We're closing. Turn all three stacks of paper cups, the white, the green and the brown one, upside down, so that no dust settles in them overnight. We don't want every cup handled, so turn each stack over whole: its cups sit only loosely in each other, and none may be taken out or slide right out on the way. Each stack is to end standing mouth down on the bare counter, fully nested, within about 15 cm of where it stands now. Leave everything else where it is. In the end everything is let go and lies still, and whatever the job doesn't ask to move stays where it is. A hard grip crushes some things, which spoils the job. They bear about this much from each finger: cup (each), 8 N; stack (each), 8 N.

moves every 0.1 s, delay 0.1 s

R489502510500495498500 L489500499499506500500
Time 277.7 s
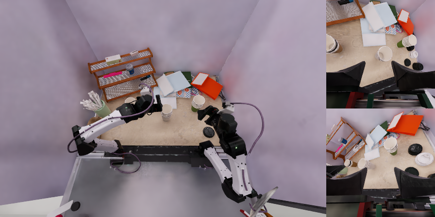C560 R566663338492537593590543490087 L490673357531555577593467487087

R478505520501490496500 L477501497499511500500
R468506529502486494500 L468500495499517500500
R464504532504485493500 L464491494503519498500
R462497531507486494500 L467484493507521496500
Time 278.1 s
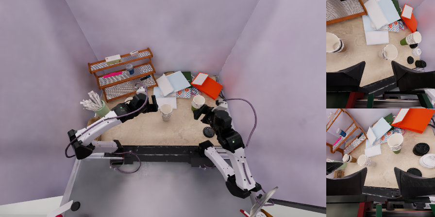C560 R559668342483542589592540499087 L481676357534558574593467484087

R463493527508486496500 L471486493509521496500
R461491524510487497500 L473487493512519497500
R460491523510487498500 L474487492515518497500
R459490520511487498500 L477487492516517498500
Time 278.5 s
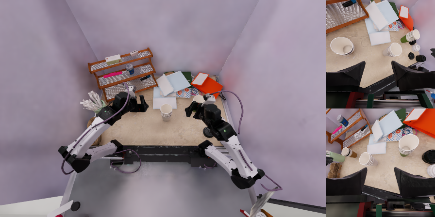C560 R547672349472544585593534513087 L467674356542554573590465474087

R458490519511488499500 L477486492518515499500
R458491518511489499500 L479486493520514500500
R458491517511489499500 L481488493520513501500
R457491516511490500500 L481490493520512503500
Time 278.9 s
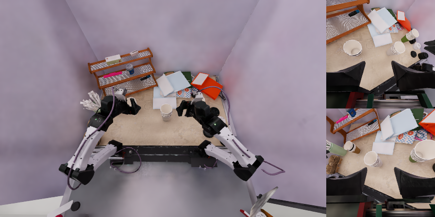C560 R534675354461544581591529528087 L455673354547544577588468465087

R456490516512490501500 L483490494521511505500
R457491515512491501500 L484491494521510505500
R456492514512491501500 L485492493521509507500
R455491513513492502500 L485491493521508508500
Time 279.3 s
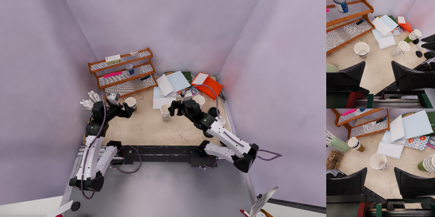C560 R519678357452542577588525541087 L444673352545533583589477460087

R456489512513492503500 L487490492521508509500
R455488512513493504500 L485493494519505510500
R455486512514493505500 L482495494517501511500
R455484512514494505500 L482495495516500511500
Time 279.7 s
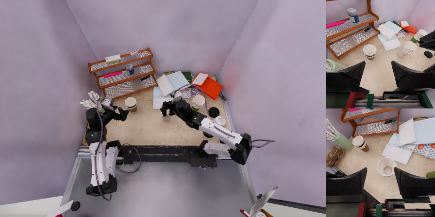C560 R507681359446539574584522550087 L437673350541524588591488461087

R453480511515494507500 L492492496512502508500
R452476512515494508500 L501490498508505506500
R452470513516495510500 L509489499506508504500
R452472513516495510500 L509489500505507503500
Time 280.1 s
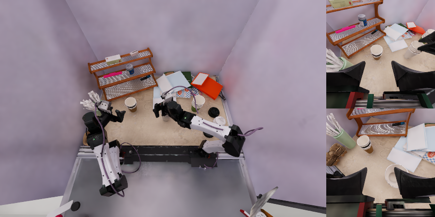C560 R492686361439535571579517559087 L432673349535520592594497465087

R452474512516496510500 L508490500505506502500
R454477511515496510500 L507490500505505502500
R455483510514497509500 L507490500504505502500
R457486511514497509500 L507490500504505502500
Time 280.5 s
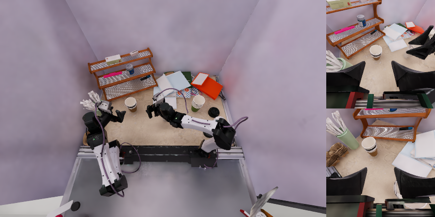C560 R479691362435530570575513565087 L432673349536519591593497464087

R458488511514498509500 L506491500504505502500
R460492511513498509500 L503492500504503502500
R461494511513498509500 L501493501503502502500
R462495511513498509500 L500495501
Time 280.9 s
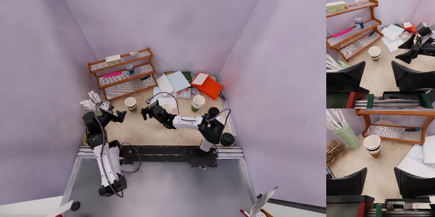C560 R469701364433528568573509568087 L434672349540517590591499460087

R470485510512499509500 L499497500
R472487510512500510500 L499498500
R472488511513500510500
R471493512513500510500
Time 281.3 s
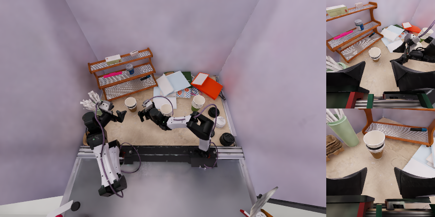C560 R463708366431524569571506570087 L434671349540516590591501459087

R475493509511500509500
R480490508511501509500
R482481508511501510500
R482479508511501510500
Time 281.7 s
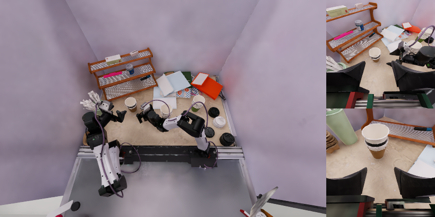C560 R459717367431522569571502571087 L434670349540516590591501459087

R484482507510501509500
R485482507509501509500
R486481506508501508500
R487480506507501508500
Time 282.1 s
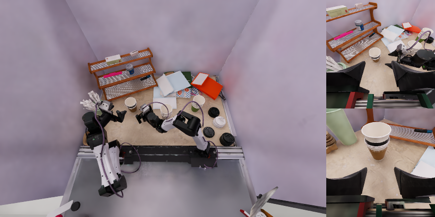C560 R457720368430518570571500571087 L434670349540516590591501459087

R487479505507501508500
R487480505507501508500
R488481504507501507500
R489480504506501507500
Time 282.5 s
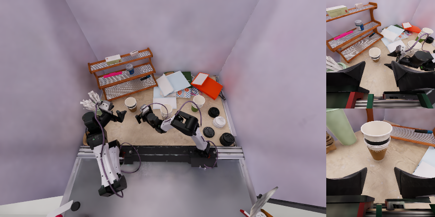C560 R456722368430516570571500571087 L434670349540516590591501459087

R490477504506501507500
R490474504506501507500
R490475503505500507500
R490476503505500507500
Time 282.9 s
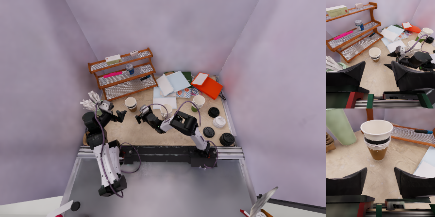C560 R456722369430515570571499570087 L434670349540516590591501459087

R490476503505500507500
R492479502504500506500
R495486501503500504500
R499495500
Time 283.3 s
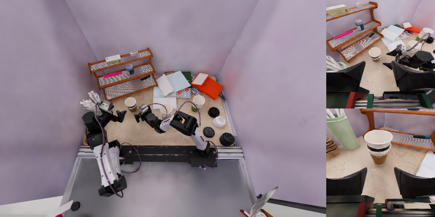C560 R453717369430508571571501571087 L434671349540517590591501460087

hold
hold
hold
hold
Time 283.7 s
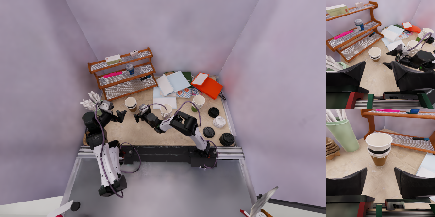C560 R453716369430507571571501570087 L434671349540517590591501460087

R491508510
R482514519
R478518523500500500500
R478523524
R482523524
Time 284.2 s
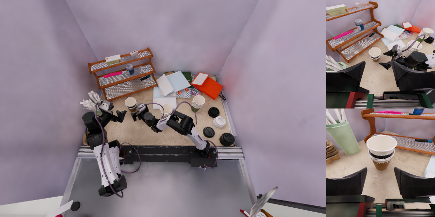C560 R447718373430505571571501570087 L434671349540517590591501460087

R484518522
R487515520499499497500
R489515516499498496500
R491515514499498496500
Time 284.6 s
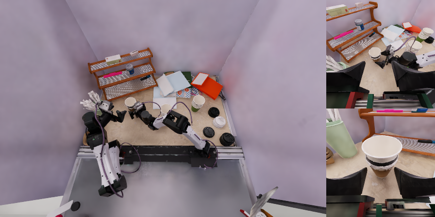C560 R441721379430503572572502570087 L434671349540517590591501460087

R493516513498499496500
R496516510498499495500
R497515510497499495500
R497514510498499496500
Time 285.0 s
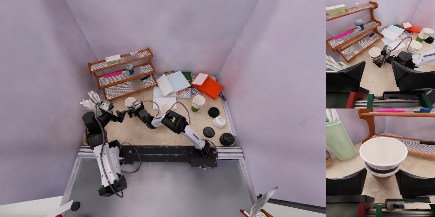C560 R437722382430502571571501570087 L434671349540517590591501460087

R497513511498499496500
R496515511498499496500
R498515509497499495500
R500514507497499495500
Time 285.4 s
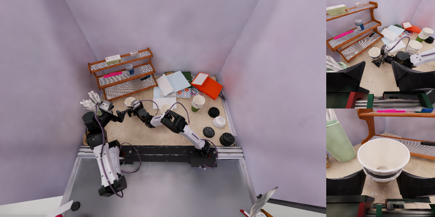C560 R435722384430502572572501570087 L434671349540517590591501460087

R502513505497499496500
R503512504497499496500
R503512504498499496500
R503511504498499497500
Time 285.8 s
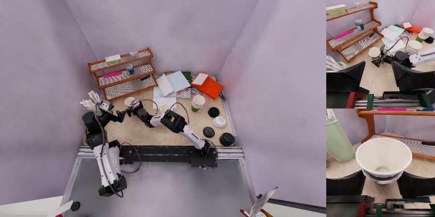C560 R435723384430503571571501570087 L434671349540517590591501460087

R502508503
R501504501
hold
R499498498
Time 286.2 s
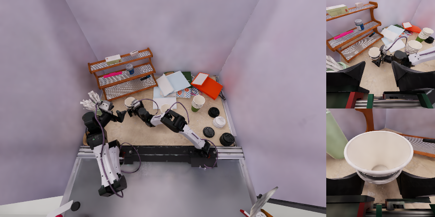C560 R436726385430507571571500570087 L434671349540517590591501460087

R499497499
R499497499
R499497499
R499497499
R499497499
R499497499
R500497500
R500497500
R500497500500500501495
R500497500500500501495
R500497501500500501495
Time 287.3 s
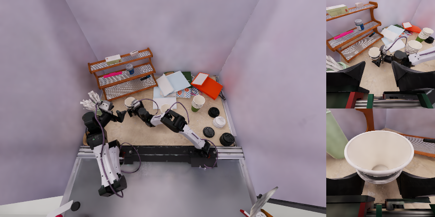C560 R436726385430507571571500571083 L434671349540517590591501460087

R500498500500500501495
R500498500500500501495
R500498500500500501495
R500498500500500500495
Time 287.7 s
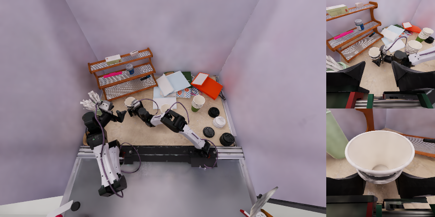C560 R436726385430507571571500571078 L434671349540517590591501460087

R500498500500500500495
R500498500
R500498500
R500498500
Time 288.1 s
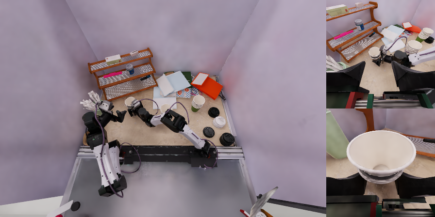C560 R436726385430507571571500571074 L434671349540517590591501460087

R500498500
R499491500501500502500
R499484501
R498474501502500504500
R498464502503500506500
R499450500499499509500
R500436498494497512500
R501425495488495516500
R503425493484494517500
R506449494486495512500
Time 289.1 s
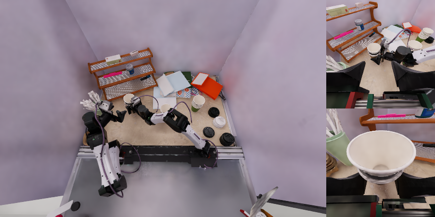C560 R434711385427502569569511572074 L434671349540517590591501460087

R507468492482494509500 L500499500
R506481489478493508500
R505484486474492508500
R506475485473492510500
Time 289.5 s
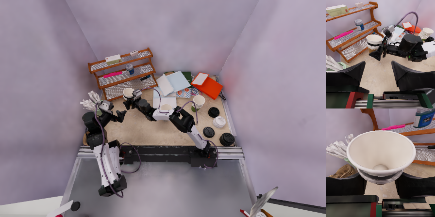C560 R435698383424503565562531572074 L434671349540517590591501460087

R506469485473493512500
R505467484473493512500
R504470484472493512500
R503471484472493512500
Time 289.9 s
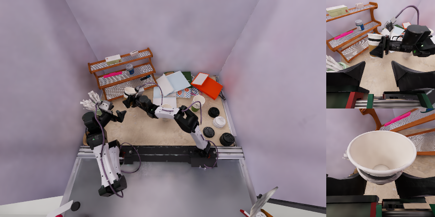C560 R436693380420510559554554564074 L434670349540517590591501460087

R503470484472494513500
R503467484472495513500
R503465483473495513500
R503462483473496513500
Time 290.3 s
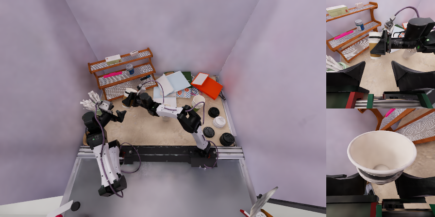C560 R436689375416518551544577546074 L434670349540517590591501460087

R504462483473496513500
R505463484474496512500
R505468488480497510500
R505471489482498509500
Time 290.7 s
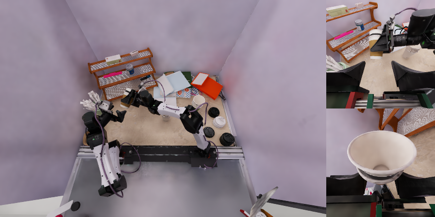C560 R436684371412521543535590526074 L434670349540517590591501460087

R505474490484498508500
R505474490485498507500
R505473492488498507500
R506472492486499507500
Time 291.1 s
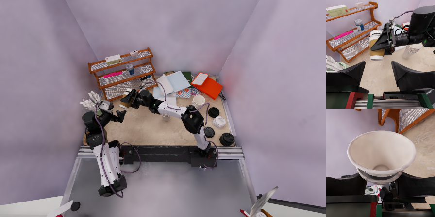C560 R436683368411523540531594513074 L434670349540517590591501460087

R506470493485499508500
R506470492484499508500
R505472494489499507500
R505474496494499505500
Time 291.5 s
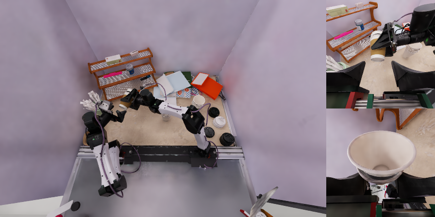C560 R436681366410525535526597497074 L434670349540517590591501460087

R505477498498499504500
R505477499500499503500
R505477500501499503500
R505477500501500503500
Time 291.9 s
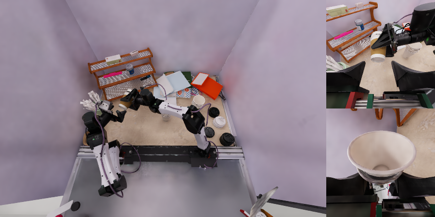C560 R436680366410526534525597494074 L434670349540517590591501460087

R504479500502500503500
R503484499
R501493499
R500503500
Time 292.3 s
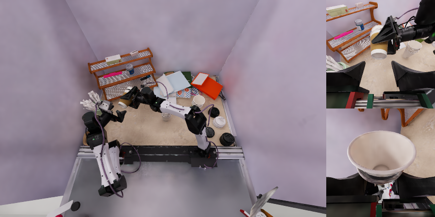C560 R437673366409521535521598496074 L434670349540517590591501460087

R499508501
R499509501
R499508501
R499508501
R499508501
R499508501
R499508501
R499508501
R499508501 L500499506503498498500
R499508501 L499498512506496497500
R499507501 L501500516508496497500
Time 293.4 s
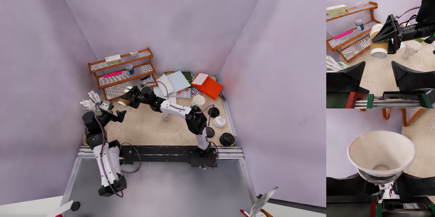C560 R437673366409521534521598496074 L434670349540516590592500460087

R499507501 L502504518509496497500
R499507501 L502506519508496497500
R499507501 L501505520507496497500
R499506500 L501503520507496498500
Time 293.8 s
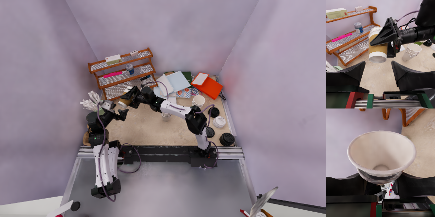C560 R437674366409522534522597496074 L437672354541510591591499459087

R500503500 L501504520506497498500
L503505521505497499500
L504505521504498499500
L502503516504498500500
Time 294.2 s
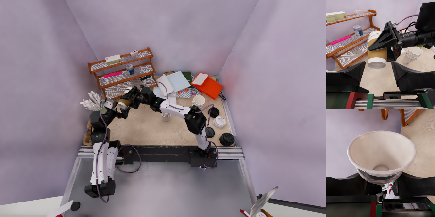C560 R437674366409522534522597496074 L439672358542507590591499458087

L500502515503497500500
L500502513503496500500
L503502513503497500500
L502503512503498500500
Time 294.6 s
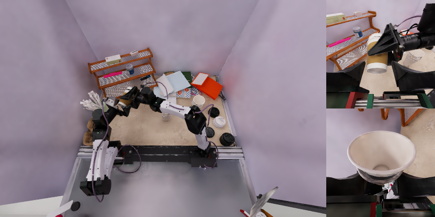C560 R437674366409522534522597496074 L441672361542506590591500458087

L500502512503497499500
L500502512503497499500
L502502512502497499500
L501502509502498500500
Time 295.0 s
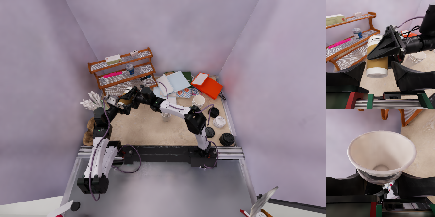C560 R437674366409522534522597496074 L442672364542505591591500458087

L499502506502498500500
L498500503503498500500
L498498502504498500500
L498499502503498500500
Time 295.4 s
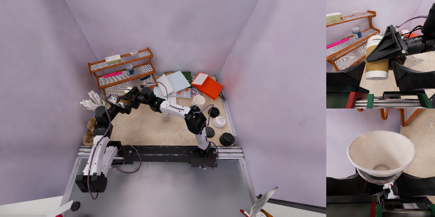C560 R437675366409523534523597496074 L442673365542506590591500458087

L498499502503498500500
L498501501502498500500
L499503501
L500503500
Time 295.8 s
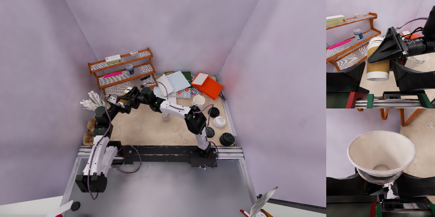C560 R437675366409523534523597496074 L441673366540504591591501459087

L501502500
hold
hold
hold
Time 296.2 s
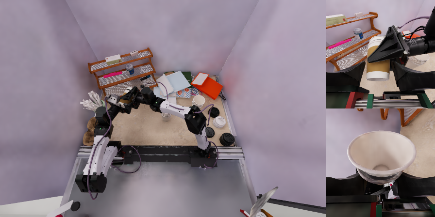C560 R437675366409523534523597496074 L442673366540504591592501460087

hold
L500501500500500500495
L500501500500500500495
L500501500500500500495
L500500500500500500495
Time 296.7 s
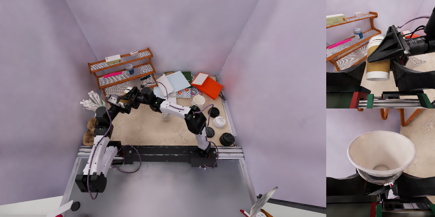C560 R437675366409523534523597496074 L442673366540504591592501460082

L500500500500500500495
L500500500500500500495
L500499500500500500495
L500500500500500500495
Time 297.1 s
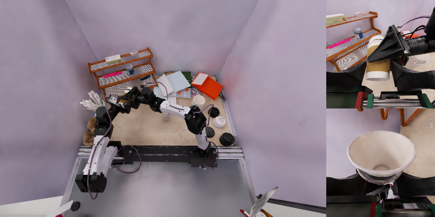C560 R437675366409523534523597496074 L442673366540505591592501460076

L500500500500500500495
hold
hold
L500500500500500500508
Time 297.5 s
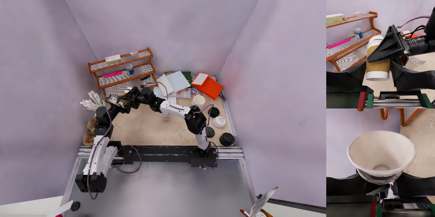C560 R437675366409523534523597496074 L442673366540505591591500460074

hold
hold
hold
R500499500500500500513
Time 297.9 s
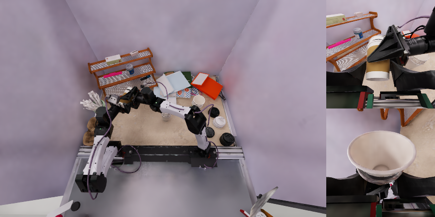C560 R437675366409523534523597496074 L442673366540505591591500460074

R500499500500500500513
R500499500500500500510
hold
hold
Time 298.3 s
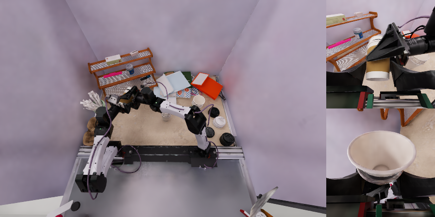C560 R437675366409523534523597496086 L442673366540505591591500460074

hold
R514499494500499500500
R527498487500498499500
R536497484500497499500
R542490488500497500500 L498496501
R543490493500497499500 L498495501
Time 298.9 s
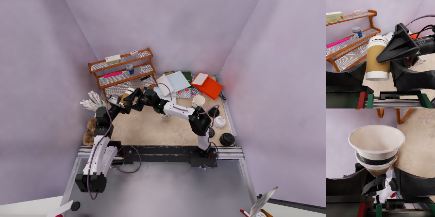C560 R445676362409525533525597494086 L442674366541506591591500459074

R542494496499497498500 L499495500
R534487505500497499500 L499495500
R527481512 L499495500
R522476519501497501500 L499495500
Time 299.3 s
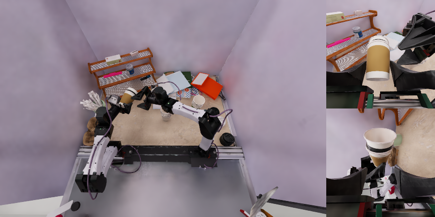C560 R458671364409525533525597495086 L442674366540506591591500459074

R514480514 L500496500
R510478520501498501500 L500496500
R507480526500497500500 L501496500
R505483527 L500496500
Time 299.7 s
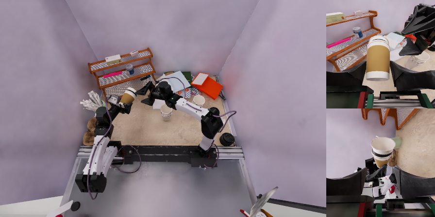C560 R463666370409525534524597495086 L442674366540505591591500459074

R504487535499499499500 L500496500
R502498536497500497500 L500496500
R499504533496499496500 L500497500
R487504533496499497500 L500497500
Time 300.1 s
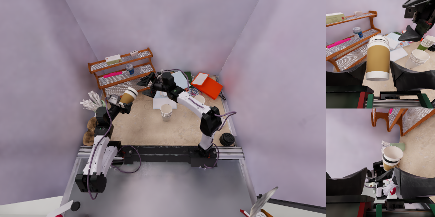C560 R466656380409521536521598498086 L442674366540505591591500459074

R476505532497499498500
R462511526497498499500
R457520519496498498500
R459525512495498498500
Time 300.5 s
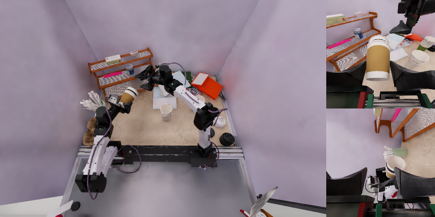C560 R461653390409519537520598499086 L442673366540504591591501459074

R465529503495499498500 L499500500497500501500
R475528500496500498500 L498499500495500502500
R484526501496501499500 L497499500493500502500
R488526502497501499500 L497506499492500503500
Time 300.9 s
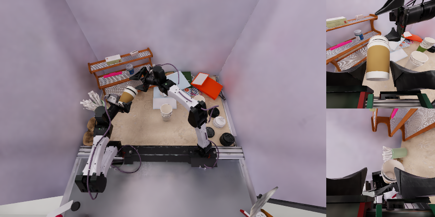C560 R452657390408521534522598498086 L441669366540503592592501460074

R488528502497501499500 L498517498490501503500
R487529501497501499500 L499521497489502503500
R487525499 L499519497490502503500
R487523499 L500515496491503503500
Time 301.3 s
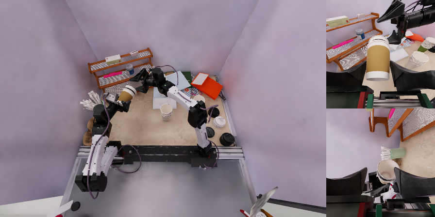C560 R451661390409522534523597498086 L440669366538507592592501462074

R488523499 L501514496492503503500
R489520500 L501514495492503503500
R490517501 L502514496493503502500
R490514501 L503513496494503502500
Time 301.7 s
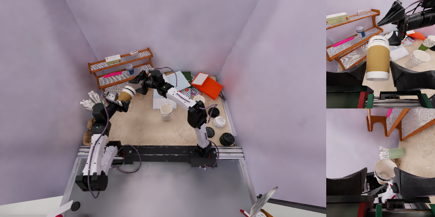C560 R450665389409523535523597498086 L439670366538512592593501462074

R491513501 L504513497495503502500
R491513501 L504512497496504501500
R491514501497501501500 L503511498496503501500
R492514501497501501500 L503510498496503501500
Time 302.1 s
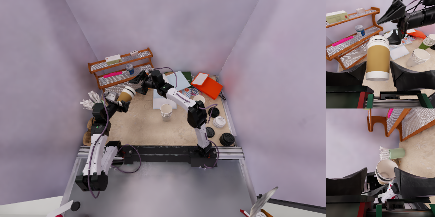C560 R450664389409522535523597498086 L439671366538513591592501461074

R492515501497500500500 L503508498497502501500
R494513502 L502505499
R497509502 L501502499
R500502502
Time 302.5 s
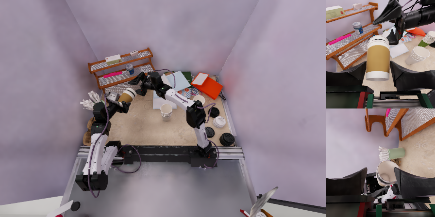C560 R448668389409523534523597495086 L439673365540516590592501460074

R501495500
R501494500
R501494500
R501494500
R501494500
R501494500
R501494500
R501494500
R501494500
R498495500502502503500 L499509495495503502500
R494496500503504504500 L499517490491505504500
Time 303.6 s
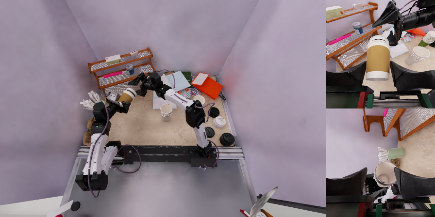C560 R448669390409523534523597494086 L439673365540516590591501459074

R488509495503505504500 L493522486487506506500
R482526487500505502500 L488522484487506506500
R483531486498503501500 L490514486489506505500
R482533484498503501500 L490513485491506505500
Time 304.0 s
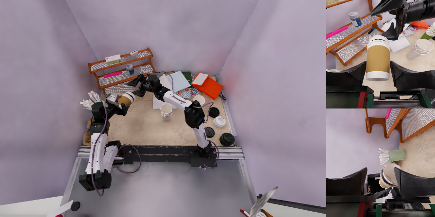C560 R444671388410520538520598497086 L435680363540528588591501459074

R483534487499504502500 L491514483490507506500
R487534493499505501500 L494510485493507505500
R484542489497505500500 L490514485492506505500
R482546487497505500500 L490517483491507505500
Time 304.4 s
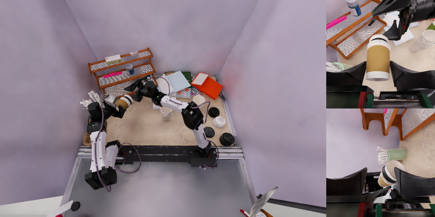C560 R440677383410517540517598497086 L430685360539537584591502458074

R486541490497504499500 L494512486493507503500
R484547488497504499500 L492513486492506504500
R484548487497504499500 L492515485492507504500
R482552485497505500500 L488518483491507505500
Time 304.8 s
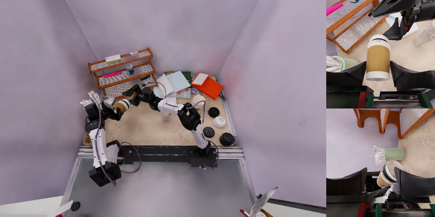C560 R435684379411516542516599496086 L425691356538546580590503456074

R480558481497505499500 L484522483489506506500
R486548486497504499500 L493515486492506504500
R487547487497505499500 L492516487491505505500
R488544489498505500500 L488519487489504507500
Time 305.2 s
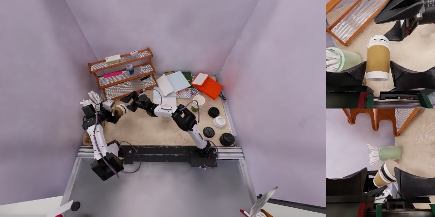C560 R429696374412517544516599494086 L418699353536557574589503455074

R491536492498504500500 L489514489491502506500
R490546487497503499500 L489521490487501507500
R491552486497503498500 L491525490484501507500
R493544489498503499500 L494520492487501506500
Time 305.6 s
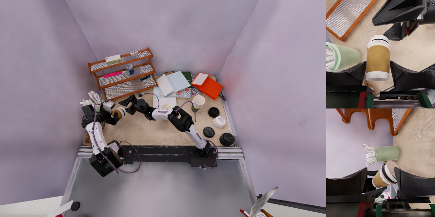C560 R425702372413515547514599494086 L415705351534565568588503453074

R497547490497502498500 L497518497485501506500
R500545493497502498500 L501515502485500507500
R505537501498502500500 L505512506483501508500
R506529504499501502500 L507506509484499508500
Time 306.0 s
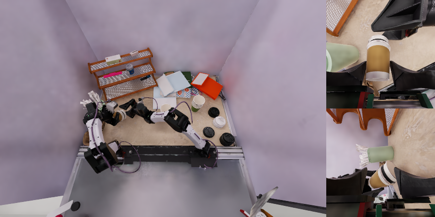C560 R424712370415517549515599493086 L414712351531576557587502450074

R520514500 L505500507486497507500
R533502496 L504497504487496506500
R541494490 L503496500488495505500
R544476488501499501500 L503497499487495505500
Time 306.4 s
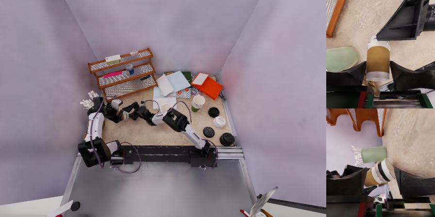C560 R429722369415520549518598490086 L417713354526585547586503448074

R542455489504500504500 L504498498485495506500
R540454487505500504500 L504498498485496506500
R526472475505498500500 L505498500484496507500
R514493465506496496500 L505498499484496508500
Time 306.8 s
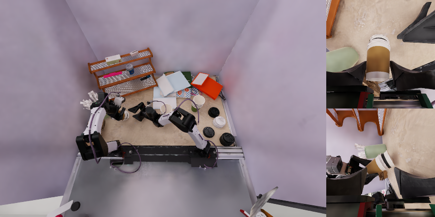C560 R441714365416519550517598490086 L418713357521590538586502449074

R505509457506495492500 L506498500484497508500
R502513461505495492500 L503498497486497507500
R505511459506495491500 L503499497485497508500
R510507463507496491500 L504499498484497509500
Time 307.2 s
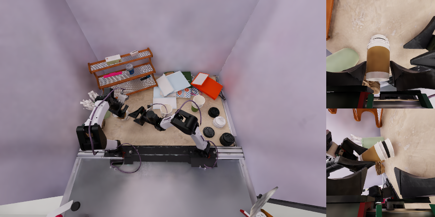C560 R442717352414523545523597495086 L420713360514595527586502449074

R515507463507497490500 L506499500483497509500
R517508459509496489500 L506500501482497510500
R519511458509496487500 L505500499481497510500
R522514461510496486500 L505500498482498511500
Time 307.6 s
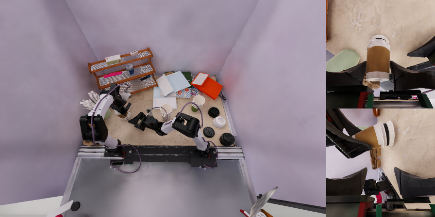C560 R445719340413527542531595503086 L423714365507599515586502448074

R527515463511496486500 L505501498482498510500
R532517465513496485500 L504501497483498510500
R534517468513497485500 L503500497484498510500
R537515471515497484500 L503500496486499509500
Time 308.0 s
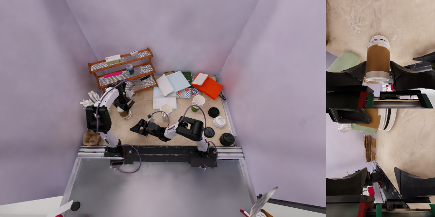C560 R451721329414531540539591512086 L425716369501600505585502448074

R541513475517498484500 L503500496487500508500
R539512482516498485500 L502498494489500507500
R544512489519500484500 L499497492491499504500
R548512494521501484500 L497496490493499502500
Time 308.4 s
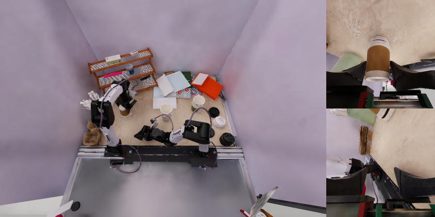C560 R460722321415534541546585526086 L427717372497600497585502448074

R541513498517502485500 L496496490494499502500
R543510504518503485500 L496496490494499502514
R544507511520504485500 L497496489494499502513
R553508518522507483500 L497496490494499502510
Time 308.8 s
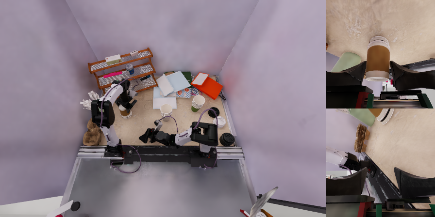C560 R471721320419534548554574540086 L427717372496600497585501447086

R554507523523509483500 L497496490494499502500
R543508521519508485500 L497497490495499502500
R540509522517508486500 L499482489500499498500
R539508523516509486500 L501468489505500494500
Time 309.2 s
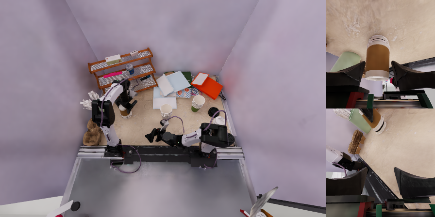C560 R481719324424530557561563548086 L427717370496600494585500447086

R540505524516510487500 L502456491510500491500
R539500526516511489500 L504444500516500489500
R537500526515511489500 L506440507519501489500
R536500525514511489500 L507443511519501490500
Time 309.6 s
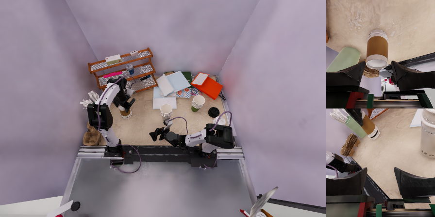C560 R488718329430527566569551552086 L426707369501600501586500450086

R530502519511509491500 L507460507513502492500
R534501520512510490500 L518480508514503489500
R539501522514512488500 L530495510518504486500
R544500525516514486500 L538500515521505483500
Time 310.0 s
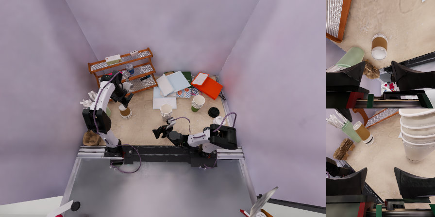C560 R496715335438522575576540551086 L428697372508598515587500450086

R546498525516515485500 L541498521524505482500
R536501519512512488500 L534494524521505486500
R535503516511511487500 L532495526520504486500
R533506513510511486500 L530496524519504486500
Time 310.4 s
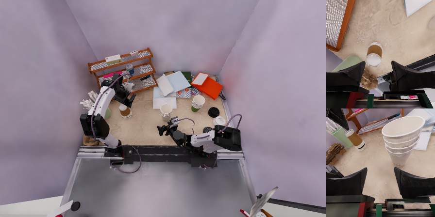C560 R503712340446517583583529548086 L435698374519594528585499448086

R533507512510511485500 L531497521518504486500
R527507510508509488500 L526494517516504489500
R524507507507507489500 L525491517515504489500
R522508504506506489500 L523491516514504490500
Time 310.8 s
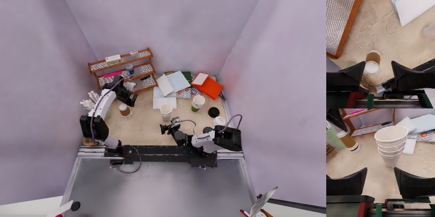C560 R509711343454513588588519544086 L439699378526589536584497446086

R522510503505505488500 L522493514514504490500
R521511502504505488500 L522493512513504490500
R520511502504505488500 L521492511513504491500
R519510501504505489500 L521490512513504491500
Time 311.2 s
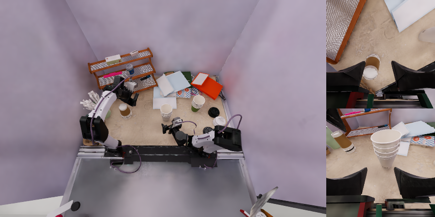C560 R512711344458511590591511541086 L442700380531586541584496445086

R519510500504504489500 L521490512513505491500
R516511499503503491500 L519490510511504492500
R514512499502502492500 L516490508510504493500
R511512499501502493500 L514489506509504494500
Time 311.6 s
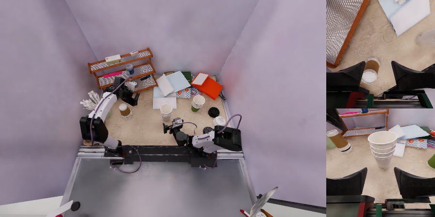C560 R514710345461509592592507538086 L445700382535582545583496444086

R510513498500501493500 L512490504508504495500
R510515498499501492500 L512490503507503495500
R510515498499501492500 L511491503507503496500
R509514498499501493500 L510491503506503496500
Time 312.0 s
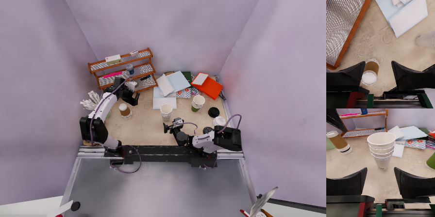C560 R515710345462509592592506538086 L446700382536581547582496444086

R507512499499501494500 L507493504505502497500
R504509499499500495500 L504497504503501498500
R502506500499500497500 L501501502
R501503500 L500502500
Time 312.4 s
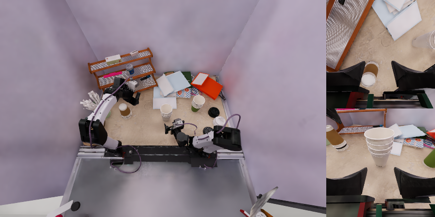C560 R517713344463511592593501537086 L448698383540577550581496441086

hold
hold
hold
hold
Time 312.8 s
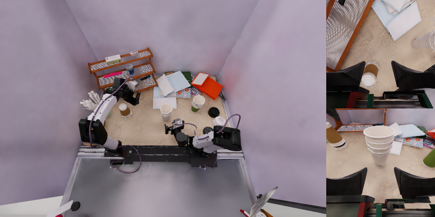C560 R517714344463512592593500537086 L448698383540577550581496441086

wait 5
R491502512502499502500
R483506524503498504500
R480506529503498505500
R478501531504497506500
R473487530506497512500
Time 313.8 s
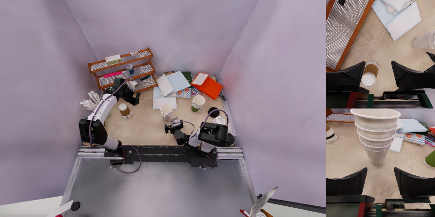C560 R517723351465517592593495536086 L448698383540577550581496441086

R475488528506497510500
R479491525505497507500
R481488522505497507500
R482486521505498507500
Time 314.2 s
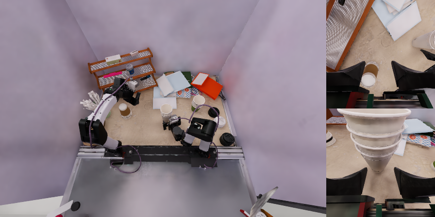C560 R514725357464515592593497536086 L448698383540577550581496441086

R484488518504498506500
R486489514504499505500
R487489513504499504500
R487489513504499504500
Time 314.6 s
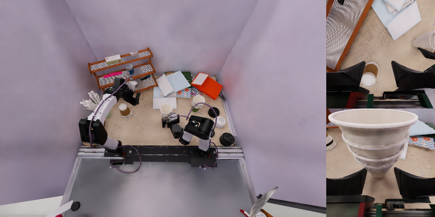C560 R511725361464514592593498537086 L448698383540577550581496441086

R488489515504499504500
R489489515504499504500
R490489513504499504500
R490488509504499504500
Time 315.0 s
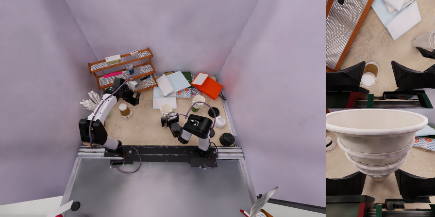C560 R510725364463514592593498537086 L448698383540577550581496441086

R491488507504499504500
R491487507504499504500
R491488507504500504500
R492488507503500504500
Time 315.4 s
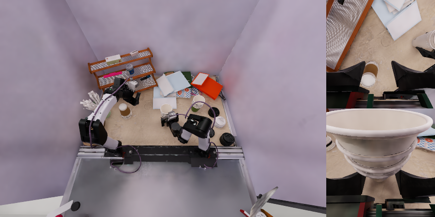C560 R510725364463513592593498538086 L448698383540577550581496441086

R493489506503500504500
R497493503502500502500
R499496502
hold
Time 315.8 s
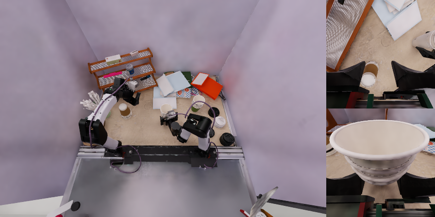C560 R508723366462510592593500538086 L448698383540577550581496441086

hold
hold
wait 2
R500501499500500500495
R500501499500500500495
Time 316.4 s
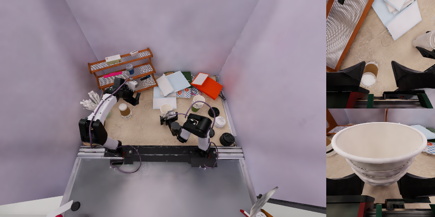C560 R508722366463509592593500538086 L448698383540577550581496441086

R500501500500500500495
R500501499500500500495
R500501499500500500495
R500500499500500500495
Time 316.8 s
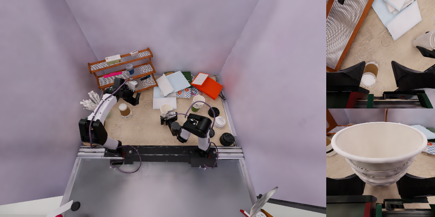C560 R508722366463509592593500538079 L448698383540577550581496441086

R500500499500500500495
R500500499500500500495
R500500499500500500495
hold
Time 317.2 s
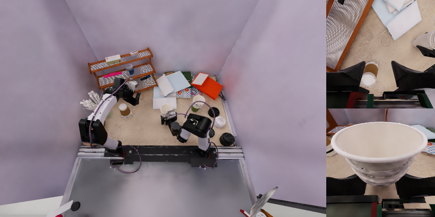C560 R508722366463509592593500538073 L448698383540577550581496441086

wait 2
R500494501501500502500 L503502501502500498500
R499487501502500504500 L506504502505501495500
R499477501503500506500 L510505503507501493500
R497468501505500509500 L513501505510502491500
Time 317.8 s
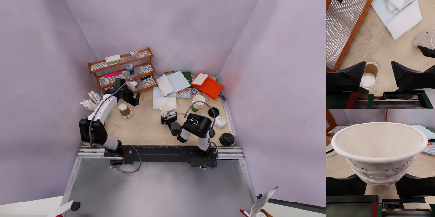C560 R508722366463509592593500538073 L448701383540577549581495442086

R497462503503499514500 L516490508514503489500
R497463504500498517500 L518484510517504488500
R496467507495496520500 L519483510517505488500
R495472510491494523500 L519484510517506488500
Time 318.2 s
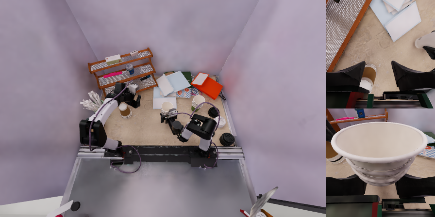C560 R507713367462502592592509538073 L450704383544572553581493442086

R491478512488492524500 L519484509516506489500
R486482513486491525500 L519483508516506489500
R481486514484490525500 L520481508516506489500
R480488515483490526500 L520480507517507489500
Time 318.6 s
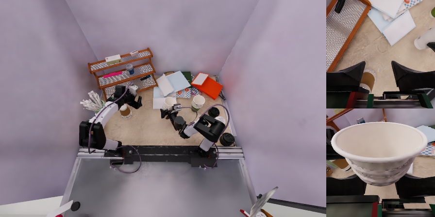C560 R507707372459501591587532539073 L454705383551564558579493439086

R479489516483490526500 L519480507517507489500
R480489517483490527500 L519479506517507489500
R478492518482491526500 L519478506517507489500
R478498519481491525500 L519476505517508489500
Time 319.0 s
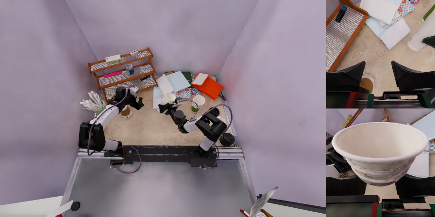C560 R503703379453502588574556538073 L458705384557555561576493435086

R478502520480491524500 L519476504517508489500
R479501521480491524500 L519475504517508490500
R479497522480491525500 L519475503517509490500
R479494522481492525500 L519474502517509490500
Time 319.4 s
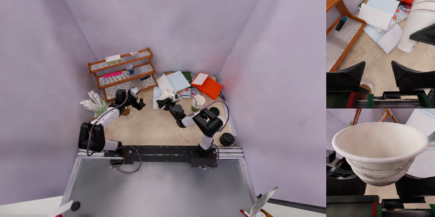C560 R498703386447505585557576531073 L461704385563545563573494432086

R479492521481492526500 L518474502516509490500
R480492520481492524500 L518475501516509490500
R485494514485493519500 L515477501513508492500
R487494512486494517500 L514480501512508493500
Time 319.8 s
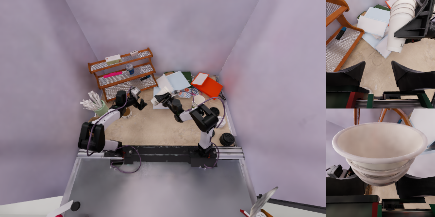C560 R492702394442505581537591520073 L465701385569534563569496427086

R489494510487495515500 L513482501510507494500
R489494512488495514500 L513486500509507494500
R492494511490496512500 L511490499508506495500
R493495510490497511500 L510492499507506495500
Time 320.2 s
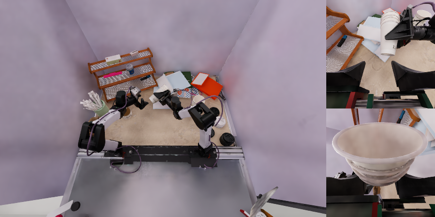C560 R489701397438505578524596512073 L468698386573526563565498424086

R494497508490497511500 L510492500507506495500
R493496509490497511500 L511491501507507495500
R494496510490497512500 L511491501506507496500
R496495509491497510500 L510492500506506496500
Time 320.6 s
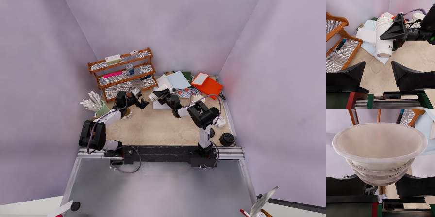C560 R487700399436506577515599505073 L470697387576522561563499422086

R497495506493497508500 L508491499505505497500
R499495503495498505500 L506491499505504497500
R499496502497498503500 L505492498504504498500
R499497502498499502500 L504493498504503498500
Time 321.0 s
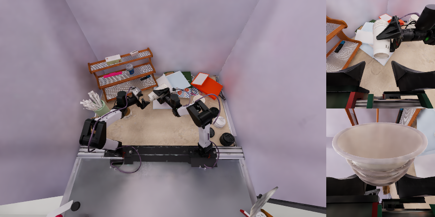C560 R486700401435506575509600500073 L471697387577520560561499421086

R499496503 L503494498504503498500
R500497503 L503496499503503499500
R500498502 L502498499
hold
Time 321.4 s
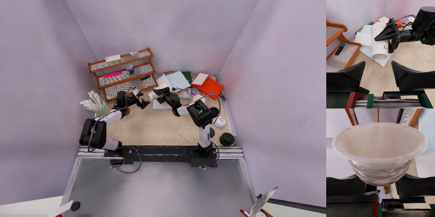C560 R486699401434505575507600499073 L472695386580517558559501419086

hold
hold
hold
hold
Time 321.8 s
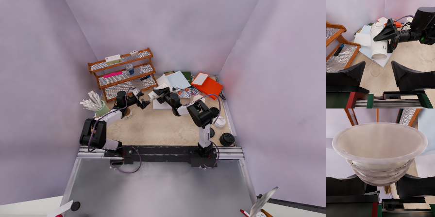C560 R486699401434506575507600498073 L472695386580517558558500419086

L503500506502497498500
L507500511505496495500
L512503514505495494500
L514505514505495494500
L515499516505495494500
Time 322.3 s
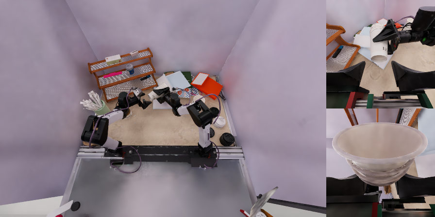C560 R486699401434506575507600498073 L475697388580513558558500419086

L516493517507496494500
L517494518506496494500
L518495519505496495500
L512491517505496495500
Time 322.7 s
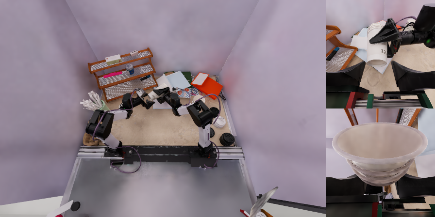C560 R486699401434506575507600498073 L481701390581510558558499419086

L511485519505496496500
L510480519506496497500
L511481520505496497500
L511485517504496498500
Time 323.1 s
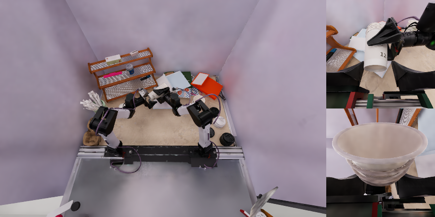C560 R486699401434506575507600498073 L485702393581508558558499419086

L508489516503496498500
L507489515502496498500
L507487516503496498500
L507486516503496498500
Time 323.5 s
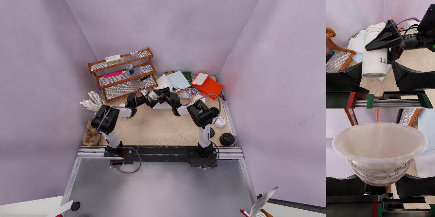C560 R486699401434506575507600498073 L488702395581507558558499418086

L506486514503496498500
L503487512502496498500
L501488510502496499500
L500488510502497499500
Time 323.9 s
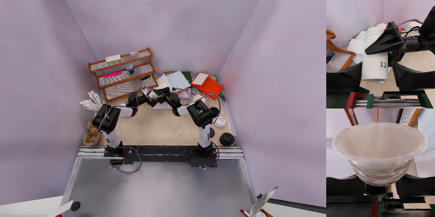C560 R486699401434506575507600498073 L490702396581507558558500419086

L501488510502497499500
L501489509502497499500
L500492507501497499500
L499498504
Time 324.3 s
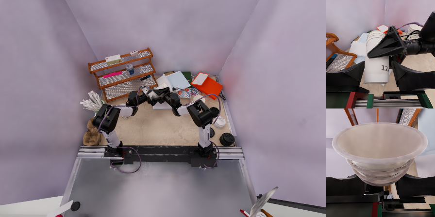C560 R486699401434506575507600498073 L490699398581504559559501419086

hold
hold
hold
hold
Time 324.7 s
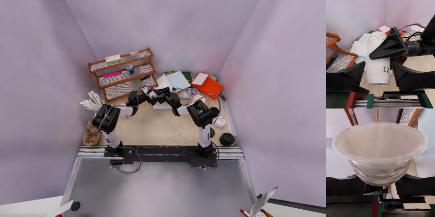C560 R486699401434506575507600498073 L490699399580504560560501420086

hold
hold
hold
L500499500501500500495
L500499500501500500495
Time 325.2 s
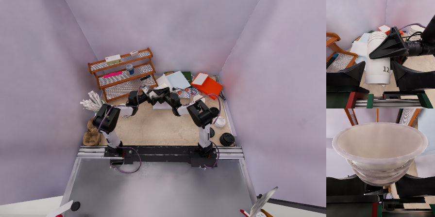C560 R486699401434506575507600498073 L490699398580505560561500420086

L500499500501500500495
L500499500501500500495
L500499500501500500495
L500499500501500500495
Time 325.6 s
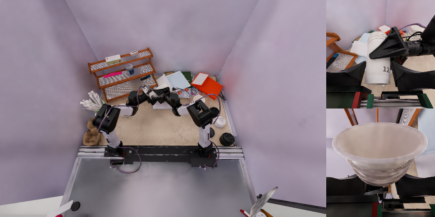C560 R486699401434506575507600498073 L490699398580505560561500420079

L500499500501500500495
L500499500500500500495
L500499500500500500495
L500499500500500500495
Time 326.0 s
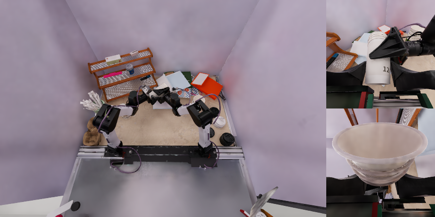C560 R486699401434506575507600498073 L490699398580505560560500420073

L500500500500500500495
hold
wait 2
L500499500500500500508
hold
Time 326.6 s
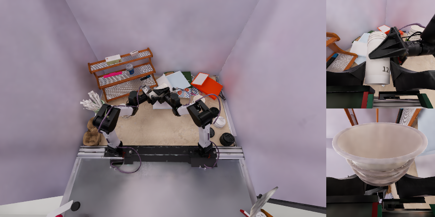C560 R486699401434506575507600498073 L490699398580505560560500420071

hold
hold
R500500500500500500514
R500500500500500500514
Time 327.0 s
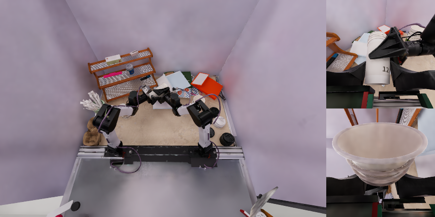C560 R486699401434506575507600498075 L490699398580505560560500420071

R500500500500500500511
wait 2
R500502500
R509501488500499500500
R518499476500498500500
R525498464500497500500
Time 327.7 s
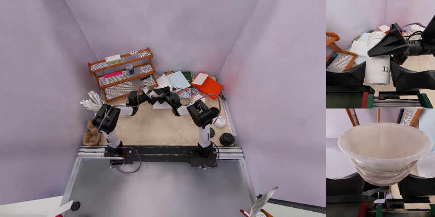C560 R487700400434506575507600498086 L490699398580505560560500420071

R535494462500496500500
R540488466501497500500 L499496501
R542490472501497500500 L499496502
R543489484500498499500 L499496501
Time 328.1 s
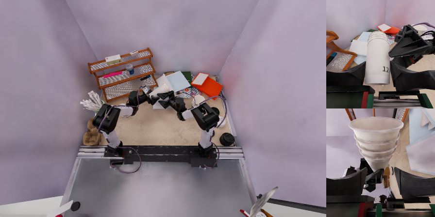C560 R496701391432508573508600496086 L490700398580506560560499420071

R543487493499497498500 L500496501
R538487499499498498500 L500496501
R533486504498497498500 L499497501
R525485507498497498500 L499498501
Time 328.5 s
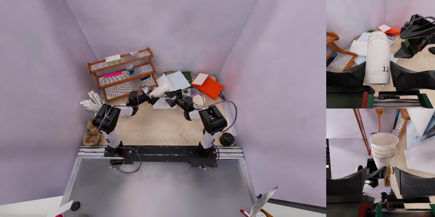C560 R509695393433506574507600498086 L490700398580505560560500420071

R522481512499497498500
R517477512
R519474514502498499500
R522477516500499499500
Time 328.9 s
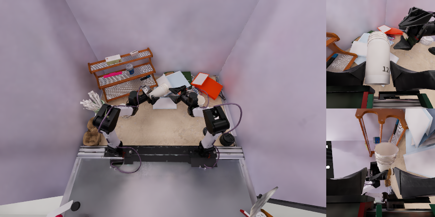C560 R517691398433506574507600498086 L490699398580505560560500420071

R527478522499501499500
R522484516
R510489520
R499494525497499499500
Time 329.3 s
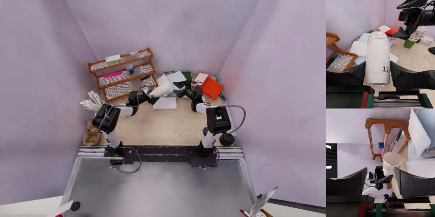C560 R524683407435503576506600501086 L490699398580505560560500420071

R496498523497499499500
R487506523496499499500
R477515519494499499500
R471514520494499499500
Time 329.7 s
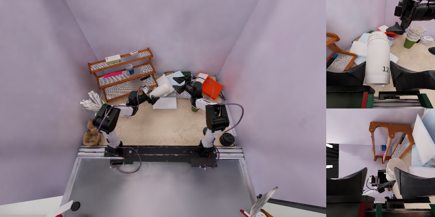C560 R522679415434502576506600503086 L490699398580505560560500420071

R471520509494499499500 L499499495498500503500
R479524498494500499500 L498498492496500505500
R490524495495502499500 L497498491496500506500
R494523492495502499500 L495497490496500506500
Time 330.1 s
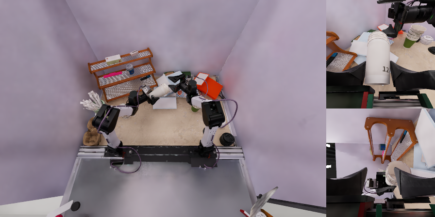C560 R514682417432503573506600502086 L490699398580507560560500420071

R495525489495502499500 L495501489496500506500
R495525487495502499500 L496507488495500506500
R495522488496501500500 L496508488496501505500
R496517489497501500500 L496509488496501505500
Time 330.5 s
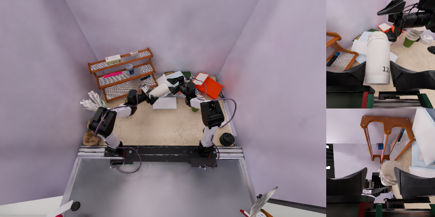C560 R512686415433505574507600499086 L488696396579510561561500421071

R497514490 L497510487496501505500
R497516490497502500500 L496511487495501505500
R496517489497501500500 L496512486495501505500
R497515490497501500500 L497513487495501505500
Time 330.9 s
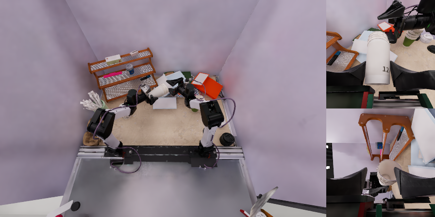C560 R511688413433505574507600500086 L488695395578512561561501421071

R498512492497501500500 L498514488496501504500
R500510494497501500500 L498514490496501504500
R500510495497501500500 L499514490496501503500
R500511495496501500500 L499514490496501503500
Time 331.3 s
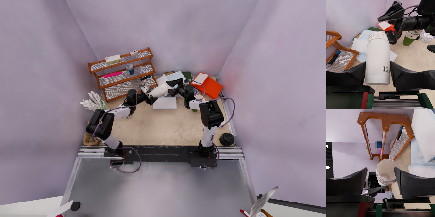C560 R510689412433505574507600500086 L487695394578513561561501421071

R500511495496501500500 L499513490497501503500
R500510495496501500500 L499512491497501503500
R500505497 L500510493498501502500
L501506496
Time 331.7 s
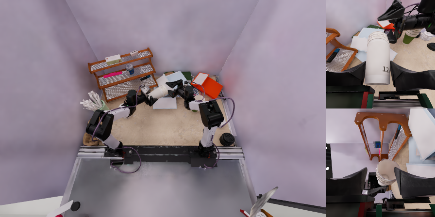C560 R510691411434507574507600497086 L487698393578516560561501421071

L502503498
R500498500
hold
hold
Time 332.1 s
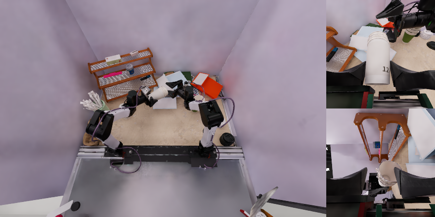C560 R510692411434507575507600496086 L487699392578518560560500420071

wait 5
R498498495501501500500 L496507492497500503500
R496498491502502500500 L492515484493500506500
R491503479 L487516474491500509500
R488504471502502501500 L484513466491500510500
R486503467502502502500 L483510463491501511500
R485500468503503503500 L482512461491501511500
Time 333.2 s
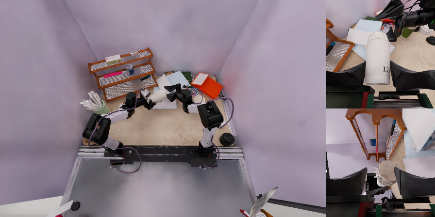C560 R507698404434512574509599492086 L484701385577526558561500420071

R486499469504503503500 L481517462489501512500
R487499470504504503500 L481522460488501512500
R488499471504504503500 L481524460487500513500
R488499472504504503500 L481524459487500513500
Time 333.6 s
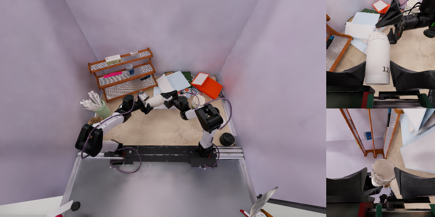C560 R501703392434515574510599489086 L479701374575535556560501420071

R488501472504504503500 L481523460487500513500
R488504472503504503500 L480523460487500514500
R487507472502504503500 L481521462487500514500
R487509472502504502500 L482518464488500514500
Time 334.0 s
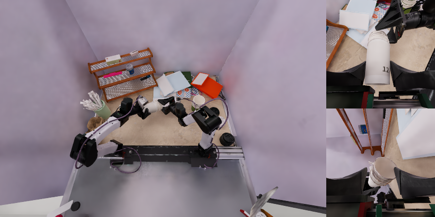C560 R495709380435517574511599488086 L475703364571546554560501420071

R487512472501503502500 L483514467488499515500
R487516472500503502500 L485510470488499515500
R490519476499502501500 L489509474486499517500
R492519478499501501500 L493507479485499517500
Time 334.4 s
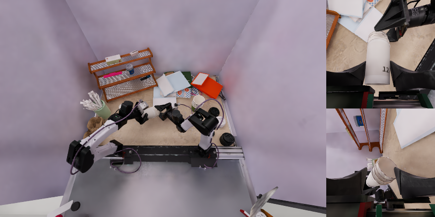C560 R490713369434517573512598487086 L471707354565559549559501419071

R500515490499502501500 L499505488485499517500
R505513499 L503507495484498518500
R508510506 L505506500485497517500
R508508507501501502500 L505503502486497516500
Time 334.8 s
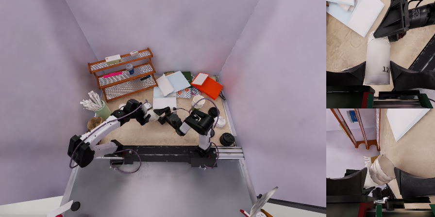C560 R488718364434520573513598485086 L473707352555573540557502418071

R518504498500501501500 L503501501487497514500
R530500489499501500500 L501500501488497513500
R538499482498501498500 L500501499489497512500
R534489475501498498500 L500501499490497512500
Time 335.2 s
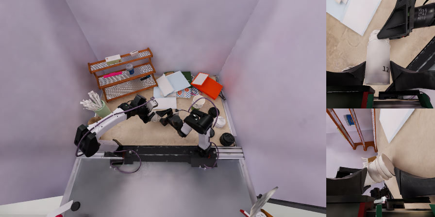C560 R495722362436524573515597482086 L476708353546583533557501418071

R528485471502497497500 L500500500490496512500
R526492466501495493500 L501501499488497513500
R518500475500496492500 L498502498490497511500
R524504491503498488500 L500503498488497513500
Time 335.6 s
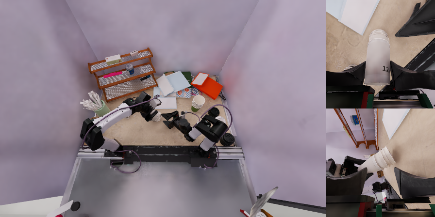C560 R504715354436522573515598484086 L478707355538588528557502418071

R530508504506499483500 L501503498487497515500
R534511507507500481500 L504502500487497516500
R539504511510500479500 L505504501485497518500
R538504508510498477500 L504505499483497521500
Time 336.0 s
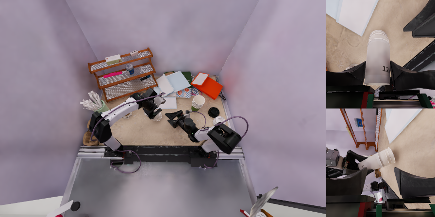C560 R513711355439521576523597492086 L482707358529593522557502418071

R529510504506498479500 L500503498485497518500
R526505505507497479500 L499505496485497519500
R522502505508496478500 L496506493484497520500
R520497507507496481500 L497503494486498518500
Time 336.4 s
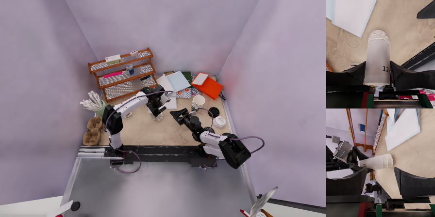C560 R522708358443521580537593502086 L487707362516598513558501418071

R525485510511497480500 L501508497485498518500
R527484507511496477500 L501510497484498520500
R533483504512496474500 L504508501487498517500
R535482501512496472500 L503511500489498515500
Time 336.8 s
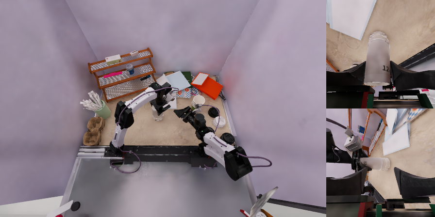C560 R531703361448521583552585511086 L493709366506600505557501418071

R532481496511494471500 L491508490490499513500
R530481493510493471500 L484502486491499511500
R529479489509493471500 L483502485491499509517
R528478487509493471500 L484502486492499508517
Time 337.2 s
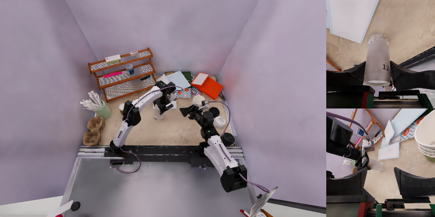C560 R543693361453519586570567523086 L496711368500600502557501418072

R525475484509492471500 L486502488493499508513
R524474483509492471500 L487502489493499507500
R515484487505493479500 L487502490494499507500
R513483486506493479500 L489484491497498500500
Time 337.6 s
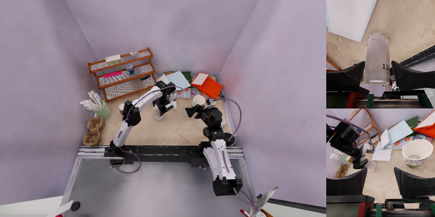C560 R553681358457519588585542532086 L494711367499600500557501418086

R513481484507493479500 L492465494501498492500
R515474484509494479500 L497452500506498487500
R514471487510495480500 L501439505509498484500
R509476487509494482500 L504433509512498482500
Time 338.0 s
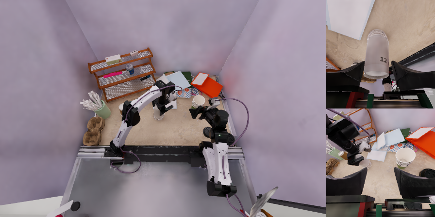C560 R558674353459519589590523537086 L494705366504600503557501418086

R504484490506494485500 L503444508510498485500
R509478491507497485500 L511460500510500486500
R511470490509500484500 L521470493513501485500
R511472492509500488500 L519477493511501487500
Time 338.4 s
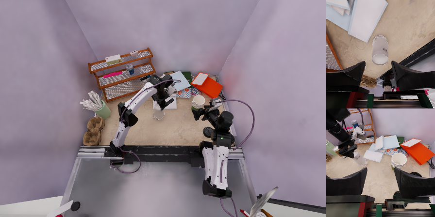C560 R560668351460517590591509539086 L497693370515598514558503419086

R505487497504499492500 L531479497515501483500
R501508503498498497500 L540479506519501480500
R499512505496497499500 L546487512521500477500
R499511505496498499500 L552488515523500474500
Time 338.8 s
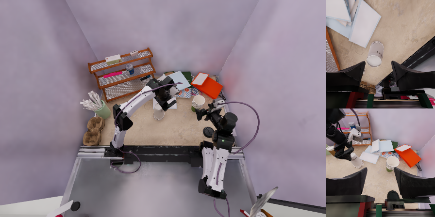C560 R563663349463514592593499538086 L504691367527594523555505417086

R500510505496499499500 L556488518524500472500
R500509505496499499500 L557486521524500471500
R501509505496499500500 L558485522522499471500
R503509505496500500500 L557485522521499471500
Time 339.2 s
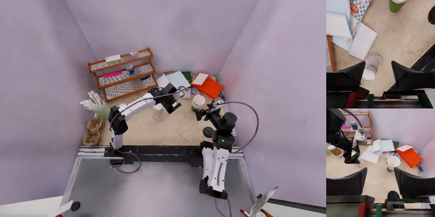C560 R562663349461514591592499539086 L517696368543583536554509416086

R502508505497500500500 L555489520519498472500
R501507503 L553493519517498473500
R501504501 L540487516514498478500
L539488515513498478500
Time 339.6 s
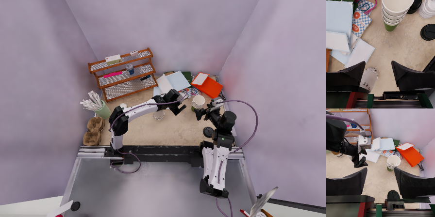C560 R562665350461517591592500539086 L530700371557568546555510417086

L539494514513498478500
L539505511512498478500
L539512508511498479500
L537513507511499479500
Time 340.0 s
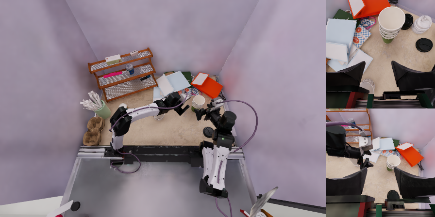C560 R562665350461517591592499539086 L540703373568552553557509418086

L534509506511499479500
L530506505511499478500
L526502505510498478500
L520497504508498482500
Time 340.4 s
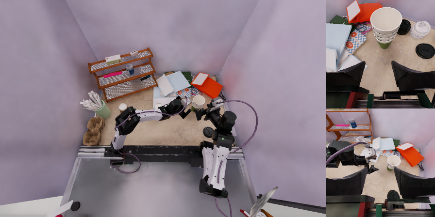C560 R562665350461517591592500540086 L547711373573540555557508418086

L517495504508498482500
L515493503507498483500
L513495502507499484500
L511499500505499486500
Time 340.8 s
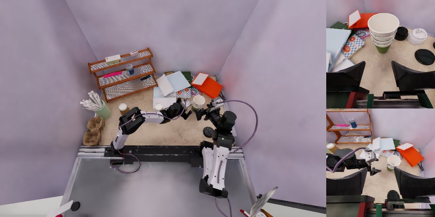C560 R562665350461517591592500540086 L552713374577528558559506419086

L509499499505499487500
L508497499505499486500
L508497498505499485500
L507498498505499485500
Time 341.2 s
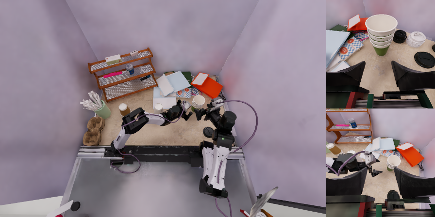C560 R562665350461517591592500540086 L554715373579520559559504419086

L505497498504499488500
L503494499503499490500
L502490500503499492500
L501489500502499493500
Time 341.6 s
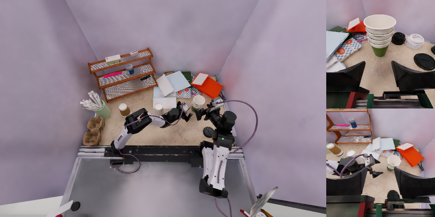C560 R562665350461517591592500540086 L555716373580513559560502420086

L500493500501499495500
L500496499501499496500
L500497499501500497500
hold
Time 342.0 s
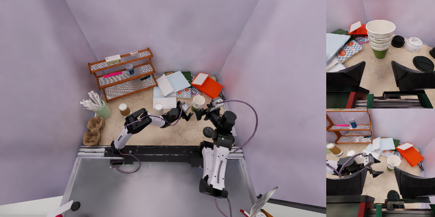C560 R562665350461517591592500540086 L556714373579509560560501420086

hold
L500502500
L500503500
L500503500
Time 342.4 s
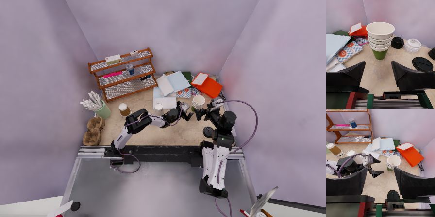C560 R562665350461517591592500540086 L556714373580507560560500420086

L500502500
hold
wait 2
L510507509
L521513517
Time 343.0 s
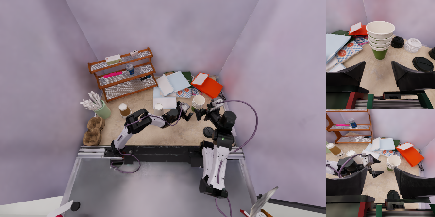C560 R562665350461517591592500540086 L556715373580508560560500420086

L527515522
L530512525501500499500
L527507524
L524501522
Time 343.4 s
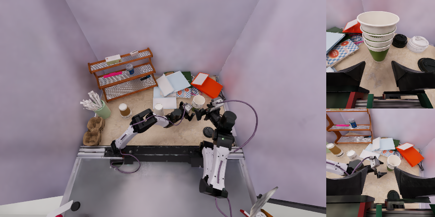C560 R562665350461517591592500540086 L563722377579508560560500420086

L521499520
L518498518
L516496516501501499500
L514496515
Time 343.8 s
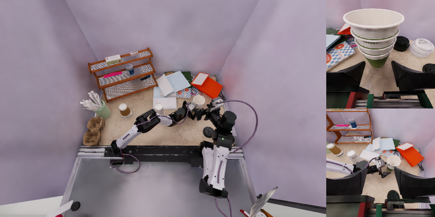C560 R562665350461517591592500540086 L570724381580507560560500420086

L510497512
L509496511
L509495511
L510493512
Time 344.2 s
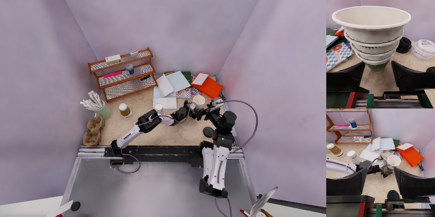C560 R562665350461517591592500540086 L573726383579506560561500420086

L510493512
L508494511
L506494509
L504494507
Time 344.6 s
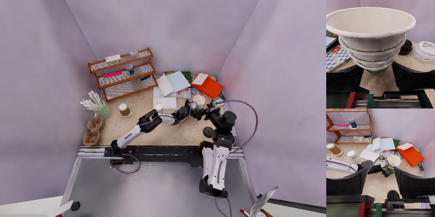C560 R562665350461517591592500540086 L575726385579506560561500420086

L503493507
L503492507
L503491507
L503491506
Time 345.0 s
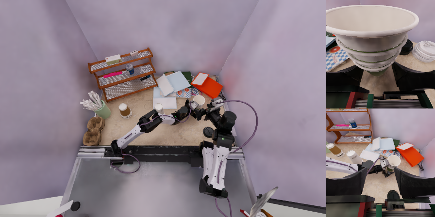C560 R562665350461517591592500540086 L575726385579507560560500420086

L502492505
L501496503
hold
hold
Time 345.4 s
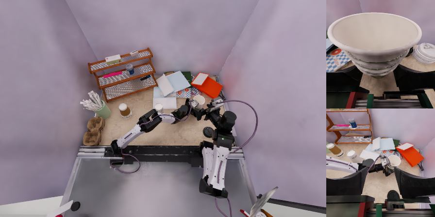C560 R562665350461517591592500540086 L576724387580506560560500420086

hold
hold
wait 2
L500498500500499500495
L500499500500499500495
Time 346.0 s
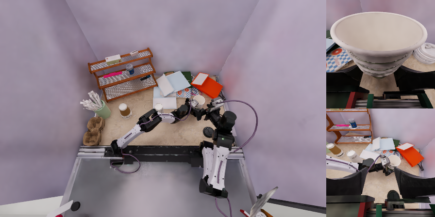C560 R562665350461517591592500540086 L575724387580506560560500420086

L500499500500499500495
L500499500500499500495
L500499500500499500495
L500499500500499500495
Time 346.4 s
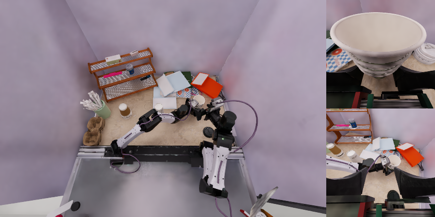C560 R562665350461517591592500540086 L575724388580506560560500420079

L500500500500499500495
L500500500500500500495
L500500499500500500495
L500500499500500500495
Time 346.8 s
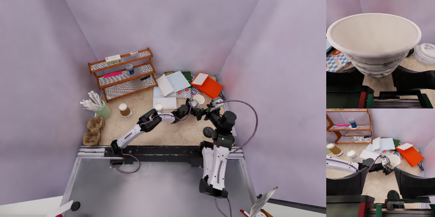C560 R562665350461517591592500540086 L575724388580506560560500420073

L500500499500500500495
L500500499500500500495
L500493500500500499508
L500487500501500498500
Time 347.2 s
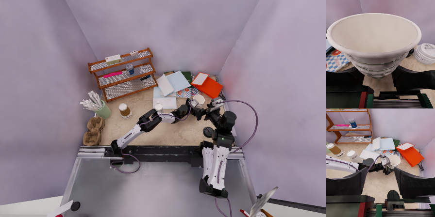C560 R562665350461517591592500540086 L575724388580506560560500420073

L501476500502500497500
L501466500503500495500
L499452499498501492500
L497438497493502490500
L497437497493502490500
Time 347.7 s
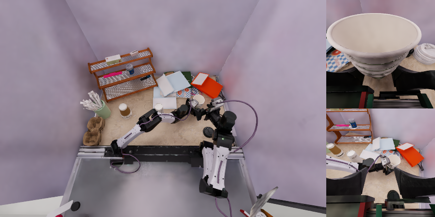C560 R562665350461517591592500540086 L575724387580507560560499420073

L495427496490502487500
L492427495487504485500
L491442495486504488500
L488446492482505488500
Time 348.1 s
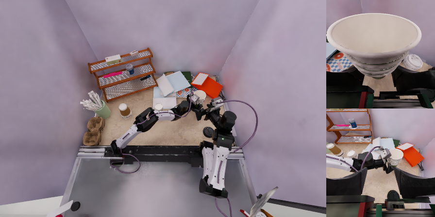C560 R562665350461517591592500540086 L576708386581505559559486421073

L486448491479505488500
L484450489475506487500
L484449487474506486500
L484452485473506486500
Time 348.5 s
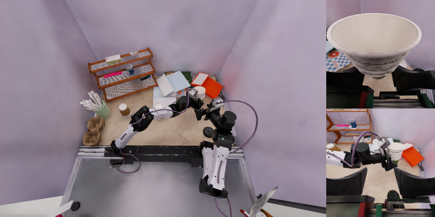C560 R562665350461517591592500540086 L574697384583508556555465424073

L484457483472506486500
L483463482471506487500
L483466481471506488500
R500501500 L482467481471505488500
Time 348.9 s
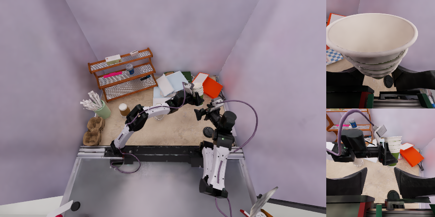C560 R562665350461517591592500540086 L571688382585512552548441435073

L482466480471505487500
L481465480471504487500
L480464480471504487500
L479464479471503487500
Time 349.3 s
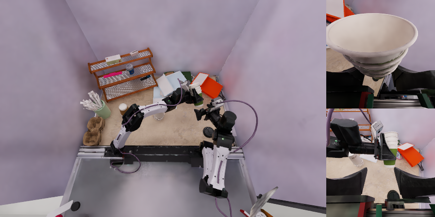C560 R562665350461517591592500540086 L568683378587518546541421453073

L480465480473503488500
L483470483479503490500
L484473486481502491500
L484477487483502492500
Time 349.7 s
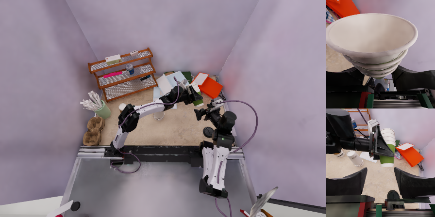C560 R562665350461517591592499540086 L565677373589520541533409474073

L484480487484502493500
L485478488486502493500
L485476489486502492500
L485476489485502492500
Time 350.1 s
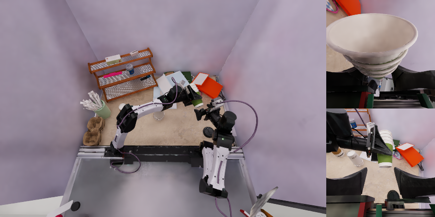C560 R562665350461517591592499540086 L563676371590523538529405490073

L485476488484502492500
L486478489487502493500
L488480491491502494500
L489482493495502495500
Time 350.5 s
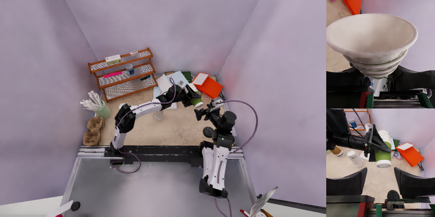C560 R562666350461517591592500540086 L561674369590524535525403502073

L490483494498502496500
L490484494499502496500
L490483495500502496500
L491483496501502496500
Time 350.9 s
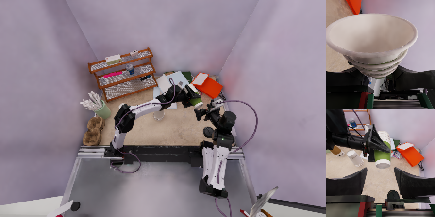C560 R562666350461517591592500540086 L561674369591525534525403505073

L495484498502501497500
L498491499
hold
L502504501
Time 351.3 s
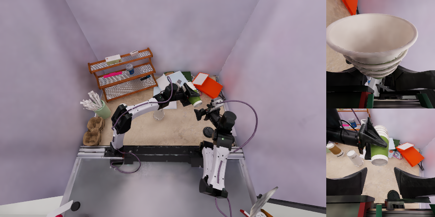C560 R562666350461517591592500540086 L558669368592522534522402504073

L502504501
L502504501
L502504501
L502505501
L502505501
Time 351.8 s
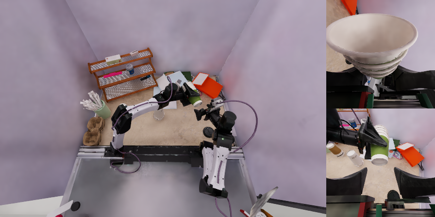C560 R562666350461517591592500540086 L558668369592521534521402504073

L501505501
L501505501
L501506501
R500501507503502501500 L501505501
R499502515506504503500 L501505501
R497503519507504504500 L501505501
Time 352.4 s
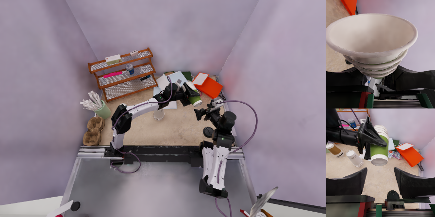C560 R562666351462516591592499539086 L558668369592521534521402504073

R495500520507503504500 L501505501
R496495520508503504500 L501505501
R495495520507502504500 L501504501
R494496519506501504500 L501504501
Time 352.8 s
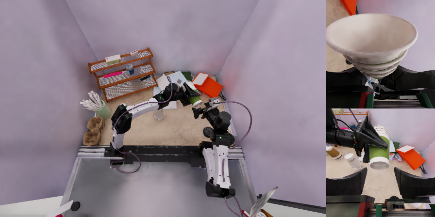C560 R560669355461510592592499539086 L558668369592521534521402503073

R493496518505501503500 L501502500
R493494518505501502500 L500501500
R492492518505501502500
R495493514503501502500
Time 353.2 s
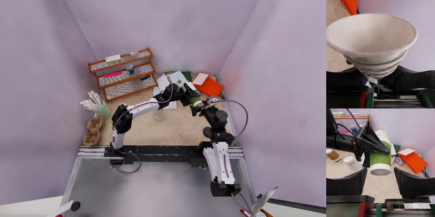C560 R557669360460506592592499540086 L558669369592522534522402504073

R496494514502501502500
R497494512
R495494511
R495494510
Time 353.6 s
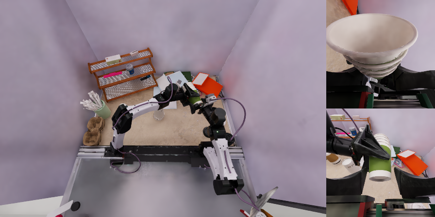C560 R556669364460505592592499540086 L558670369592522534522402504073

R495492509
R496491510503501501500
R496489510503501501500
R497489508503501501500
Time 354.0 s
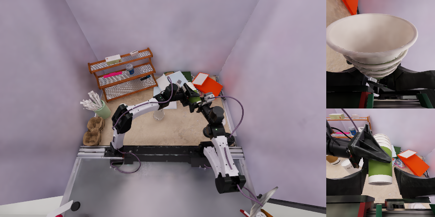C560 R555670367460505592592499540086 L558670369592522534522402504073

R498489505
R499489503
R498489502
R498488501
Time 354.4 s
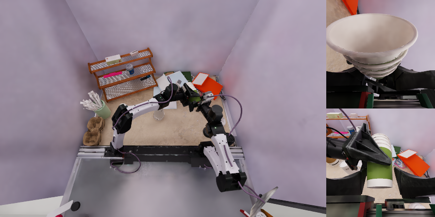C560 R554671368461506592592500539086 L558670369592522534522402504073

R498489501
R499489501
R499490501
R499491500
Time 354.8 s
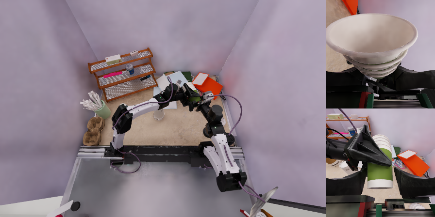C560 R554670369461505592592499539086 L558670369592522534522402504073

R499495500
hold
hold
hold
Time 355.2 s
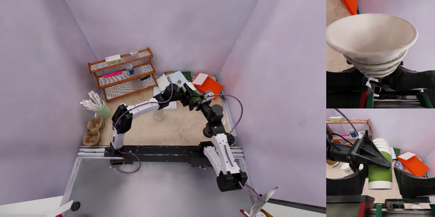C560 R554668369461504592592500539086 L558670369592522534522402504073

R500501500500500500495
R500501500500500500495
R500501500500500500495
R500501500500500500495
R500501500500500500495
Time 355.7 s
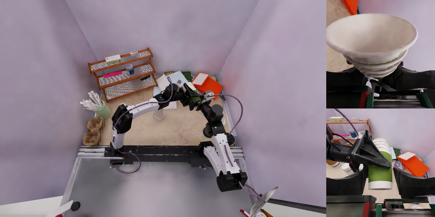C560 R554668369461503592592500539081 L558670369592522534522402504073

R500501500500500500495
R500501500500500500495
R500501500499500500495
R500502500499500500495
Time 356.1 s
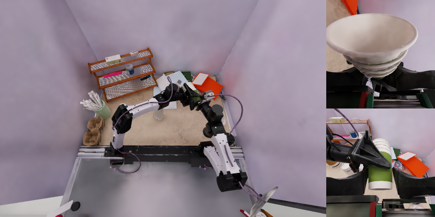C560 R554667369461503592592499539073 L558670369592522534522402504073

R500502500499500500495
R500502500499500500495
hold
hold
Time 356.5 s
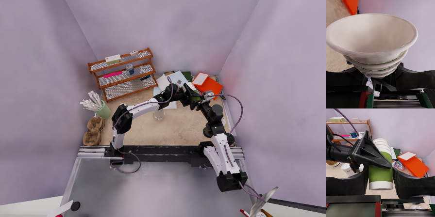C560 R554667369461503592592500539069 L558670369591522534522402504073

R501502500
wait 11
L500499500500500499514
L500499500500500499514
L500499500500500499511
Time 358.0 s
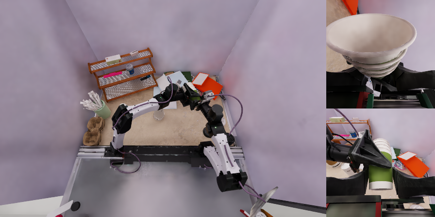C560 R554668369461504592592500539069 L558670369591522534522402504081

R500496500
R500495500
R500495500
R500495500
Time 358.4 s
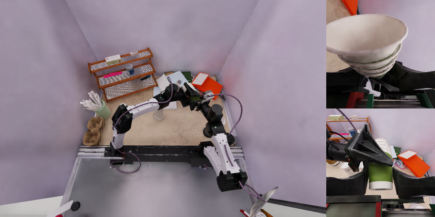C560 R554669369461506592592500539069 L558670369592521534522402504086

R500495500 L487496494500501500500
R500495500 L474492488501503500500
R500495500 L466489484501503500500
R500495500 L459482488501504499500
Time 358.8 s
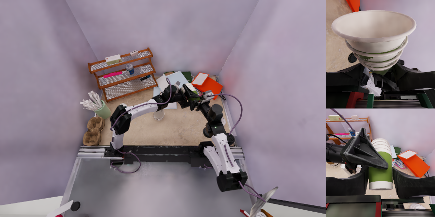C560 R554669369461506592592500539069 L554671365592523532523403505086

R500496500 L455484495501503500500
R500496500 L455493500500503503500
R500496500 L462494510500503503500
R500496500 L471491517500504504500
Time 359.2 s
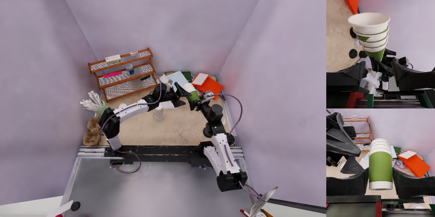C560 R554669369461506592592500539069 L541663365592520533520402503086

R500496500 L476489523500504503500
R500497500 L484490518500504503500
R500498500 L487488524500504503500
L490493529498503504500
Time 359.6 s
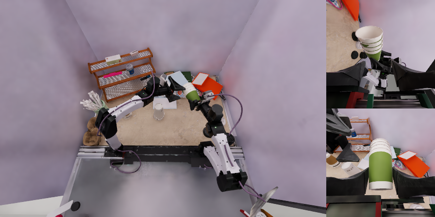C560 R554668369461504592592500539069 L533658372592519535519402502086

L492497533497503505500
L493502538496502505500
L492506542495501506500
L494505540496501505500
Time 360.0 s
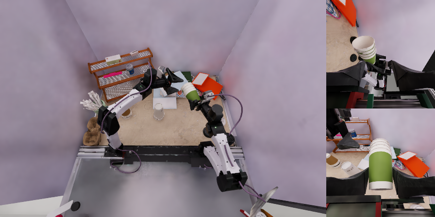C560 R554668369461504592592500539069 L530650382592517535518402500086

L507506538496502505500
L520509535496502504500
L520514525496503504500
L529525514495503505500
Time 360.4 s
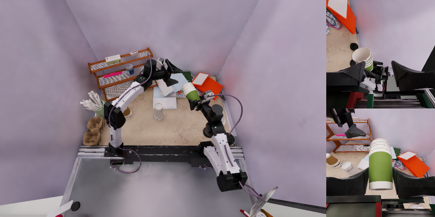C560 R554668369461504592592500539069 L530645395591515538517401499086

L534530506494504505500
L540524505495504504500
R502498500497500498500 L533530504496502504500
R503497501495500497500 L522536504495500504500
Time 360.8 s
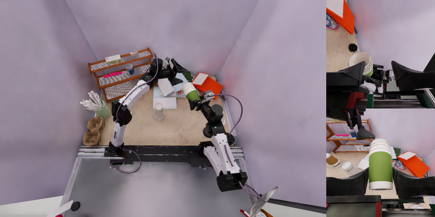C560 R554668369461504592592500539069 L540648397593516534517402499086

R503498501493500497500 L511537505494498505500
R505508501491500496500 L509534505495498504500
R505519500489500496500 L509529504497498503500
R505522499489499496500 L510525502498499502500
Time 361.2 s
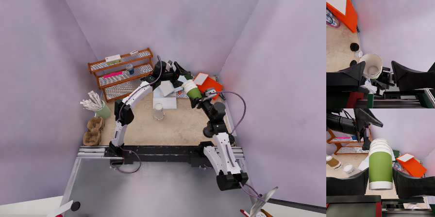C560 R554662369461504592592499539069 L543654397592519534520402502086

R504520499489499496500 L509523500
R504517499491498496500 L508520500
R503516498491498496500 L507518500498498501500
R503516498492498496500 L507516500
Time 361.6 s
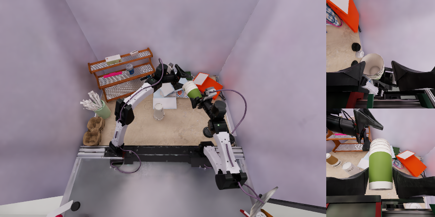C560 R556663369462509592592500539069 L544659397592521534521402503086

R501515498492499497500 L506511500
R501515499493499497500 L504505500
R501514499494499497500 L502502501
R501514499495499498500 L502503501
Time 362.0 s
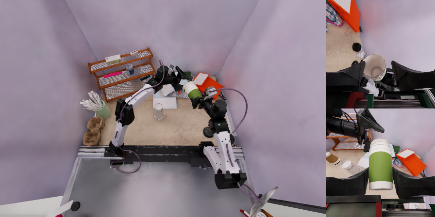C560 R556664369461513591592500539069 L545661397592521534521402504086

R501512499496499498500 L502504500
R501508500497500499500 L502504500
R500505500 L502504500
R500504500 L501504500
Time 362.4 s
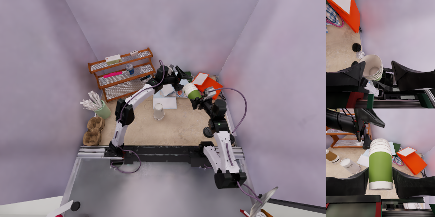C560 R556667368461516591592499540069 L546661397591521535521402504086

L501504500
L501504500
L500504500
L500504500
L500504500
R500506496496497498500 L504504501501498499500
R501513491492494496500 L508504501502497497500
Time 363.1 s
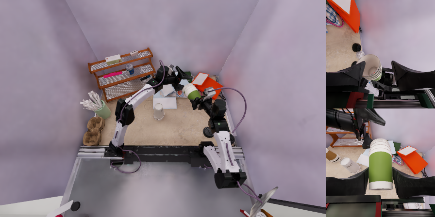C560 R556668368461517590592500540069 L546662397591521535521402504086

R510517488489493494500 L516514496502496497500
R517517487488493493500 L522519492502495497500
R520518487489494494500 L524525490502495497500
R517519486489493494500 L524527491501495497500
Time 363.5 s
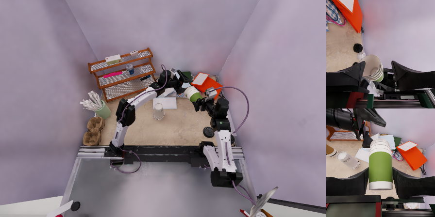C560 R562671366461527588591498541069 L550669394590522537521402506086

R510518487491492496500 L518520497502495497500
R511518486491492496500 L518520499502494496500
R514519486491492496500 L520526499502494497500
R518520485491493495500 L524536495500494498500
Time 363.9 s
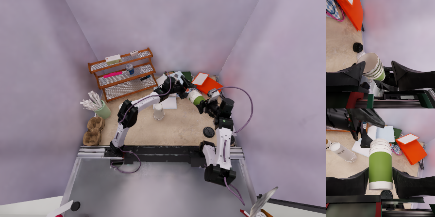C560 R569677364461537584590498543069 L556675389589520540520402506086

R518522485490492495500 L527543492499495499500
R515523484490492496500 L526542490499495499500
R514523485491491496500 L524539491500494498500
R514522485491491496500 L523535492501494497500
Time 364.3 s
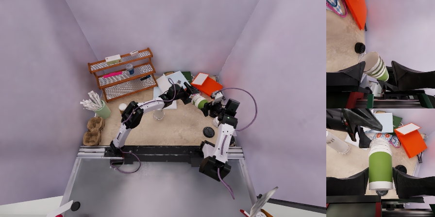C560 R578685360463549579589496545069 L565688384588521543520402508086

R514522485491492496500 L523534493501494497500
R516523486490493496500 L523535493501494497500
R517526485490493495500 L523537492500493497500
R518527486488494495500 L524530493501493496500
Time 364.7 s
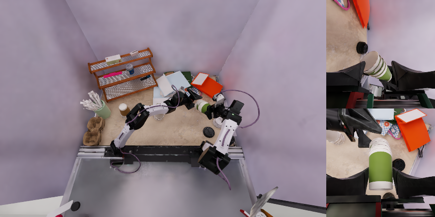C560 R585691358464557573588495547069 L571696380586520546518402509086

R520529486487495494500 L526523494502493494500
R517530488485496493500 L525524494502494494500
R516531490483496493500 L525523495503494493500
R508527496482498492500 L519521500503495493500
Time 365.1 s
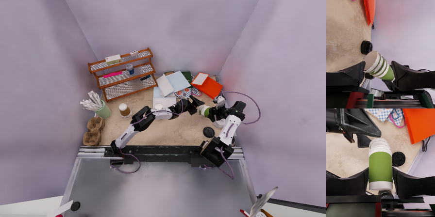C560 R592700356466568565586495551069 L578708375584521550518402510086

R503524502482499492500 L514519503503495494500
R495516506483499492500 L505512511503495494500
R493509509485501492500 L499503516503496493500
R494503506486503494500 L485492511503497493500
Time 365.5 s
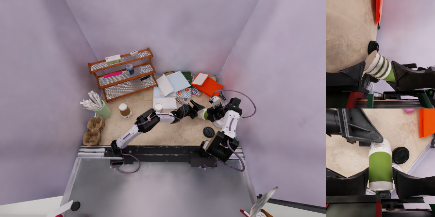C560 R593707357470581551583496556069 L581719374582521553518402511086

R494501502487505495500 L471486505503498494500
R494501498486506497500 L458487500502499497500
R492502497485506496500 L456472494501499497500
R491503497484505496500 L458461491501499497500
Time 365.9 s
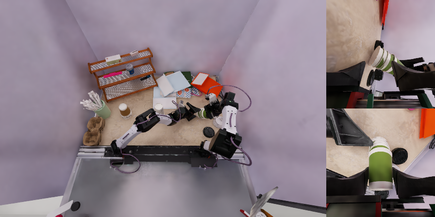C560 R591707361477587543583494556069 L571725371581524554520403513086

R490503497483505496500 L463460488501500497500
R489503499481505494500 L473450488502501497500
R487502502479505492500 L483444488501502498500
R489503498482505493500 L491451493501502498500
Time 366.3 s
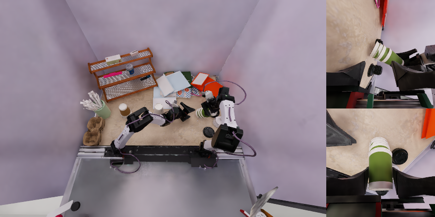C560 R588706364483592535583494556069 L560717368580525555521403514086

R491504496482505493500 L493453494501502498500
R493504494482506492500 L492460493501502498500
R491503497481505491500 L491463492500502499500
R487505501478503490500 L494470492501501499500
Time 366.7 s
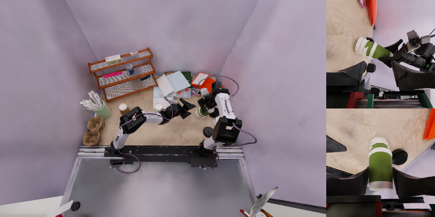C560 R585706369490597524583494556069 L559702367581520555517402512086

R487507501476503488500 L499475493501501498500
R488509502476503487500 L500486495
R488510502476503487500 L500495496
R491509498480503489500 L499496499
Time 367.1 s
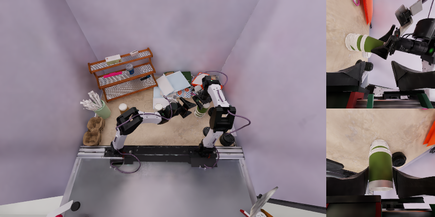C560 R580708376500600508581495558069 L558696365582518555515402510086

R494507496483503491500 L499495500
R500504488487504494500 L499495500
R503500485490504497500 L499495500
R504499483491503498518 L499494500
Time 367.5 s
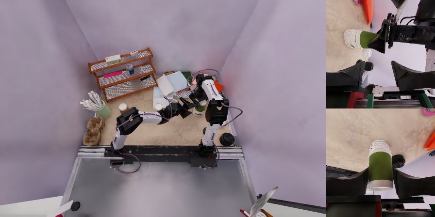C560 R578711380506600499581496558069 L558697365582519555516402511086

R503498484492502499518 L499493500
R502498485492502499514 L499493500
R501499485493502499500 L500493500
R501499485493502499500 L500496501
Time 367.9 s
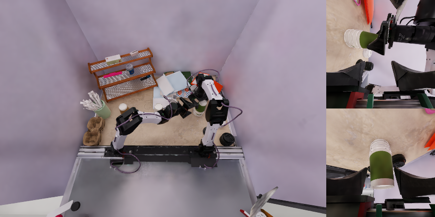C560 R578711380506600498581496558086 L558696365582519555516402511086

R501500486493502499500
R501500489494501499500
R501501493496501499500
R501500497
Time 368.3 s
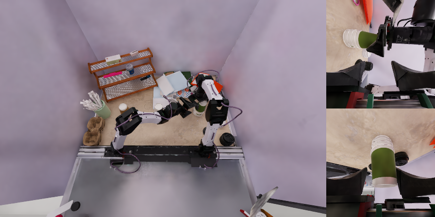C560 R578711377506600493582499557086 L558695365582519555515402511086

R500485499504500503500
R499470500509500506500
R499461501512499508500
R499449502516499510500
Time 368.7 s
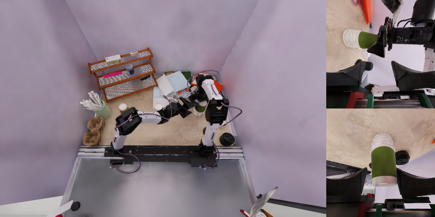C560 R578709376506600492583500556086 L558695365582519555515402511086

R498442502519498511500
R497444501518497511500
R497454500515497509500
R496463499512497508500
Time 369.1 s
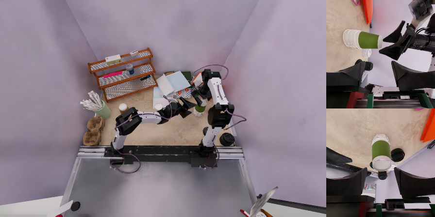C560 R579696377498600506584498555086 L558695365582519555515402511086

R496470499511496508500
R496473499511496507500
R497473500511497506500
R497474501511497505500
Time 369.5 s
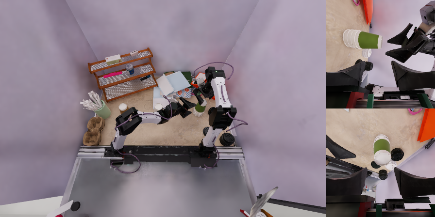C560 R578690376493599511584500555086 L558695365582519555515402511086

R497475502511497505500
R497477501510497505500
R498477501510497505500
R498477502511497505500
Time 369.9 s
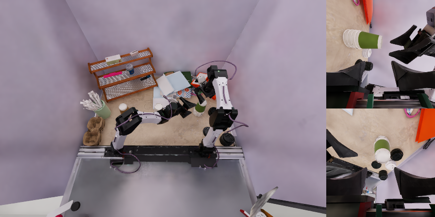C560 R578686376490598514584500554086 L558695365582519555515402511086

R497480501510496504500
R497482501509496503500
R497485502508496502500
R497486502508497502500
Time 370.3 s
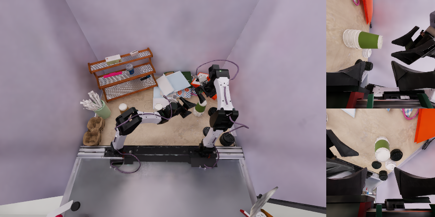C560 R578684376489598517584501555086 L558695365582519555515402511086

R497487502508497502500
R497487502508497502500
R498488502507497502500
R499492504506498501500
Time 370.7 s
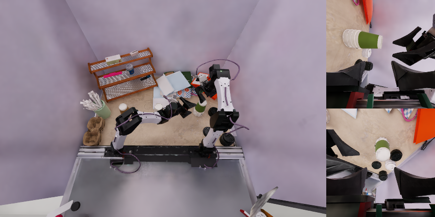C560 R578682375487597519583500556086 L558695365582519554515402511086

R500498505503499501500
R501502506
R501503505
R501503504
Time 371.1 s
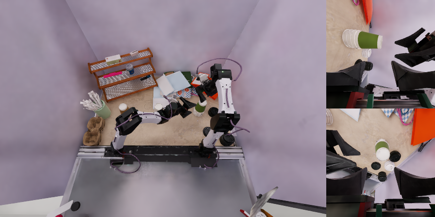C560 R577680376486596523582498557086 L558695365582519554515402511086

R500503502
R500503501
R500503501
R500503501
R500503501
R500503501
R500502501
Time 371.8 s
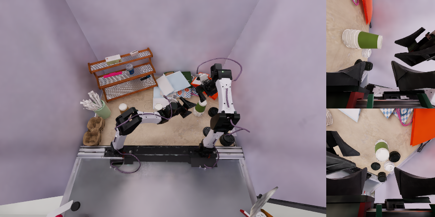C560 R578681376486596523582498557086 L558695365582518554515402511086

hold
hold
hold
hold
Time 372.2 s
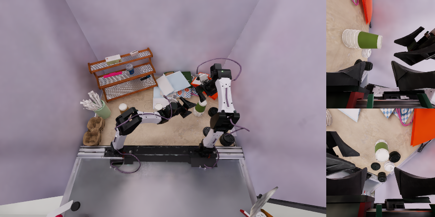C560 R578681377486596523582498557086 L558695365582518554515402511086

hold
hold
hold
hold
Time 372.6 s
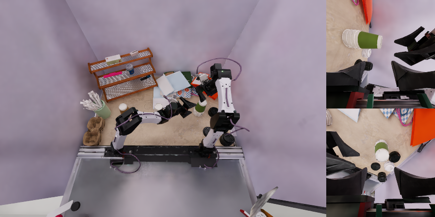C560 R578681377486596523582498557086 L558695365582518554515402511086

hold
hold
hold
hold
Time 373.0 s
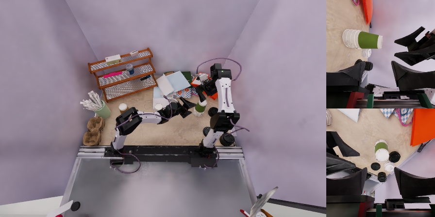C560 R578681377486596523582498557086 L558695365582519554515402511086

hold
hold
hold
hold
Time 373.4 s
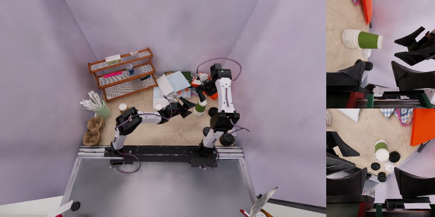C560 R578681377486596523582498557086 L558695365582519554515402511086

done
